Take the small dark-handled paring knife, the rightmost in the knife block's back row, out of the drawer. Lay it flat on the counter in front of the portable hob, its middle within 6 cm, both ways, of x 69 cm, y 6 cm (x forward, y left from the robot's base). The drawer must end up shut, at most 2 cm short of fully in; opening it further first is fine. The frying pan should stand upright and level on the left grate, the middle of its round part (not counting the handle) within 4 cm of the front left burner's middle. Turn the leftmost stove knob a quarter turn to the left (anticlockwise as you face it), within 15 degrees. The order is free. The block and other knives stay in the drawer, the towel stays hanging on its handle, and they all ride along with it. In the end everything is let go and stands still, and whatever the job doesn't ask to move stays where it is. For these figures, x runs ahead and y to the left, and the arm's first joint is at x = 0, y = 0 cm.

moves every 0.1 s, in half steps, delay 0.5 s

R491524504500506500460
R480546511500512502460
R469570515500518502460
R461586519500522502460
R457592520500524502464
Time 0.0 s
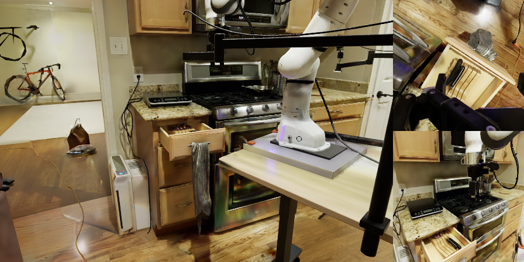C517 R527518571507600501444505417088e621432503

R456594522498526502474
R456592522499526504484
R454592523499528504494
R453590521499528504500
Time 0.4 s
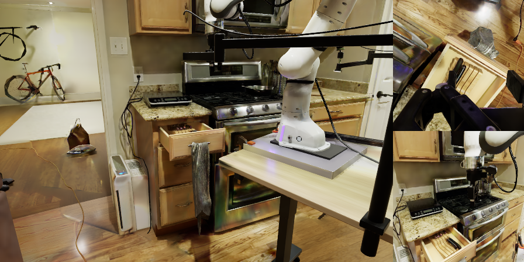C517 R525524572506600501441505419061e618431505

R453590521499528504500
R453590521499528504500
R456592522499526504500
R456592522498526502500
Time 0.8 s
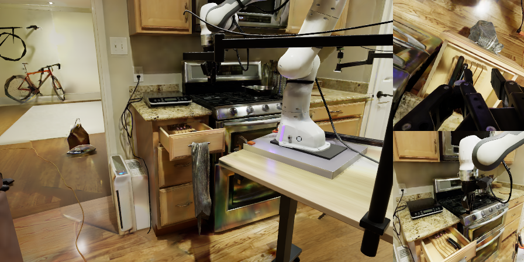C517 R520537575506600501433504426030e610430511

R454592525500526502500
R453592527500526502500
R451590530502526502500
R450590532500526502500
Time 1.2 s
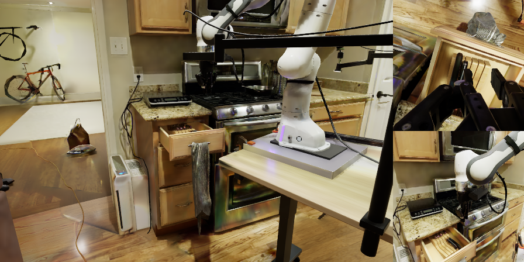C517 R514550577504600500424503435030e601430519

R450592532500524502500
R451594530500522502500
R455596529500522502500
R463598525502518502500
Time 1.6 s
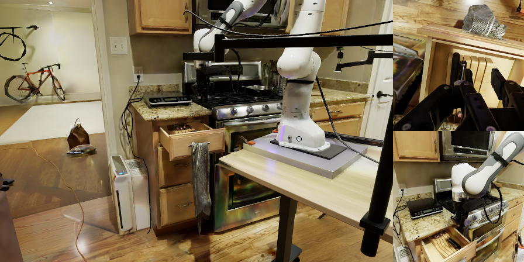C517 R509563579502600499417501444030e591431528

R468600522502516502500
R477602517502512502500
R482602512502508502500
R487600507
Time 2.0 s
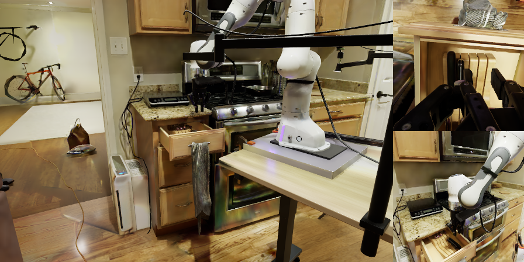C517 R504576582501600499411500453030e582435537

R490598502
R495572489
R501546477
R504522470
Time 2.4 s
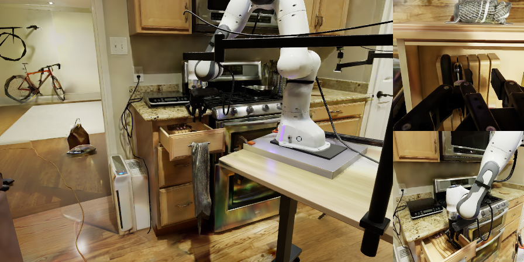C517 R501591583500600499409500459030e573442545

R509504467
R517498465
R522494462
R531490448
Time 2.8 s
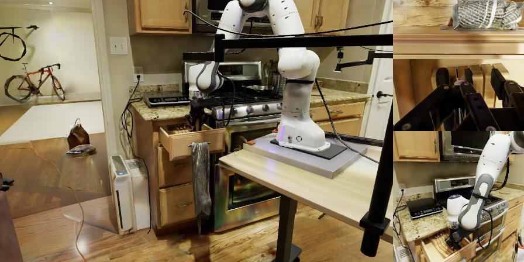C517 R501604581500600499408500460030e565448550

R542490425
R552490404
R557490391
R560488384
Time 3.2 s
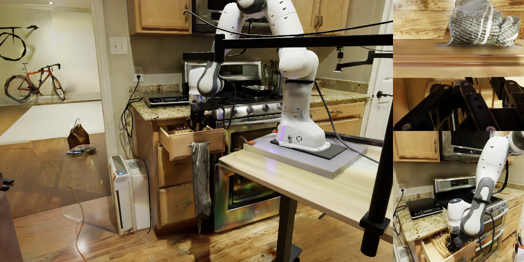C517 R502607576500600499408499460030e563449549

R560488384
R559488388
R556488395
R552486404
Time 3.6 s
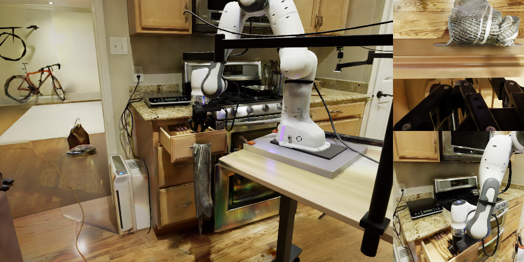C517 R504607569499600500408499461030e564447546

R550486413
R544486424
R540484433
R524464470
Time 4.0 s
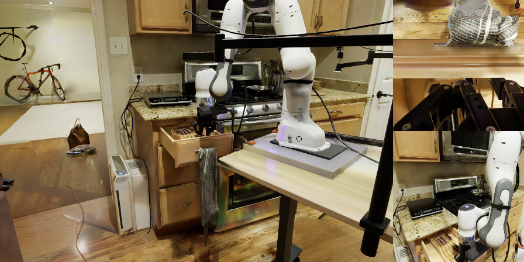C517 R511607553500600499408500461030e564444539

R511442502
R498428535
R493422559
R493436577
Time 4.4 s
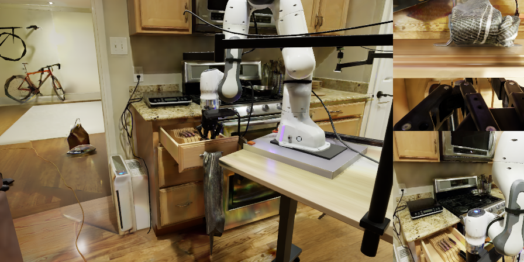C517 R516607540500600499408500460030e566442533

R490454584500498498500
R487472587
R483486588497496497500
R481492588497496497500
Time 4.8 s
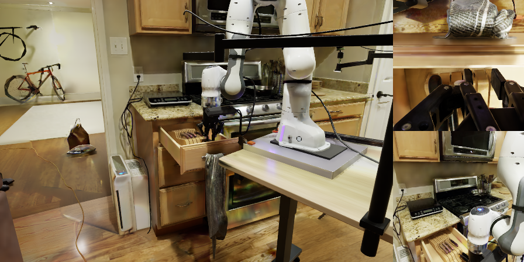C517 R516602539499600500408499461030e570439531

R479498589497496495500
R477504589497496495500
R476508592497496495500
R476508592497496497500
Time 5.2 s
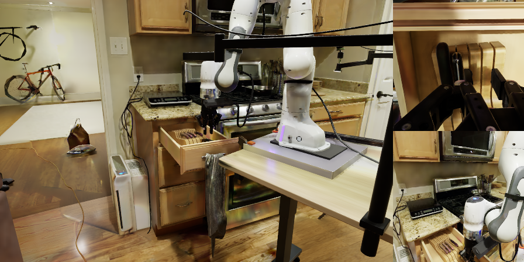C517 R514595552498600501408499461030e576436532

R476510594497496497500
R476508594497496497500
R476508594495496495500
R476508594495496495500
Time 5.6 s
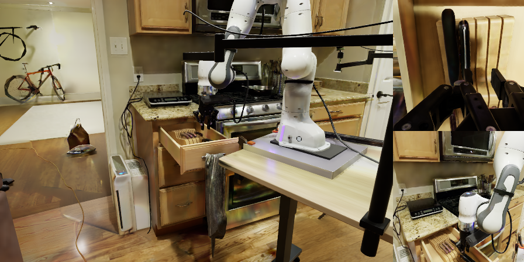C517 R512594565498600501408499460030e576437536

R474508594495496497500
R474508594495496497500
R476508594495496497500
R476508592495496497500
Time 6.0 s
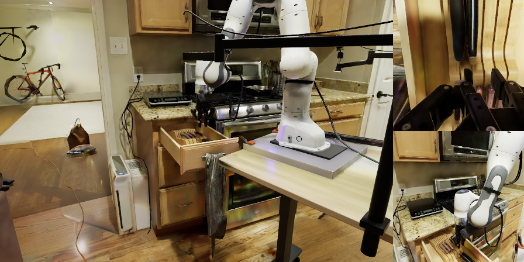C517 R508594578498600502409499459030e574440542

R478508583495496497500
R481508568495496497500
R482508555495496497500
R484506547
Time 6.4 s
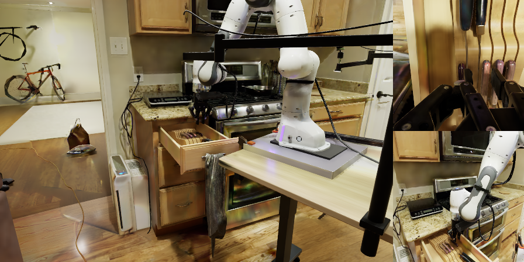C517 R505594591499600502409499458030e571443547

R487504540
R490504535
R494502528
R496502526
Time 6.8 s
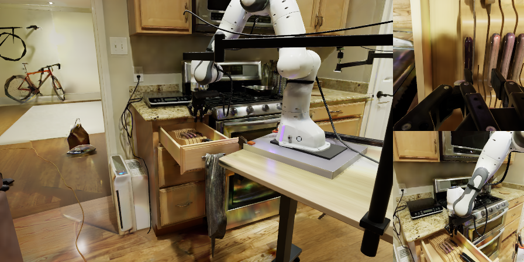C517 R503594603499600502410500457030e569446552

R495502524
R495502524
R496502526
R497502521
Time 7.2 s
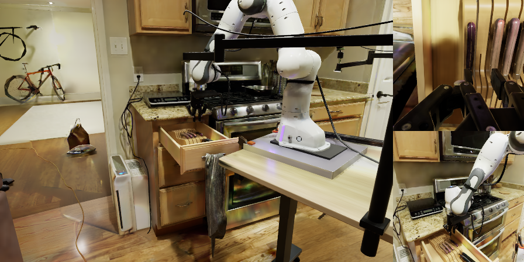C517 R501595608499600502410500456030e568449555

R497502515
R500502510
R499502506
R501500506
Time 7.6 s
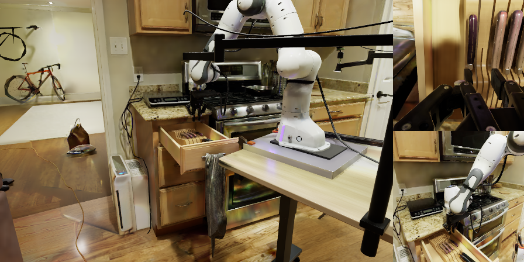C517 R500595611499600502410500456030e567450556

R499500506
R499500504
hold
hold
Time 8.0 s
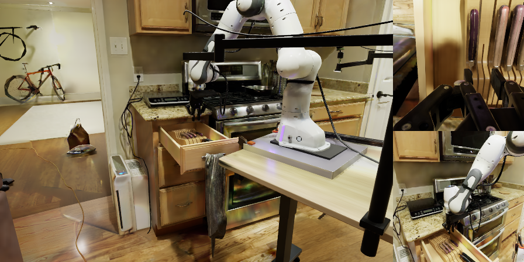C517 R500595612499600501410500456030e567450557

hold
hold
hold
hold
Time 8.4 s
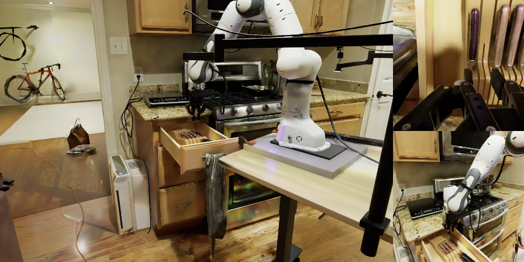C517 R500595613500600500410500455030e567451557

R503522495
R506544490
R507564486
R504574489502498502500
R500566492
R497556497505498503500
R494544501505498503500
R491536504507498505500
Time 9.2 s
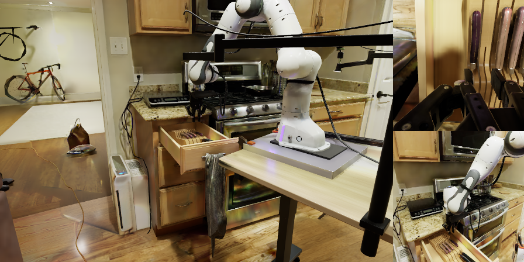C517 R501598612501600498411500455030e566452558

R489528507507498505500
R491522506507498503500
R491520506507498503500
R492520508507498503500
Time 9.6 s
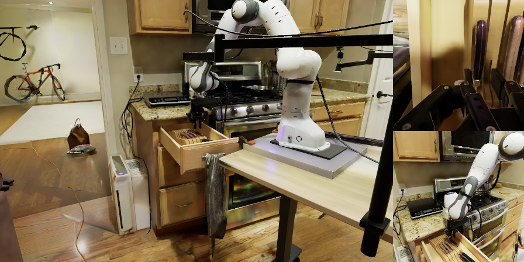C517 R502607610502600497411500455030e563457561

R492522508507498503500
R491522506505498503500
R491516506505498505500
R489510507507498505500
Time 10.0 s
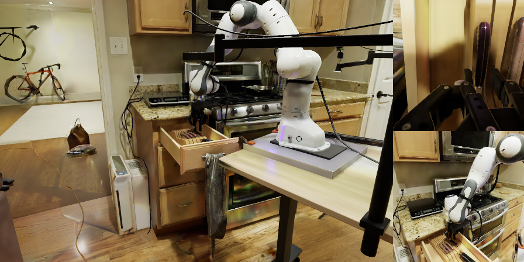C517 R502611610502600497411500455030e561459563

R491506506507498505500
R491504506505498503500
R493502506505498503500
R493502506505498503500
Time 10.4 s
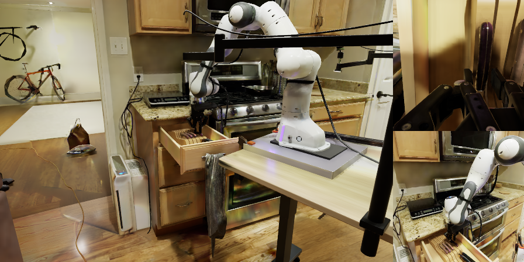C517 R502614610502600497411500455030e560461563

R495502505
R497502503
hold
hold
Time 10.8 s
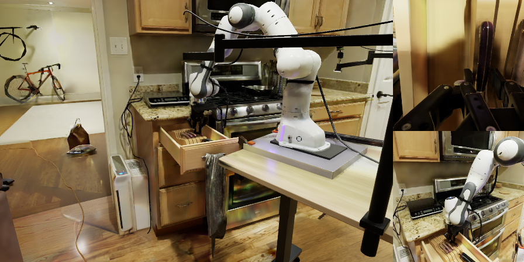C517 R502615610501600498411500455030e560461564

hold
hold
hold
hold
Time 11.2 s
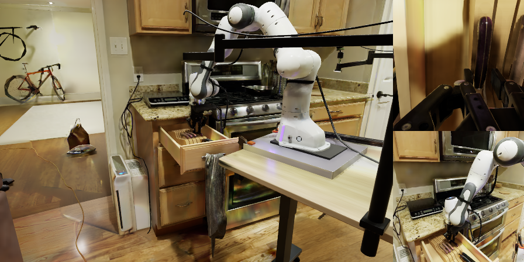C517 R501615610500600499411499454030e559462564

hold
R502500498500502500470
R502500498500502500470
R502500498500502500472
R502500498500502500482
R502498498500502500486
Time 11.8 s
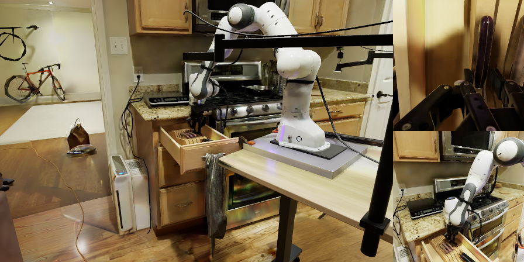C517 R501615611500600500411500454030e559462564

R502498498500500500486
R502498498500500500486
hold
hold
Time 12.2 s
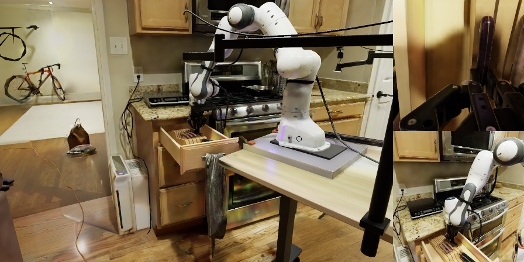C517 R501615611500600500411500454014e559462564

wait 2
R510484481
R519470465
R527454449
R531438440
R531424440
R531418440
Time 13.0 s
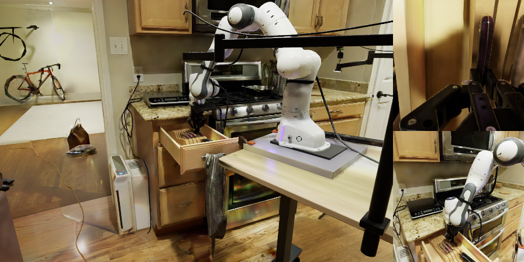C517 R501615611500600500411500455014e559461563

R527408449
R523404456
R518398469
R514394478
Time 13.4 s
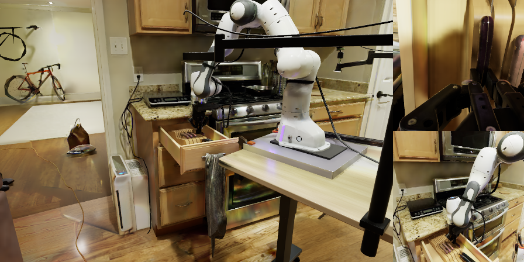C517 R504611604500600499411500454014e561457560

R511392483
R509390484
R507398484
R507406484
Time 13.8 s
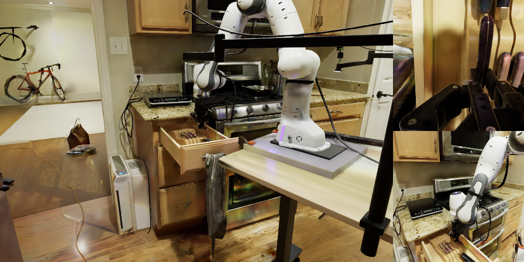C517 R507601598499600501411500454014e567448553

R507422484494502499490
R505434485494502499490
R503454487494500499490
R501470487494500499490
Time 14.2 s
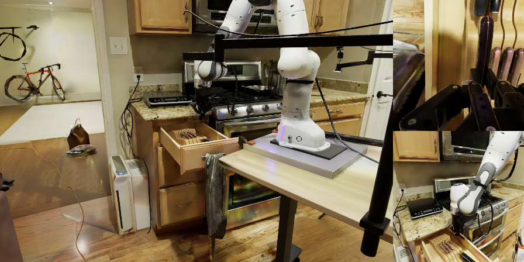C517 R508587597500600502411501454014e575441546

R501482487494500499490
R500488490494500499490
R500488490494500499490
R498488490494500499490
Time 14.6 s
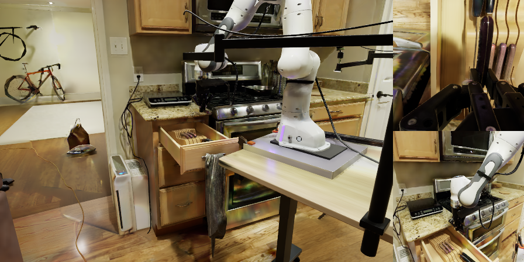C517 R509577596500600503411501454014e581436540

R497488495494500499490
R498488498
R497492503
R497496505
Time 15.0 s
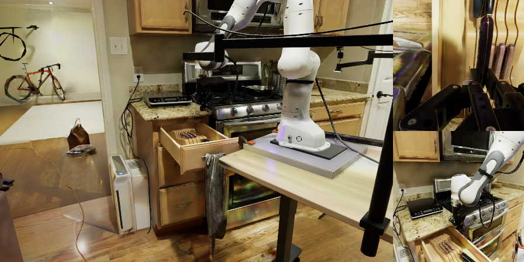C517 R509576596500600503411501454014e582436539

R497502503
R498504502
R498504500
R498504500
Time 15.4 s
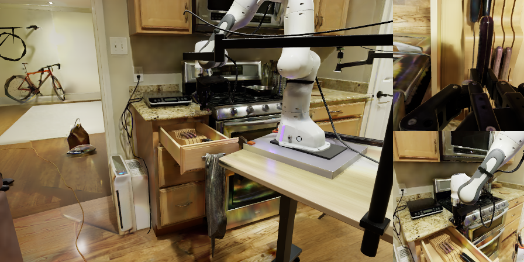C517 R509574594500600500411500455014e583435538

R498504500
R498504500
R498504500
R498504500
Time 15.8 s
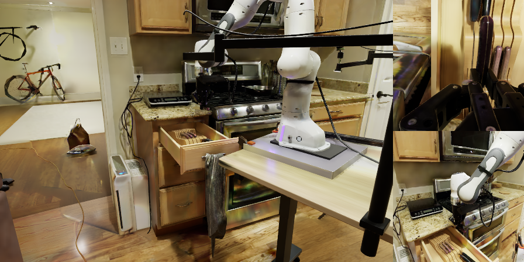C517 R509574594500600500411500454014e583435539

R498504500
R487504525507492494490
R478502548515482486490
R469502573522474479490
R462504587527470475490
R460506595529472473490
R457506598531472472490
R457506600533472472490
R455504600535470472490
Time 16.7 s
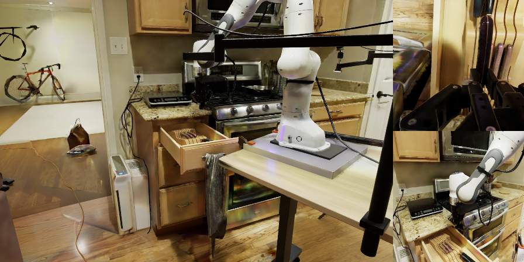C517 R508573597503600503414504449014e581436540

R455504600535470472490
R453502601535470474490
R452500603535470474490
R452498603535468474490
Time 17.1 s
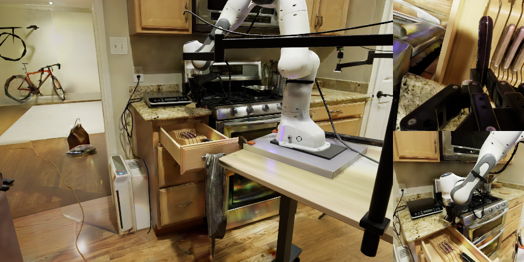C517 R503573609513598516426521437014e575440545

R453500599533468474490
R455502590532470476490
R460504575526474480490
R468512557521480485490
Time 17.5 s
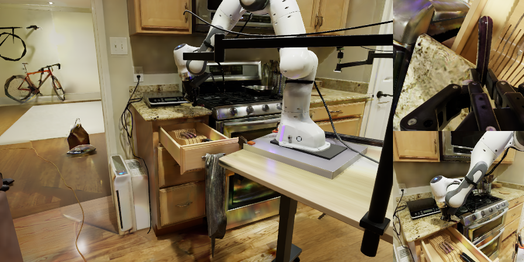C517 R498574623522592533441539429014e567446548

R475518543516484488490
R479520534514488491490
R481518527513488493490
R485510522511490495490
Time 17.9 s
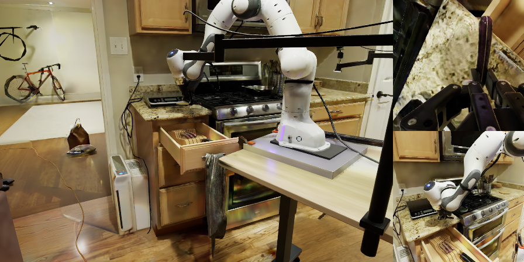C517 R492574635527584548457555428014e559453551

R485508516510492498490
R487508513508494500490
R486510511508494500490
R486512509508494500490
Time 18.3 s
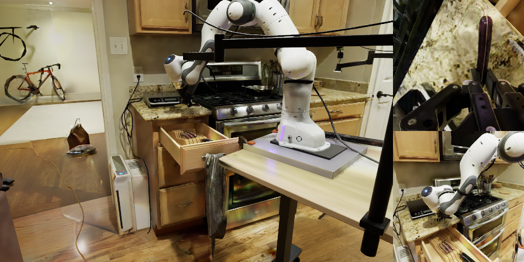C517 R490578640528580554464561429014e555458553

R486510509509494502490
R486504509509494502490
R485502507509496502490
R485502507509496502490
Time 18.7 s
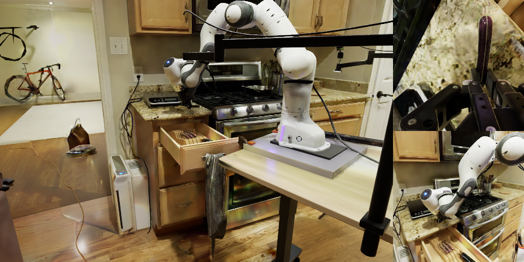C517 R490581641529579555466562429014e553460554

R485502507507496503490
R487502507507496503490
R489502505507496503490
R491502504505498505490
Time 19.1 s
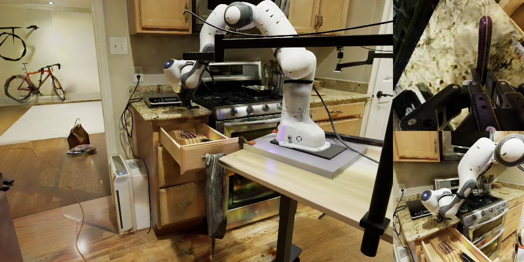C517 R490582642529578555467562429014e553461554

R492500502
hold
hold
hold
hold
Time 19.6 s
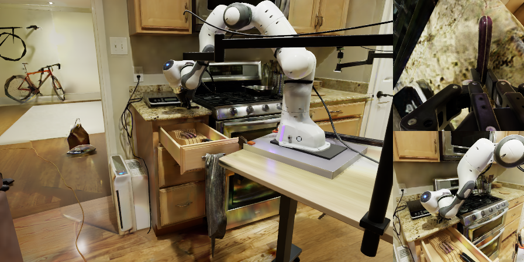C517 R489582642529577557468564430014e552462553

hold
R502498500
R502498500
R502498500
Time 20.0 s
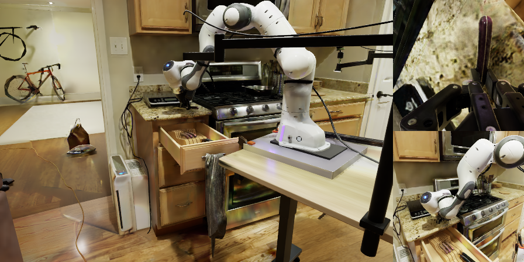C517 R488582643527577558467564431014e551462553

R502498500
R502498500
R502498500500500500516
R502498500500500500516
R502498500500500500516
R502498498500500500509
R503498497
R503500497
R503500497
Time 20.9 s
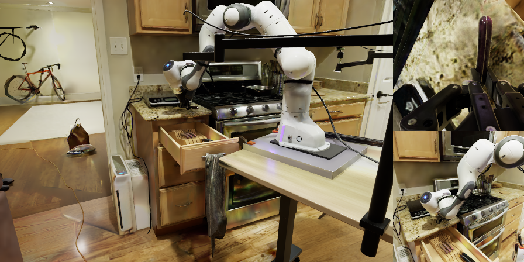C517 R488582643527577558467564431018e551462553

R503502497
R503502497
R503500497
hold
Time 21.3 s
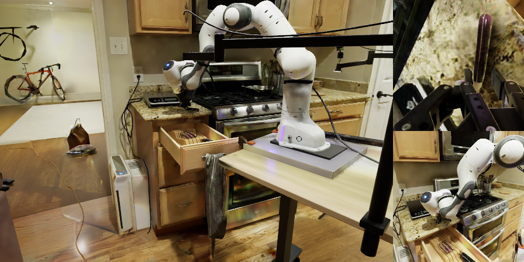C517 R488582643527577558467564431030e551462553

R497476486
R490454476
R490438455498502500500
R494430436496504501500
R511450413492510502500
R526472400488514503500
R539494391485518506500
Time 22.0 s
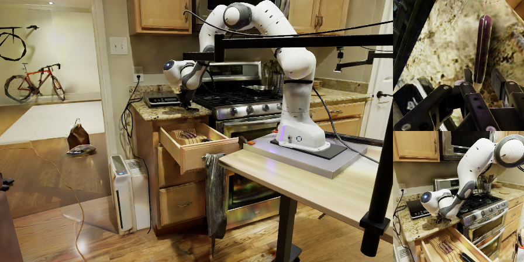C517 R488581643527577558467564431030e552461553

R545506391485520507500
R545510391485520507500
R543510394486520509500
R541508392484520510500
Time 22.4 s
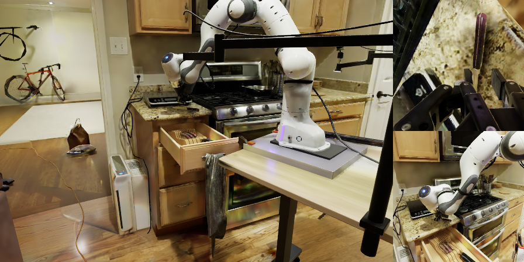C517 R486573636525578558465563431030e555455549

R539508391484520512500
R535508394484520512500
R535508394485518514500
R533510394483518514500
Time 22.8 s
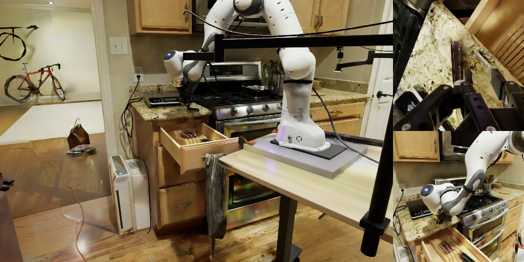C517 R491573622526582552457558430030e560449545

R534508396483518514500
R534508396485518514500
R532506396485520514500
R532506396485520514500
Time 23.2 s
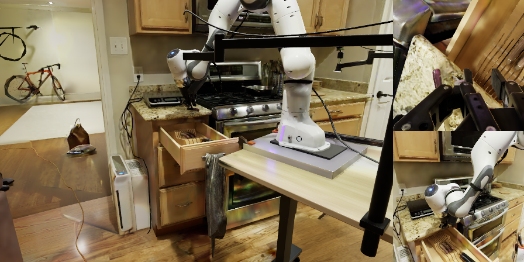C517 R496575608526586545448551432030e565444541

R532506396485520514500
R532506396485518514500
R530506397485518514500
R530506397485518514500
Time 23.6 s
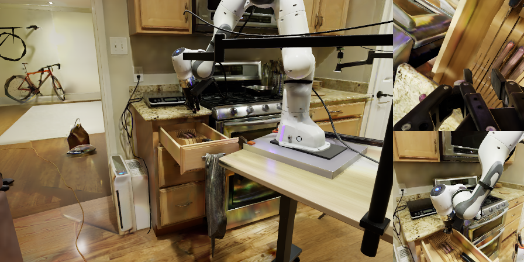C517 R501577594524590537440543433030e570440537

R530504397487520513500
R530504399487520513500
R528504399487520513500
R528504399485518514500
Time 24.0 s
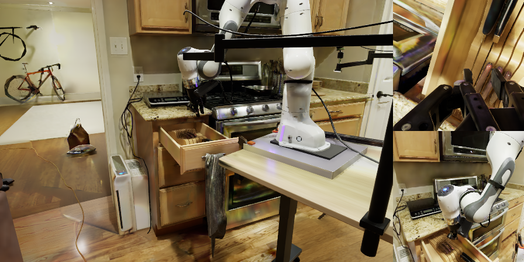C517 R506579580521593529432535436030e575437533

R529502401487518513500
R529502403487518513500
R527502402487520513500
R527502402487520515500
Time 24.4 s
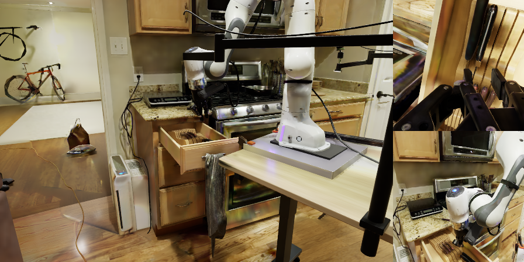C517 R511581565517596522425527440030e580434529

R527502402487520515500
R527502404487518513500
R527502404487518513500
R524510406487518513500
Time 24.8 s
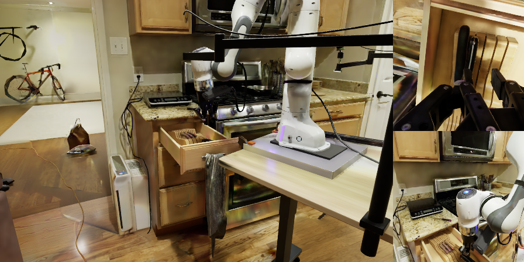C517 R516583551513598515419519445030e586432525

R522520409489518513500
R517540422490516510500
R514558435492514508500
R504578456493510506500
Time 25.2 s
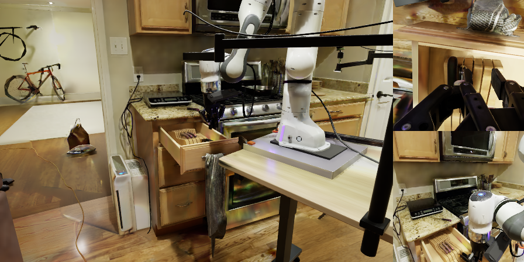C517 R521585537508599508413511452030e590431521

R497596468492508502500
R491608479494504499500
R488616491493504497500
R477600509497504495500
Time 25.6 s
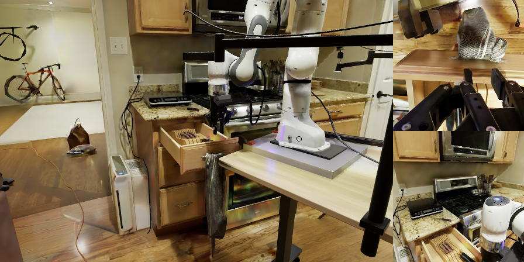C517 R526588525502600503410503457030e591431519

R467582528
R460558540
R459538546
R462524548
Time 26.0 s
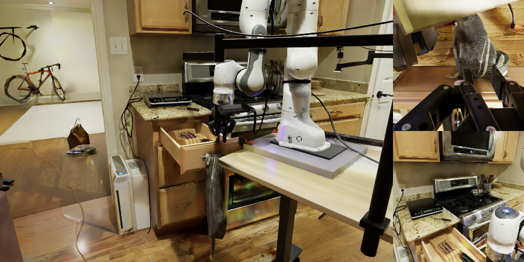C517 R528598520498600501409498460030e580434522

R464518549
R465516555
R466516559
R459516573502494500500
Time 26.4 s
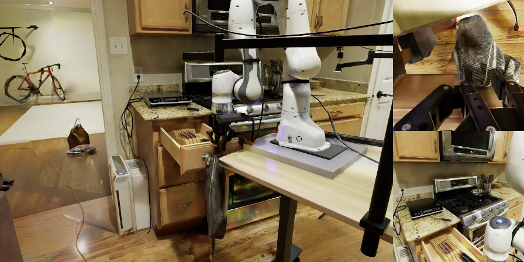C517 R527607522500600499408500462030e567440525

R450516596504496499500
R443516611506496499500
R438516625508498498500
R437516627507498496500
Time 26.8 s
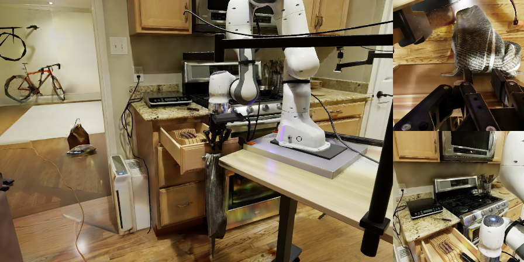C517 R524608528499600500407499463030e565442528

R438516625507496496500e481528560
R440516622508496498500
R441514620508496498500
R443514618508496498500
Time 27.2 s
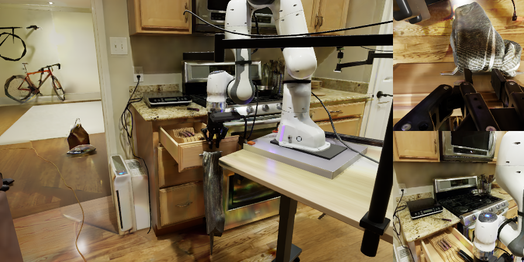C517 R521608536497600500407498462030e564443532

R443514618512496499500
R441514620517496502500
R441514620521496503500
R442512622526496506500
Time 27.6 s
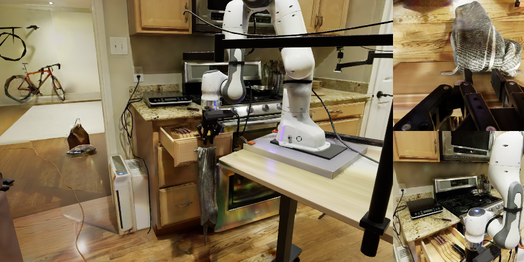C517 R514608550496600503407498463030e564444538

R440512622528500508500
R438512623531500509500
R436512623533500511500
R434512626533500511500
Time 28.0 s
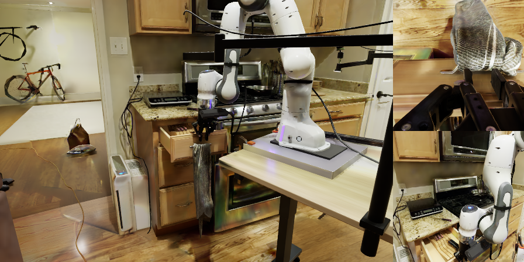C517 R509608564495600508408498462030e562447541

R435510628536500512500
R433510630536500512500e410588437
R432508632538500512500
R430508635538500512500
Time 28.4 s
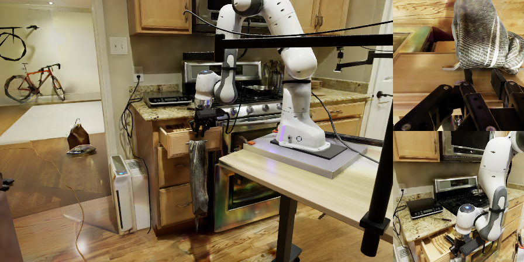C517 R504608577491598519408499461030e556450537

R431506637540500511500
R430504635540498511500
R435504628538498512500
R441502610533498509500
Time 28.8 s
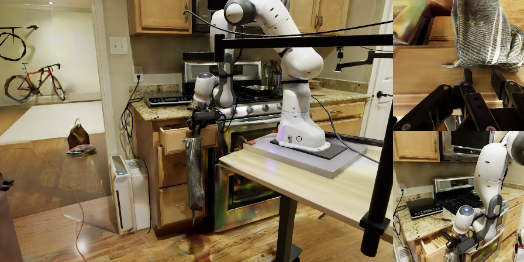C517 R498608590485594531408498461030e547457530

R446502596528498508500
R451502583526498506500
R455500572524498507500
R459500565522498505500e474566485
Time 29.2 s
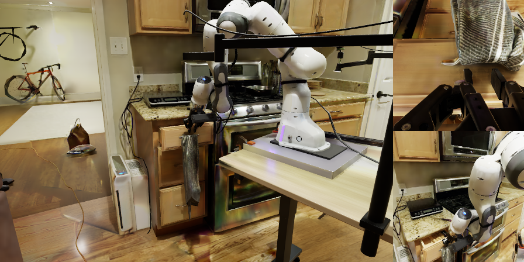C517 R493609603480588544408498462030e538468523

R463500556517498504500e479556490
R466500551517496502500
R467498546516494500500
R466496549517496502500
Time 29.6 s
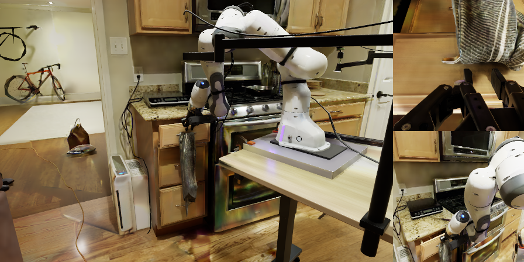C517 R489609613477582552408499462030e533477520

R466496549517496502500
R467496546515496503500
R469496542515496503500
R472496537513496501500
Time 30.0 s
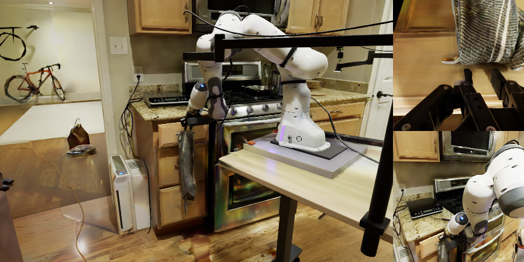C517 R487609617476579556407498463030e531482518

R473496533513496501500e491530498
R474496531511496502500
R476496528510496500500
R477498526508494500500
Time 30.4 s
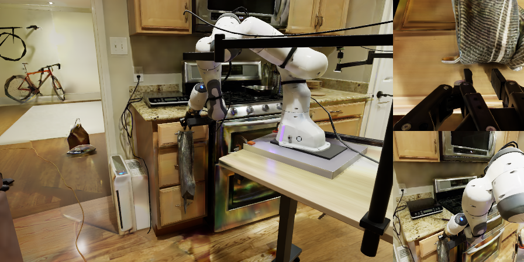C517 R486609619475578558407499462030e530485518

R476498522508496500500
R479498517506496501500
R484498510
R491500504
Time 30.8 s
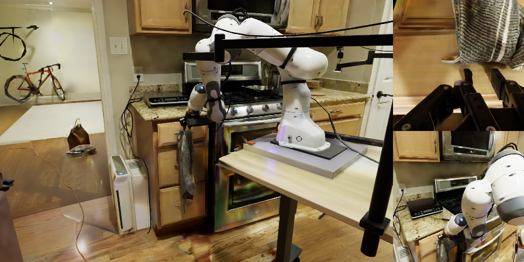C517 R485609621475576559407498463030e529486518

hold
hold
R504500499
R504500499
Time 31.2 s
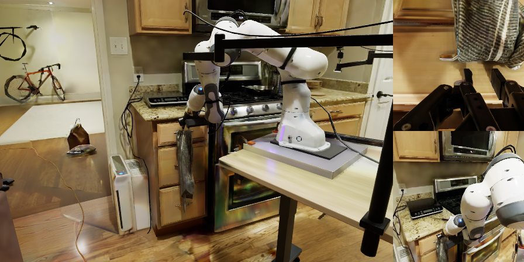C517 R483609623474574562408500461030e529489517

R504500499
R504500499
R504500499
R504500499
R504500499
R504500499
R516488482488500494534
R530474462477500491534
R544460443466502485532
R552444422457502481522
R558430411454502480513
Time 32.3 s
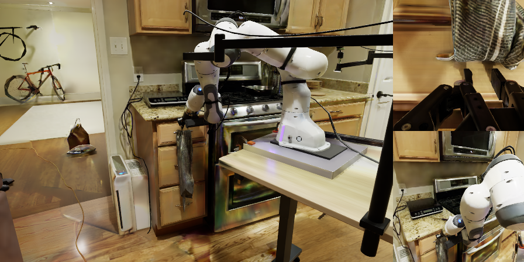C517 R482609624473574562408500461030e529489518

R561420406453500482500
R570416412455498482500
R581416422457496481500
R589418443461496482500
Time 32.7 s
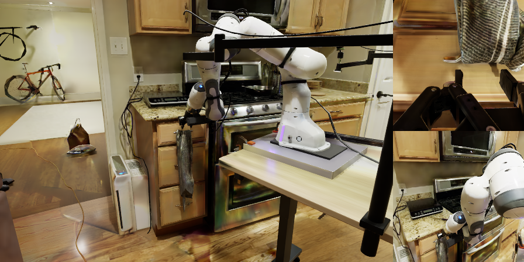C517 R485608623476579556408500461056e532481524

R597424455467494483500
R599434467470496484500
R600446469472496484500
R596454470472498486500
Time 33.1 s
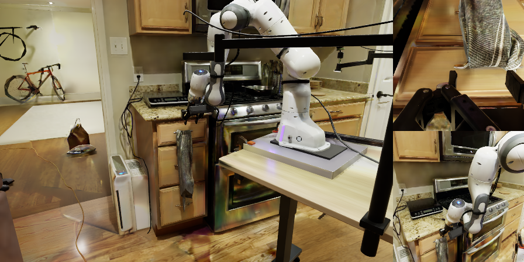C517 R492600616484591539407499463064e549458540

R594456472472498486500
R595460474473502492500
R593464477473504498500
R594470479473510508500
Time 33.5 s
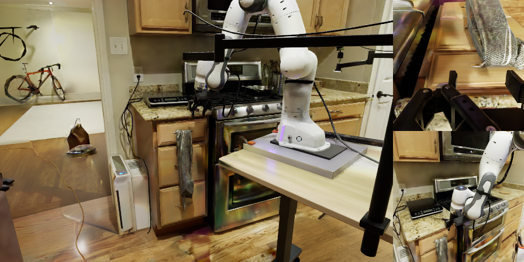C517 R504589616488596524407498462064e570445550

R594476481473514516500
R592484481475518524500
R588490480476522530500
R575496477477524534500
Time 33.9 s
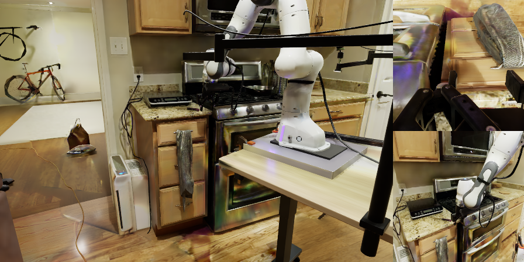C517 R517582619491599514407496464064e581439549

R564500475478524538500
R550502476480524539500
R542504478483524541500
R534504480483524543500
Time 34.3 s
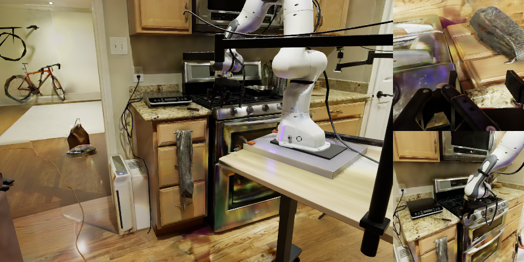C517 R531578624480598505405482474064e589437548

R529506481484524545500
R527508486486526546500
R528512489486526546500
R527516492486526546500
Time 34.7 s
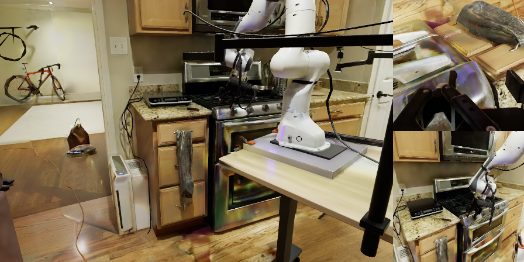C517 R544578627462593503408463491064e594436548

R527518494486526546500
R526518498486526548500
R525520501486528548500
R519524512486528548500
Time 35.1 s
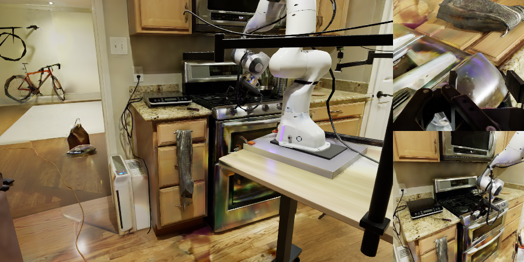C517 R552578628444583507418444506064e598436550

R513528522486526548500
R500526518488518538500
R485528522491510525500
R470528521491504516500
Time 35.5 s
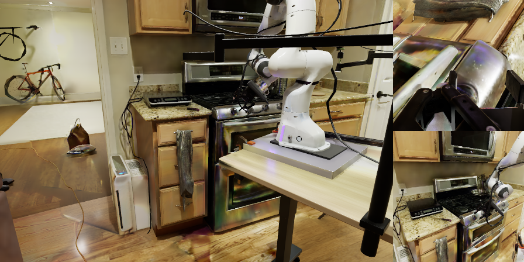C517 R559580631429569514434428520064e603438555

R459522520492500512500
R458520516494498512500
R461516509494498510500
R462516505494498510500
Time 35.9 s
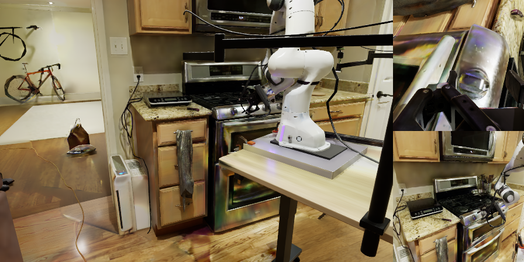C517 R566582634420555523452418530064e608442563

R461516501494496508500
R461516501494496508500
R461516501494496508500
R463514498492498508500
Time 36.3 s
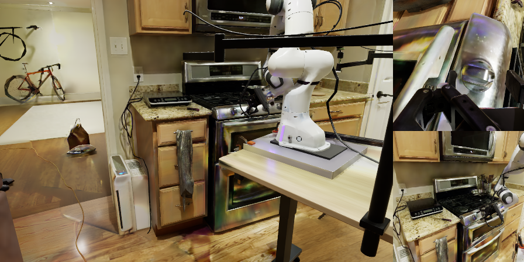C517 R565585639419553525455416531064e609445568

R463512492492498508500
R464510488492498508500
R466508485492498508500
R468506485492498508500
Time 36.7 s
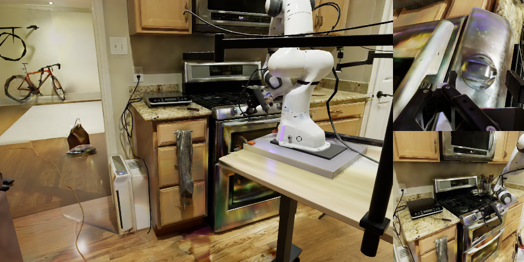C517 R564586642419553525455416531064e609447570

R468504485494496508500
R472504486493498506500
R482504492495498503500
R493500497
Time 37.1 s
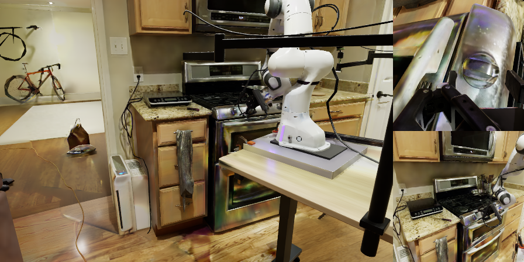C517 R564587643418552525456416531064e608448572

hold
R507498503
R506498501
hold
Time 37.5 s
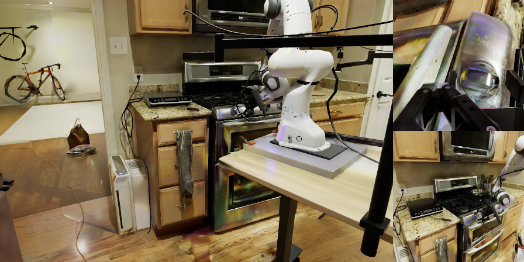C517 R560588641417551522457415532064e607449573

hold
R499500496
R499500496
R499500496
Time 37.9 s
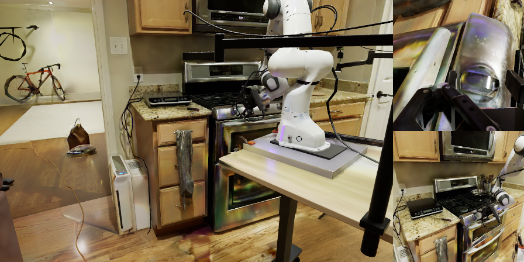C517 R559588642417550522458416533064e607449573

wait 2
R502500498500500500479
R502500498500500500479
R502500498500500500481
R502498498500500500491
R500498498500500500493
R500498498500500500493
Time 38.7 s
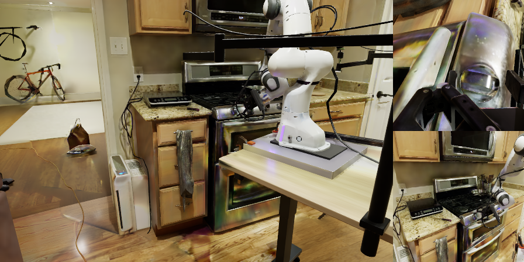C517 R560588642416550522458416533063e607449573

R500498498500500500493
hold
hold
hold
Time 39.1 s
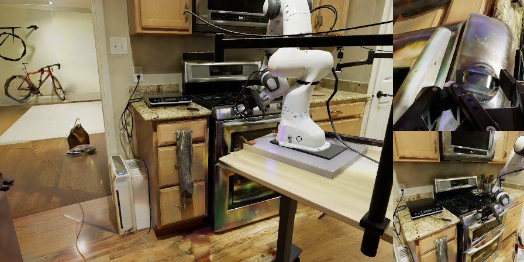C517 R560588642417550522458416533050e607449573

hold
R502500498504492489490
R502500498509486477490
R501500496514478464490
R501502496518474455490
R503502497521472450490
R503502497521472450490
R503502497522474452490
R503502497522474452490
R503502497522474452490
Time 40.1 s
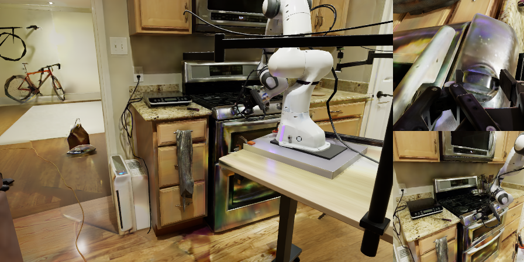C517 R560588642420557519449419527050e605448571

R503502497522474452490
R503502497522474452490
R503502497522474454490
R503502497520474454490
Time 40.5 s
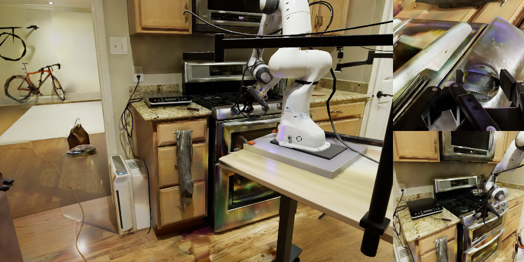C517 R560589642433573514428431511050e600445567

R503502497520474454490
R503502497520472454490
R503502497520472454490
R503502497520472454490
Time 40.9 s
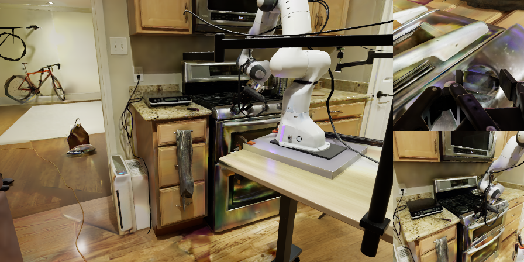C517 R560589642449585514414449494050e595443563

R505502497522472454490
R505502497522472454490
R505502497522472454490
R505502497521474456490
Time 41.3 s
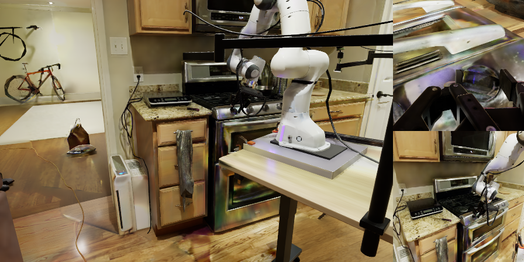C517 R561589642467593517407471478050e590442560

R505502497520476461490
R503502497517480467490
R503502497514482472490
R503502497510488481490
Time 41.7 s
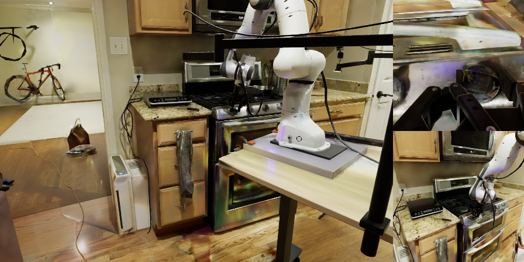C517 R561589642487596523407496463050e583442556

R503502497508492488490
R503502497505496495490
R503502497
R503502497
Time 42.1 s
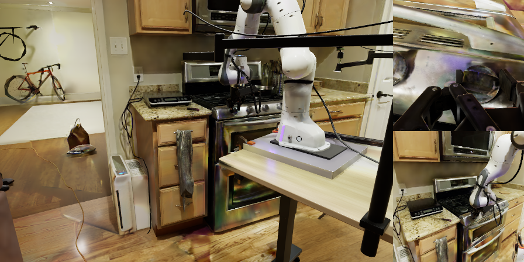C517 R561589642502595530413516453050e573444551

R503502497
R503502497
R503502495
R503502495
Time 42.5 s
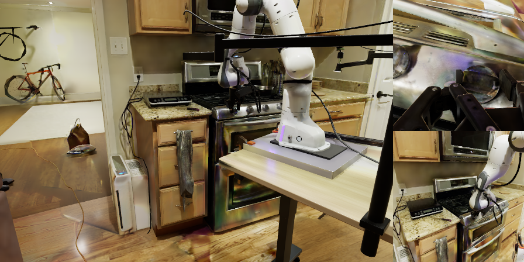C517 R561589642506594532416522450050e568445548

R503502495
R503502495
R503502495
R503502495
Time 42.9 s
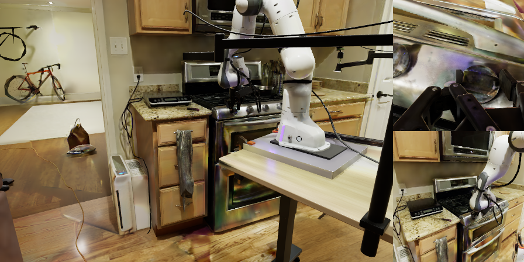C517 R561589642506594534417523450050e568445548

R503502495500500500514
R503502495500500500512
R503502495498500500512
R498498502
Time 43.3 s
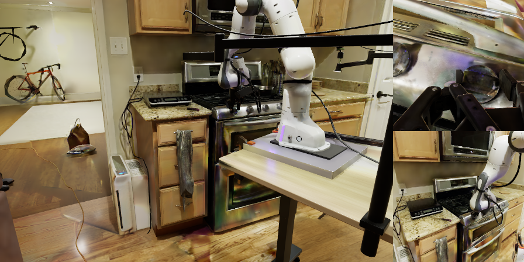C517 R561589642506594534417524450050e567445548

R492492510
R491492512
R491492512
R492494510
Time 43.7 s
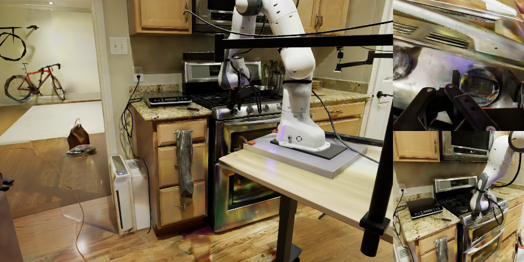C517 R562589641507594534417524450060e567445548

R495496507
hold
hold
R506484482
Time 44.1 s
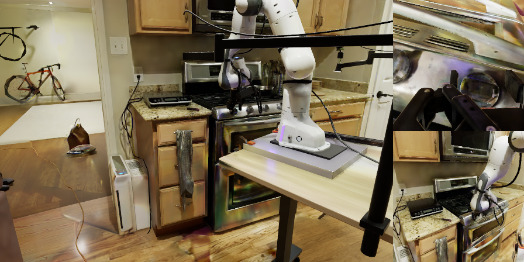C517 R563590641507594534417524450062e567445548

R512466464
R524442460496496499500
R529428456491494498500
R531422474487492497500
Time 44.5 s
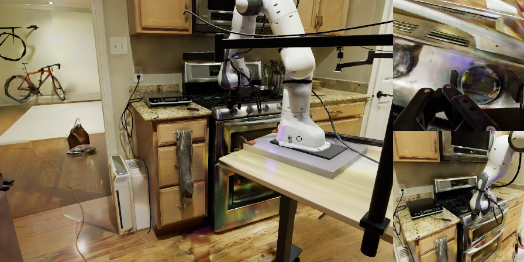C517 R562589642507594534417524450062e568445548

R534424494483488498500
R534428513481486498500
R535428527481484496500
R533424538481482496500
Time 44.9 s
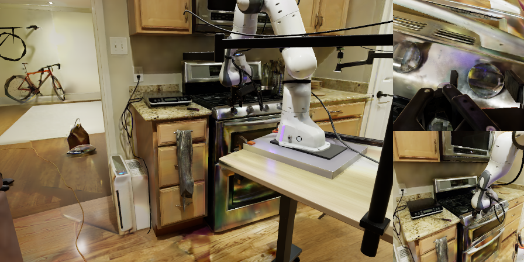C517 R564583641508593536418526449062e569443544

R530422542481478496500
R529422545482478494500
R529424547484476493500
R532428552486476493500
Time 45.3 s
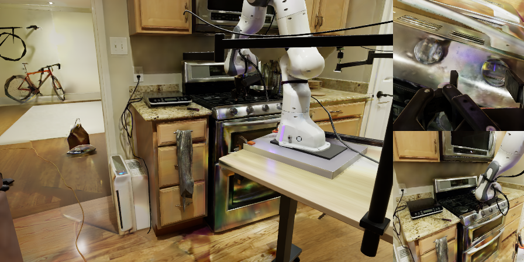C517 R570572642509595530421525444062e577437537

R538434559488474492500
R543442564490474492500
R544448568492472494500
R543460570494472493500
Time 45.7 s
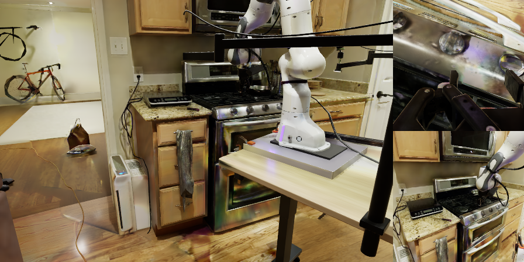C517 R576562649509597523426522436062e585434538

R543470572496474493500
R544484576498474490500
R544496578500474490500
R545506582502474489500
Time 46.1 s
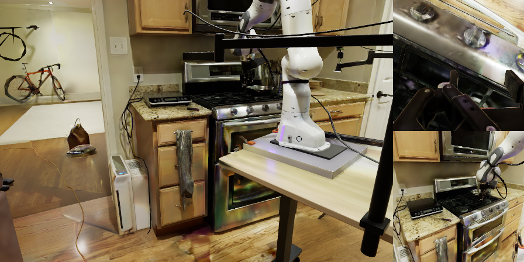C517 R584552657510598519434521428062e588434540

R546512584502474489500
R546514586504474491500
R545516590506474490500
R546516592506472492500
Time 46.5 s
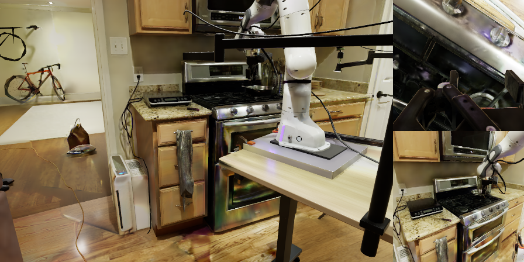C517 R592546668508597521443522421062e588436545

R547516596508472492500
R545516598509472494500
R545518598509474494500
R544518601509474494500
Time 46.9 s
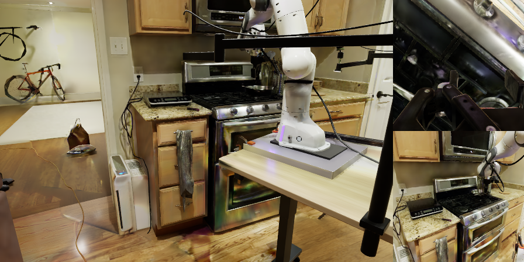C517 R601546678508597524453525415062e586439553

R544520601511472493500
R544522601511472493500
R544522601511472493500
R542522603509472494500
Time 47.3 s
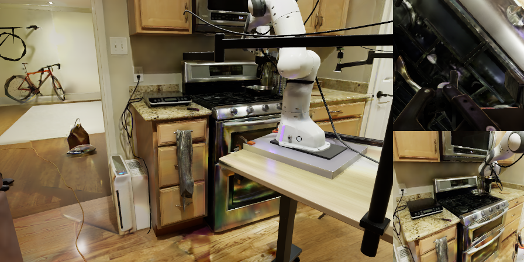C517 R610546689507596528464528411062e586444561

R542524603509472494500
R538526602509474494500
R532528593507474496500
R518528578505478497500
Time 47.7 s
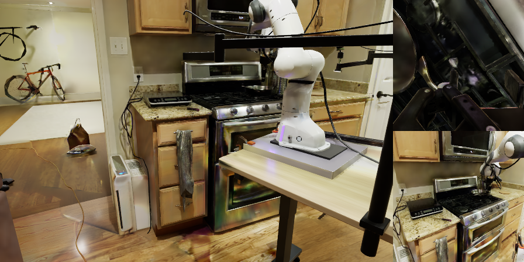C517 R619545700505594533475533409062e589449569

R509528568504480499500
R503526557502482500500
R497526552500484502500
R496526544500486502500
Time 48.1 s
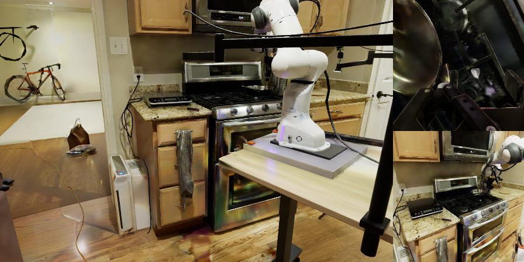C517 R628545712504592538486538409062e594455577

R490526539500486502500
R487528534498488502500
R487528532498488502500
R487528532498488502500
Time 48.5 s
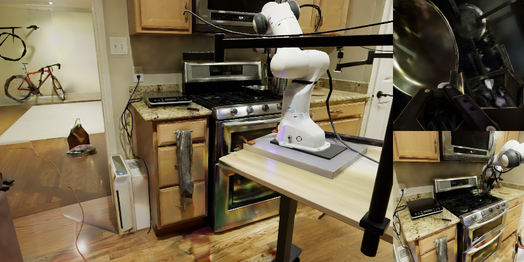C517 R634546720504591541493541409062e598460583

R487528532500488502500
R486528528500488502500
R481528523498490502500
R477528517498492502500
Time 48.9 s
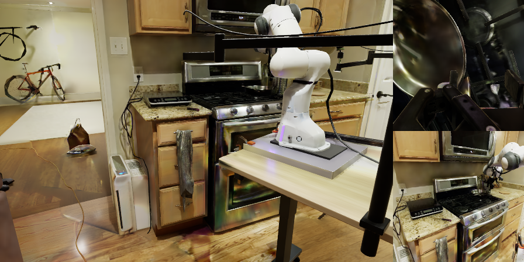C517 R636545723503591542496542409062e600463585

R475526516498492502500
R474526514498492502500
R476526512498492502500
R480524511498494502500
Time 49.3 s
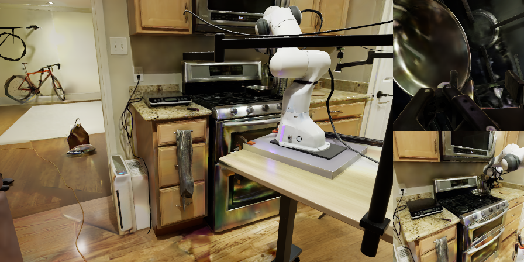C517 R638546726502590543498543410062e601465587

R488518509
R495508505
hold
R502496498
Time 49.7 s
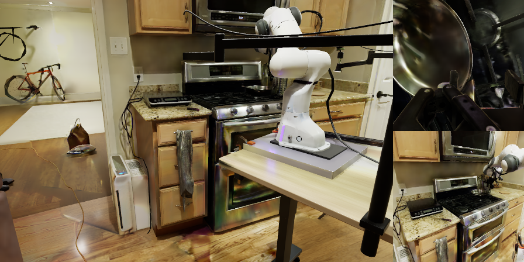C517 R637546727501590543499543410062e601466587

R503494497
R503496495
R503496495
R501498496
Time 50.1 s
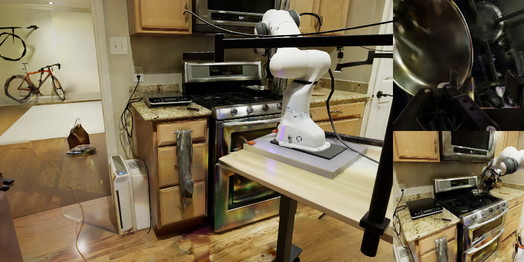C517 R634550728499591542501542409062e601468589

R501498496
R499498496
R499498496
R499498496
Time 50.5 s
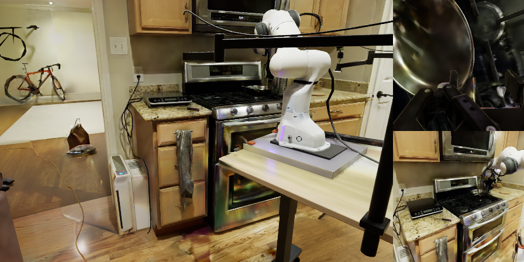C517 R635549728499591542501542409062e601469589

R497520507500500500483
R494542518500500500483
R493566532500500500485
R492586545
R496594554
R499590558
R502572555
R504558552506504499500
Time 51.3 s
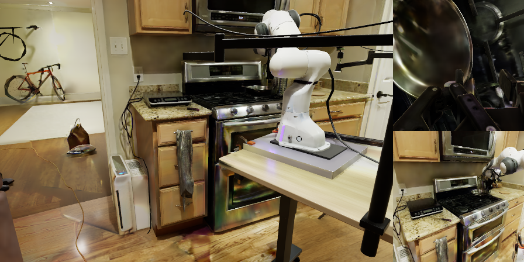C517 R635551728499591542501542409047e601470590

R503546549506506501500
R502540545506506501500
R501534539504506501500
R499530533504506501500
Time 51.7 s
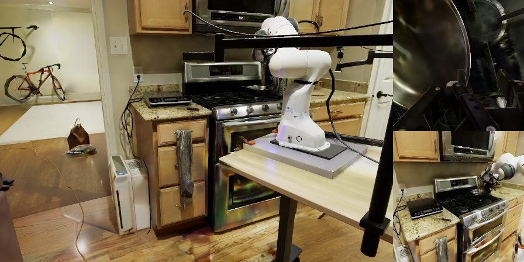C517 R633563732499592540503540408045e602478594

R498526529504506501500
R498526527503506503500
R498526525503506503500
R499528525503506503500
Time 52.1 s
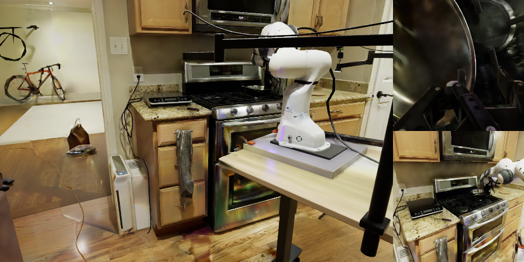C517 R634569736499592540504540409045e604485597

R501524520502506502500
R500520518502506502500
R500514516502506502500
R499510515502506502500
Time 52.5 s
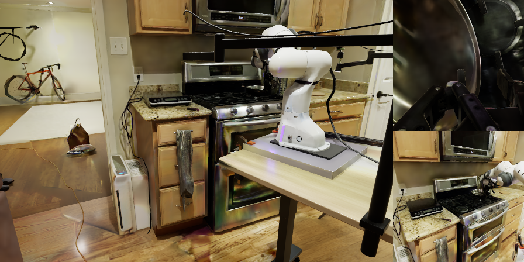C517 R634572738499591541504541409045e605490598

R499508513502508502500
R498510511502508502500
R500510508
R502508508
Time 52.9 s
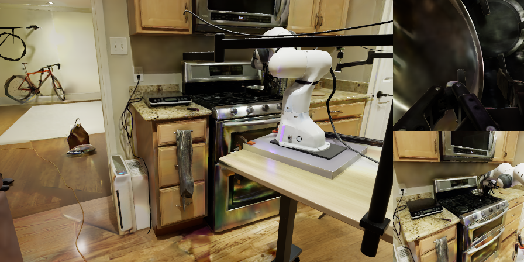C517 R634574739499591541504541409045e606493599

R503504505
R505500505
R505498503
R502496502
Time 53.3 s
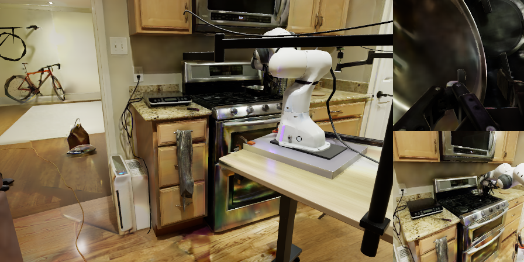C517 R633575740499591542502542409045e606494599

hold
hold
hold
hold
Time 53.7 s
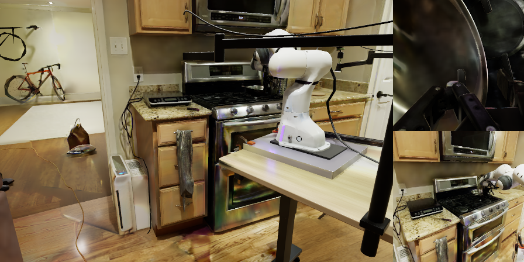C517 R633576740499591542500542409045e607495600

hold
R499502496498500500460
R499502496498500500460
R499502496498500500460
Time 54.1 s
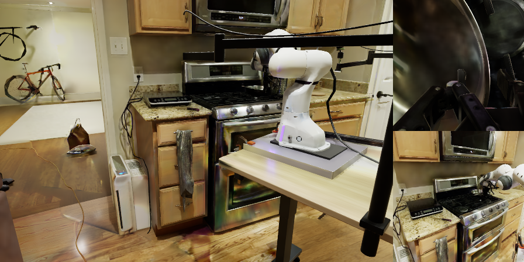C517 R634575741500591542501542409045e607495600

R499502496498500500468
R499502496498500500478
R499502496498500500488
R500498498500498500492
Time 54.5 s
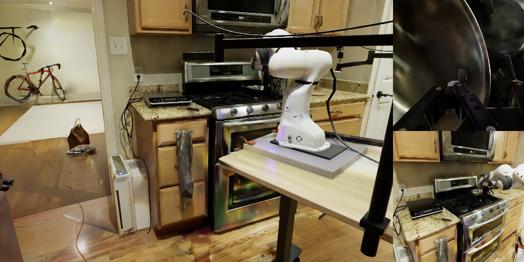C517 R634575741500591542501542409037e607495600

R500498498500498500492
R500498498500498500492
hold
hold
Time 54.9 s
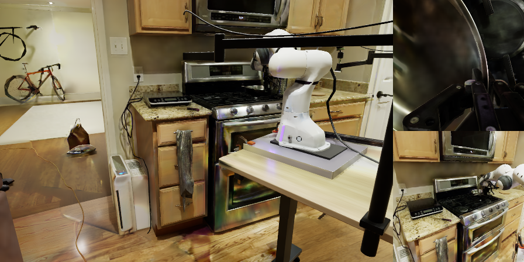C517 R634576741500591542500542409008e607495600

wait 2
R500478498
R500456498
R500438498
R498420498
R498412502
R499408504
R500416508
R502428510505502503492
R502438510504502501492
R502444510506502501492
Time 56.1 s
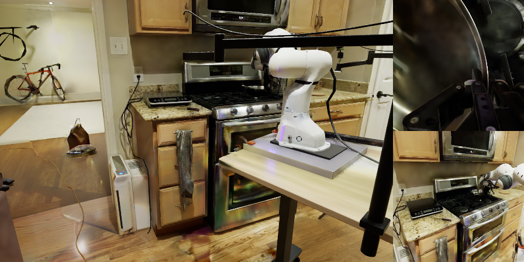C517 R634574740500592540502540409008e607494599

R505444511506504501492
R503444514506504501492
R503448512506504501492
R500460508
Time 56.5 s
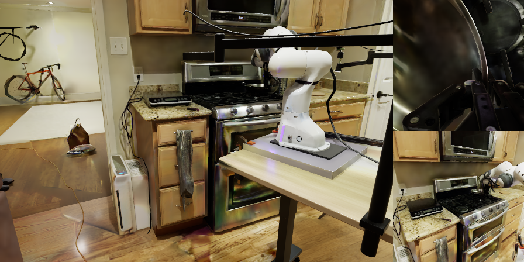C517 R633570739499592540502540408008e607492599

R497480505
R496500501
R496512499
R498514498
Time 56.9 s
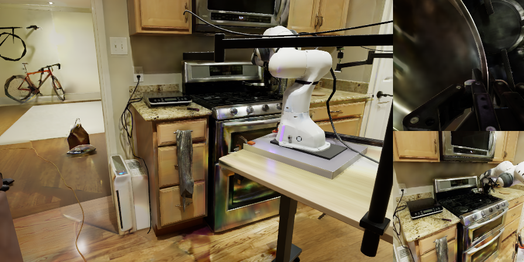C517 R634567740500591540502540409008e607490599

R500510500
R503504503
R503500505
R501500506
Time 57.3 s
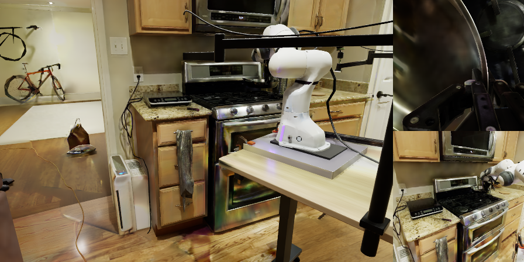C517 R634561741500591542501542409008e607488598

R501500506
R499500506
R499500506
R479500490
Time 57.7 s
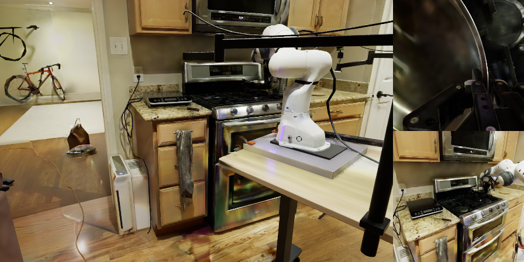C517 R633563740500591541500541409008e606488598

R461500472
R440500452
R427496433
R422490417
R421486407
R424486400
R425486398
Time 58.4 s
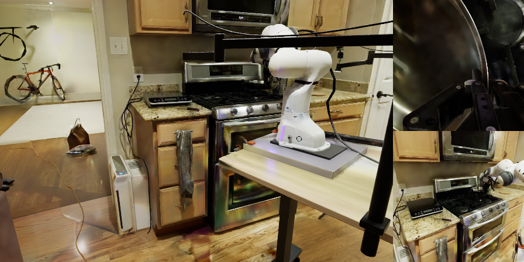C517 R631564740500591542501542409008e605487597

R425488396
R423490397
R424490398
R424488398
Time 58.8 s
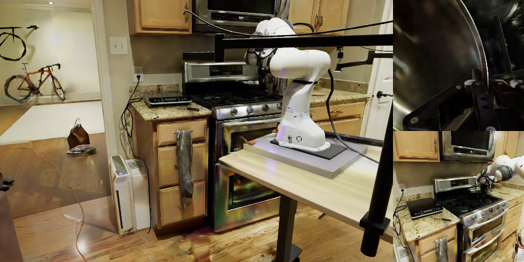C517 R620564733501590543501543410008e596478593

R424486400
R424486400
R424484402
R426484402
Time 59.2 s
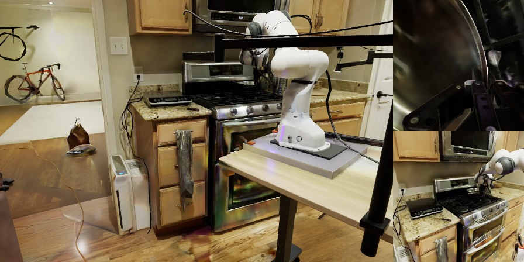C517 R609564723500591542500542409008e590468587

R427484404
R427484404
R427484406502494498492
R425484406502494498492
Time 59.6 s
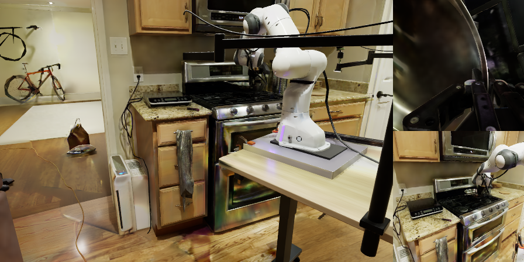C517 R598565713500591542499542409008e584461580

R425482406502494498492
R426482408502494498492
R426482408502494498492
R428482410502494498492
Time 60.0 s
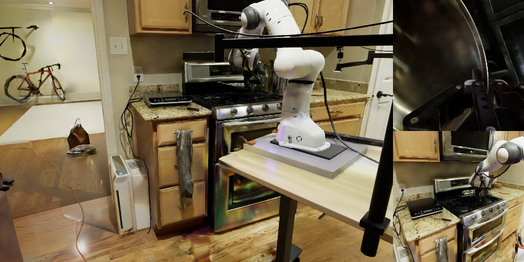C517 R588565704500591542498542409008e580456574

R428482410502494500492
R429482412502494500492
R429484414502492500492
R427486414502492500492
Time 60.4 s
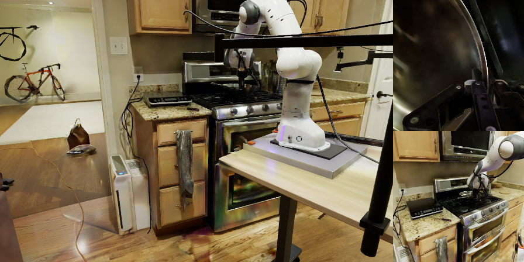C517 R576565693500591542498542409008e576451565

R432500419502492500492
R440510427504492499492
R456512440504492499492
R471518455503492497492
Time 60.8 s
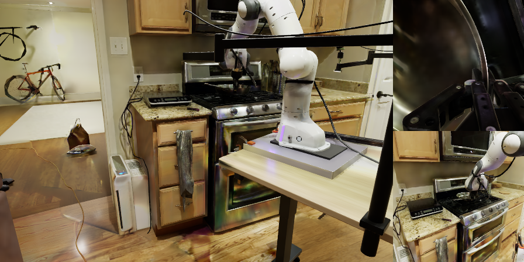C517 R564565683501591541498541409008e573447558

R483518469503494497492
R487518478503494497492
R488520484503492497492
R487518487505492497492
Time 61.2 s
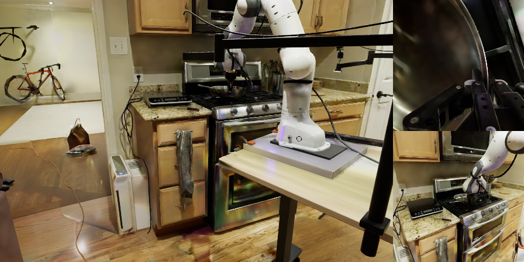C517 R554566673500591541498541409008e571446552

R485518489506492499492
R486516491506492499492
R486516493504492499492
R488516492504492499492
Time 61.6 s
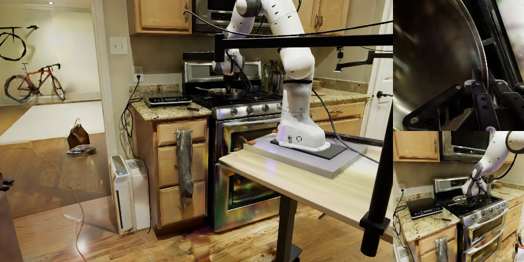C517 R552570668500592540497540408008e569446551

R488514494504494499492
R490510494504494499492
R490508492502494500492
R492508492502494500492
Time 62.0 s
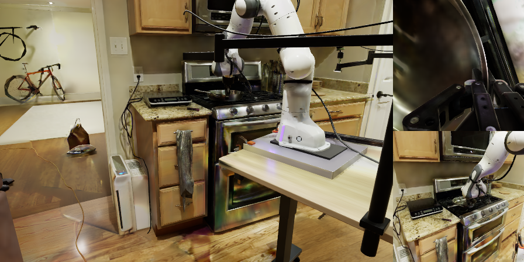C517 R550573667501591541498541409008e568447552

R492506492502494500492
R492506492502494500492
R492506492502494500492
R494506491502494500492
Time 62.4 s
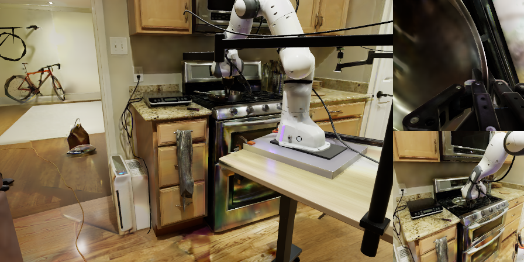C517 R550574667501591541498541409008e568447552

R496504493502494498492
R499502494
R501500496
R501500496
R503500495
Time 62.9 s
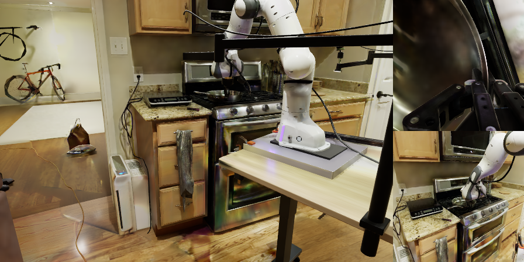C517 R549574667500591542498542409008e568447553

R503500495
R503500495
R503500495
R503500495
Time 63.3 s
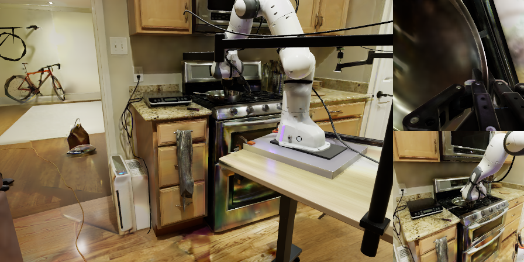C517 R549575667500590543499543410008e568448553

R503500495
R503500495
R503500495498500500537
R503500497498500500537
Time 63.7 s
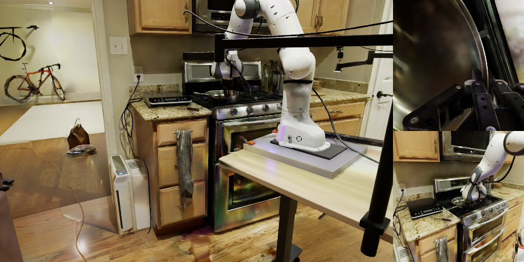C517 R548575667500590543501543410008e568447553

R503502497498500500536
R505508495496500499527
R506514492496502499517
R505516495496502499508
R503514497
R500512500
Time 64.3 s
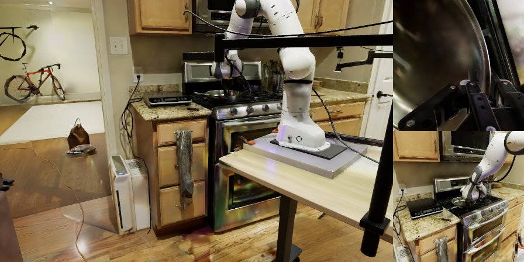C517 R548573667499590544501544410023e568447552

R498510500
R496508501
R495506503
R495504505
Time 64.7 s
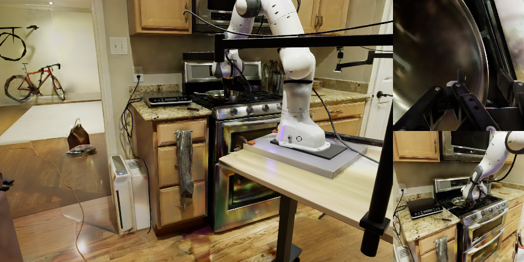C517 R549573666499590543501543410045e569446552

R497502507
R497480497
R499458486
R500434473
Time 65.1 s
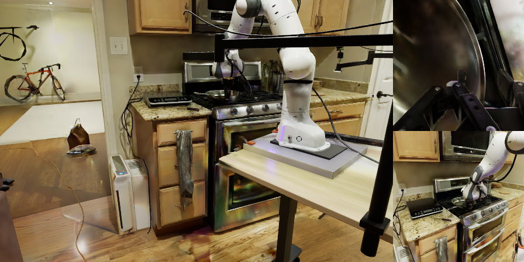C517 R549574665499591542501542409045e569447552

R497416460
R498408445
R499410434497502505500
R503420432495502505500
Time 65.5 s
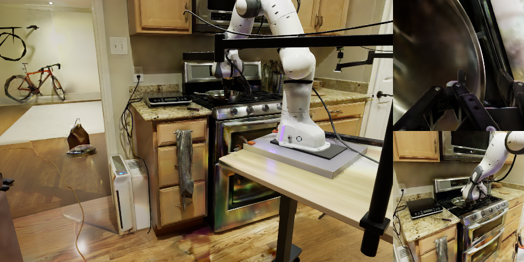C517 R549574666499591542501542409045e569446552

R503432432495502507500
R502450438494504508500
R499464443494504510500
R498484453494502510500
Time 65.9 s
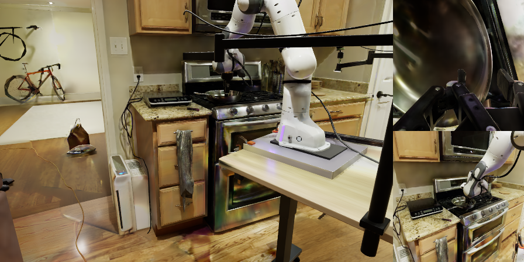C517 R549563665502590544503544410045e571442545

R495500462494502510500
R497510468494502508500
R498512474493502506500
R497510478495502505500
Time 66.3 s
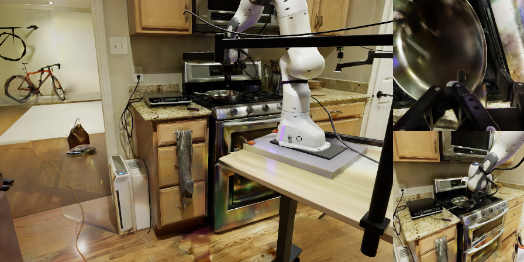C517 R549551660503589545503545411045e579436537

R496508481495502505500
R494508483497502505500
R495504489
R499502494
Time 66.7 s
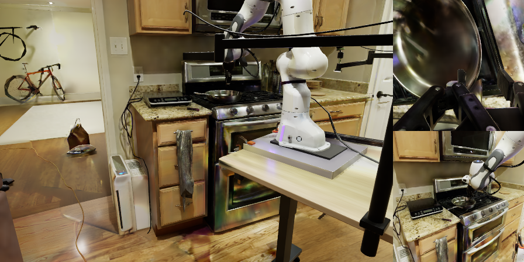C517 R550548657501590544503544410045e584434535

hold
hold
hold
hold
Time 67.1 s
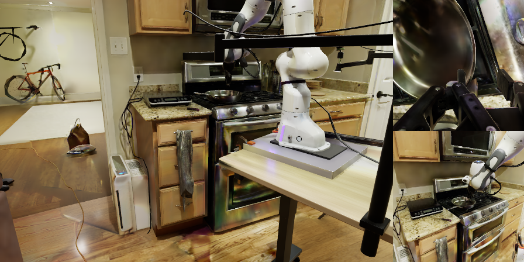C517 R549549655500590543501543410045e585434535

hold
hold
hold
hold
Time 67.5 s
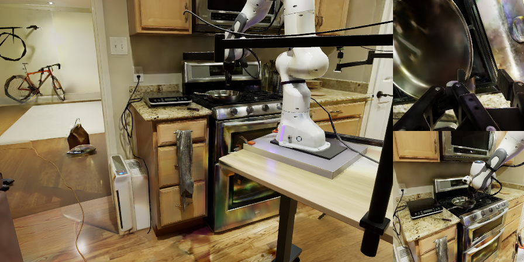C517 R549550654499591542500542409045e587433535

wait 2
R476494501495506497483
R452490499489514496483
R428484498483522496485
R416482499478526495500
R412482502477528491500
R412486502475530491500
R411492504475530491500
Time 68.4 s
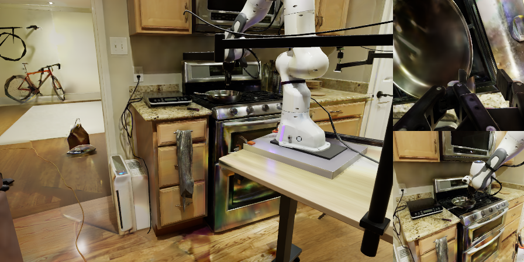C517 R548549654500591541500541409037e586433535

R411496504475530491500
R409502506477528491500
R405508505478526493500
R401516506478524495500
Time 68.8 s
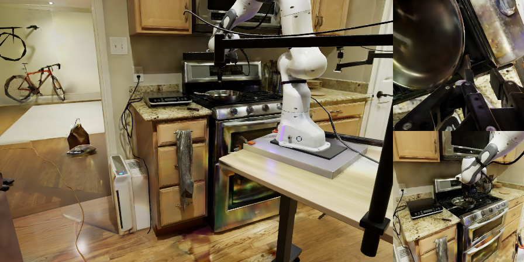C517 R535546652504595531490531405027e579436535

R399522507478524495500
R399528507481522496500
R399534507481520496500
R397538507483520498500
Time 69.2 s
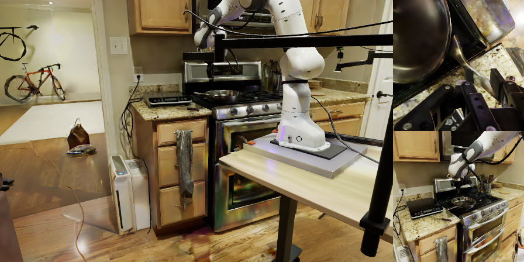C517 R523543651510598519478521405027e567442536

R397542507484518500500
R397544507484518500500
R397546505484516500500
R401554506484516502500
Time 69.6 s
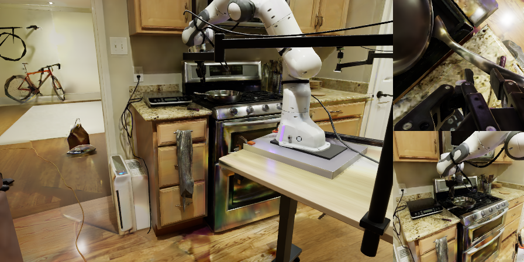C517 R509544650514599509468513406027e557451541

R405564505484514502500
R423580505486512501500
R437592504488510501500
R458602503490506502500
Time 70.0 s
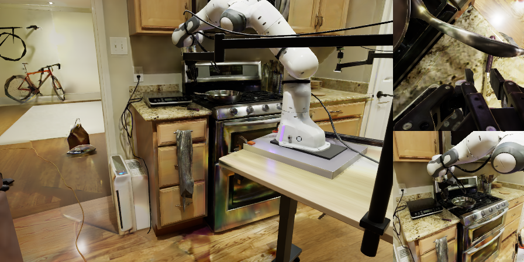C517 R496547649516599502459508409027e549461548

R471604500491504504500
R482598500493502506500
R482588502494502508500
R482570504496502509500
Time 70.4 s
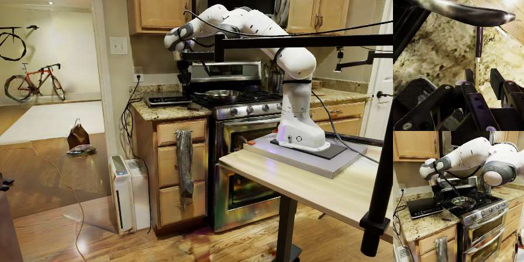C517 R485555649517599496453504412027e544473555

R482560502496502509500
R482552502496502509500
R484548502496502509500
R484544502496504511500
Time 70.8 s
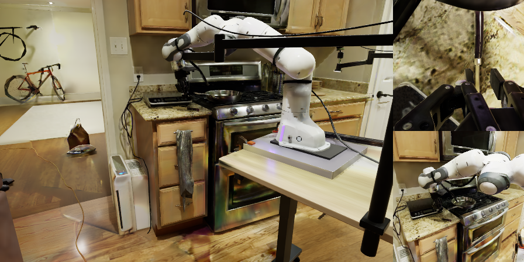C517 R483569649519598493452504412027e542481559

R486536501494504512500
R485534499494504510500
R485532499494504510500
R485534499496502509500
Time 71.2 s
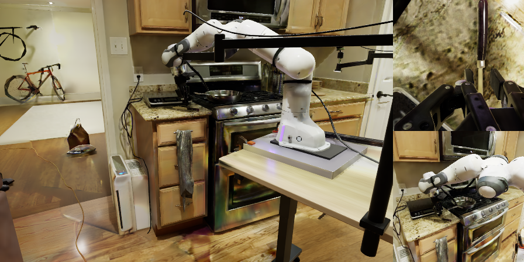C517 R483576649520598494453504412027e541485559

R484536502496502509500
R484534502496502509500
R486530501496502509500
R486524501496504511500
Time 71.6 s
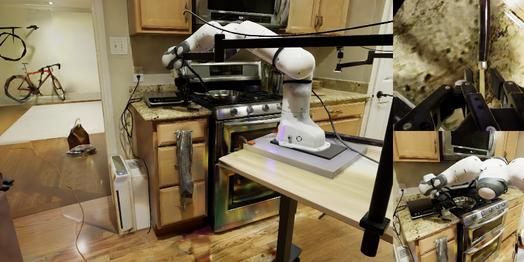C517 R483579649520598494452504412027e541486560

R486520501494504512500
R485518499494504510500
R485518499494502510500
R488514501495502507500
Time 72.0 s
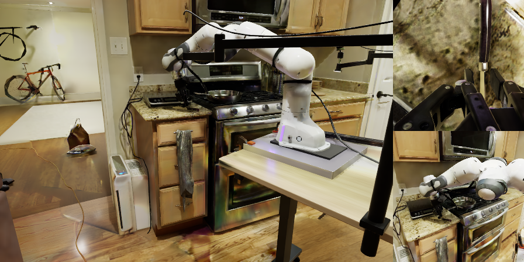C517 R483581649520598494453504412027e540487560

R490510502
R495504503
R495500503
R496500501
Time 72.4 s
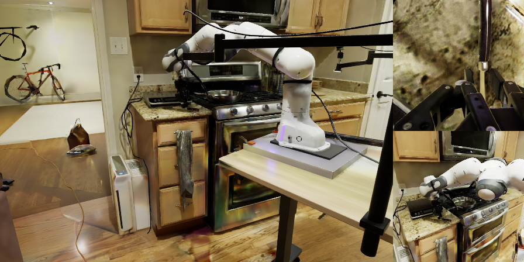C517 R482583649518598493452502412027e540487560

hold
hold
hold
hold
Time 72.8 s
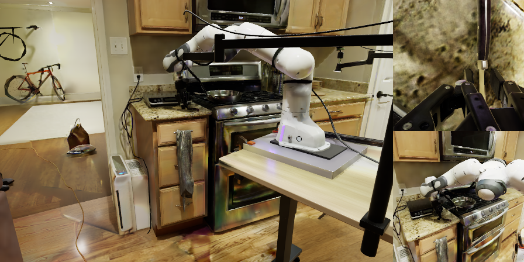C517 R482584649515598491450500413027e541488561

hold
hold
hold
hold
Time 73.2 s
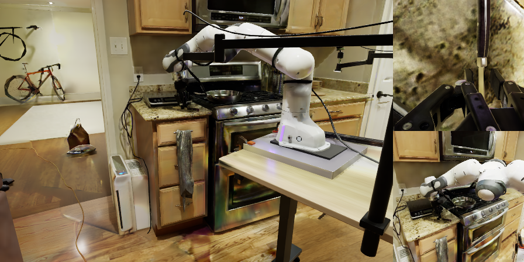C517 R481584649515598491451500413027e541489561

hold
R504498499500500500472
R502498500500500500472
R502498500500500500474
R502498500500500500485
R502498500500500500495
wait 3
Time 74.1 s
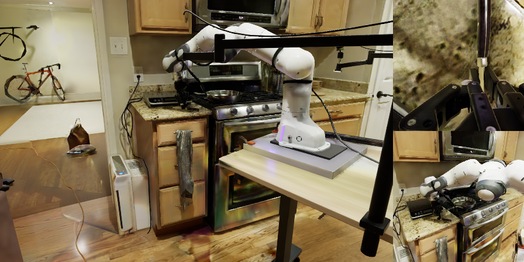C517 R481584649515598491451500413010e541489561

hold
hold
hold
hold
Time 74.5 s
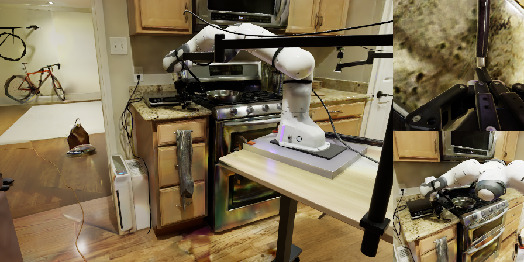C517 R481584649515598491451500413002e541489561

R502498498513500493498
R501496496526500486498
R498496492538500479498
R497494486547502473498
R496494484551504472498
R502494489553504472498
R505496497553504472498
R507498503555504471498
R506502507557504473498
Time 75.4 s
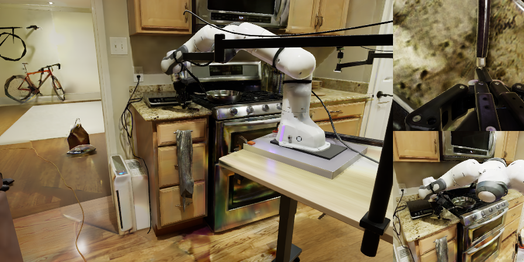C517 R481584649521598502453511412002e538488556

R502504510557502473498
R498504511559500472498
R496504511559500472498
R494502512557500473498
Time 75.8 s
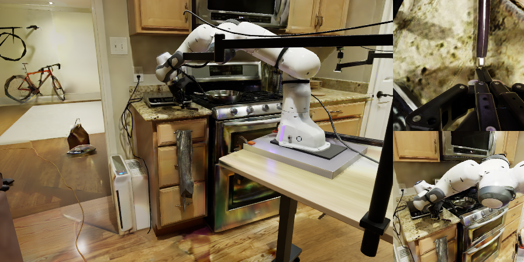C517 R480583646534591523456537418002e533488543

R493502514554500475498
R491500514547500479498
R492498512541500482498
R492494510530500487498
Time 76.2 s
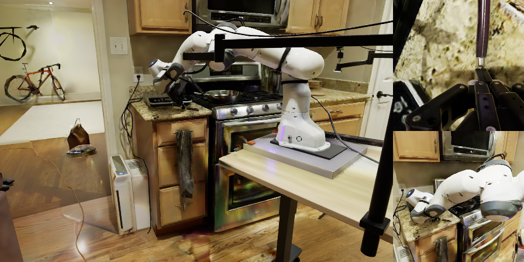C517 R480583645546578543462561430002e529494533

R494494508521502491498
R494496508515502494498
R494496508512502497498
R495496507510502498498
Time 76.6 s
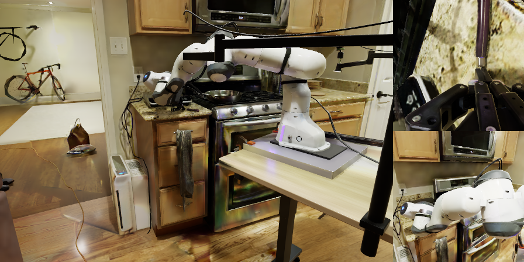C517 R480585645553562558471578444002e526503526

R495496505510502498498
R495498505508502498498
R495500503
R497500503
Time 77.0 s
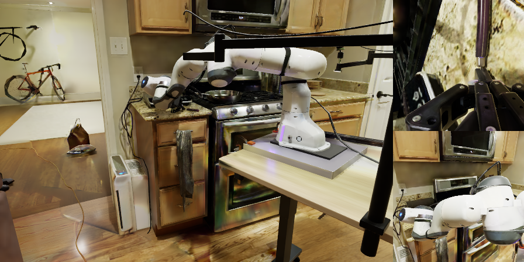C517 R480584645555555563474583450002e526507525

hold
hold
hold
R502504500
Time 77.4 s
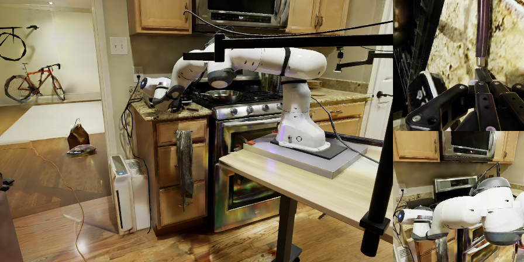C517 R480584646556553564474585453002e526508525

R502504500
R502504500
R502504500
R502504500
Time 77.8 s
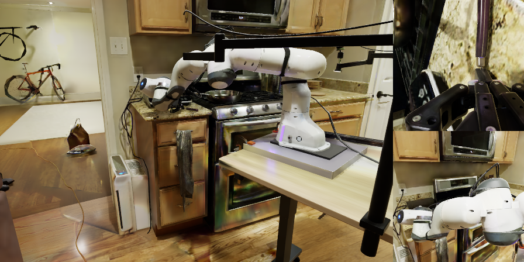C517 R479583646556552565474585454002e526509526

R502504500498500500514
R502504500498500500512
R502504498498500500511
R499506494
R499508494
R499506494
R499506494
R499506494
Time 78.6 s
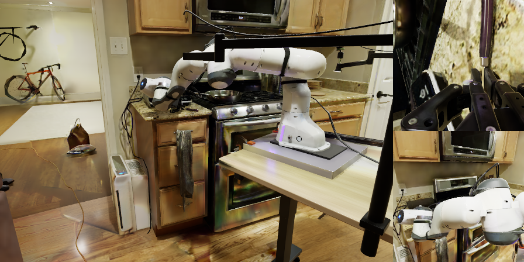C517 R480583647556551565475585455013e526509526

R499506494
R499506494
R499506494
R488498484
R479488472
R471474462497498503500
R465460453493500504500
R467438454488500509500
R473416463484500512500
R481398471477498516500
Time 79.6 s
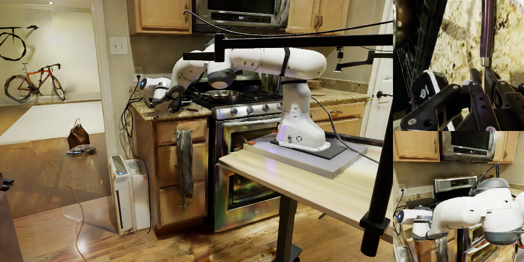C517 R479583646556551565475585454013e526509526

R490390474473498518500
R496390472470498519500
R495394470470496519500
R495406470471494519500
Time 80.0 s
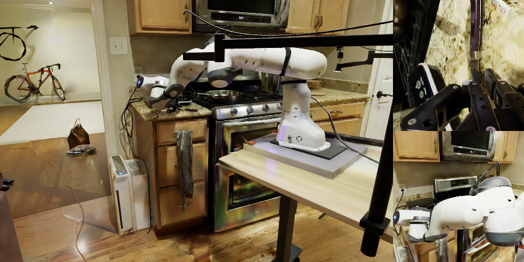C517 R474581640553554565474584452013e526506523

R498414472473494518500
R501430477477496516500
R504442483480496513500
R508460490485496507500
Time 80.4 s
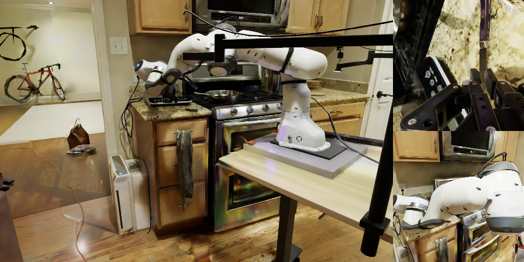C517 R469568637548565560468576444013e527495522

R511474495491498504500
R512482499494498501500
R513486503
R512484506
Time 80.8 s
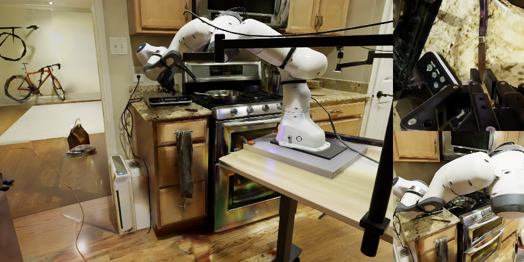C517 R467557633540575553462566435013e530483522

R512482506
R510482506
R508484506
R505488505
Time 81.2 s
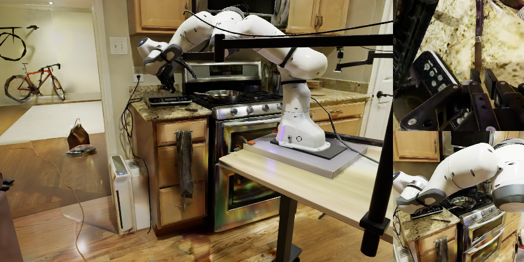C517 R466555632538578550461562432013e532480522

R503494503
hold
hold
hold
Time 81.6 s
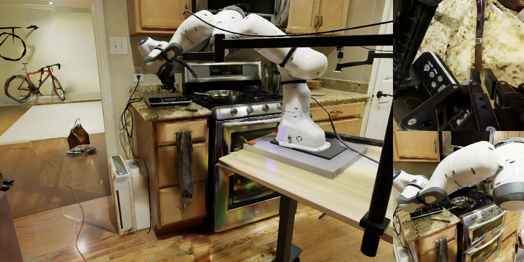C517 R467554632538579549462561431013e532479522

hold
R499502504
R499502504
R499502504
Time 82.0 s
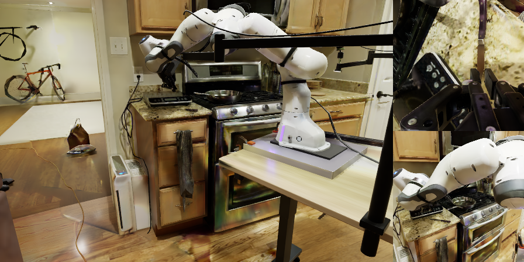C517 R468553632538579548462561431013e533477522

R498502502
hold
hold
hold
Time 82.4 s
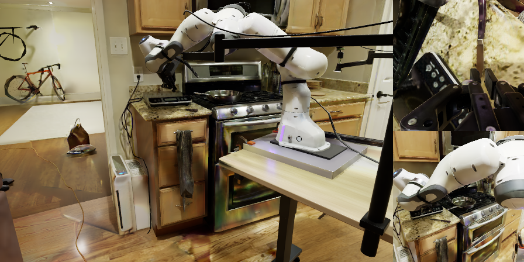C517 R468553632537579549462561431013e533477522

hold
hold
hold
hold
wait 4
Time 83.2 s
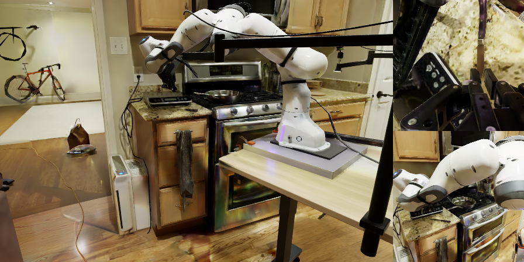C517 R468553632538579549462561431013e533478521

hold
hold
hold
hold
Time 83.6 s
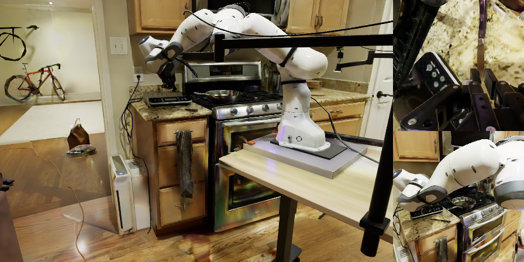C517 R468553632537579549462562431013e533478521

done
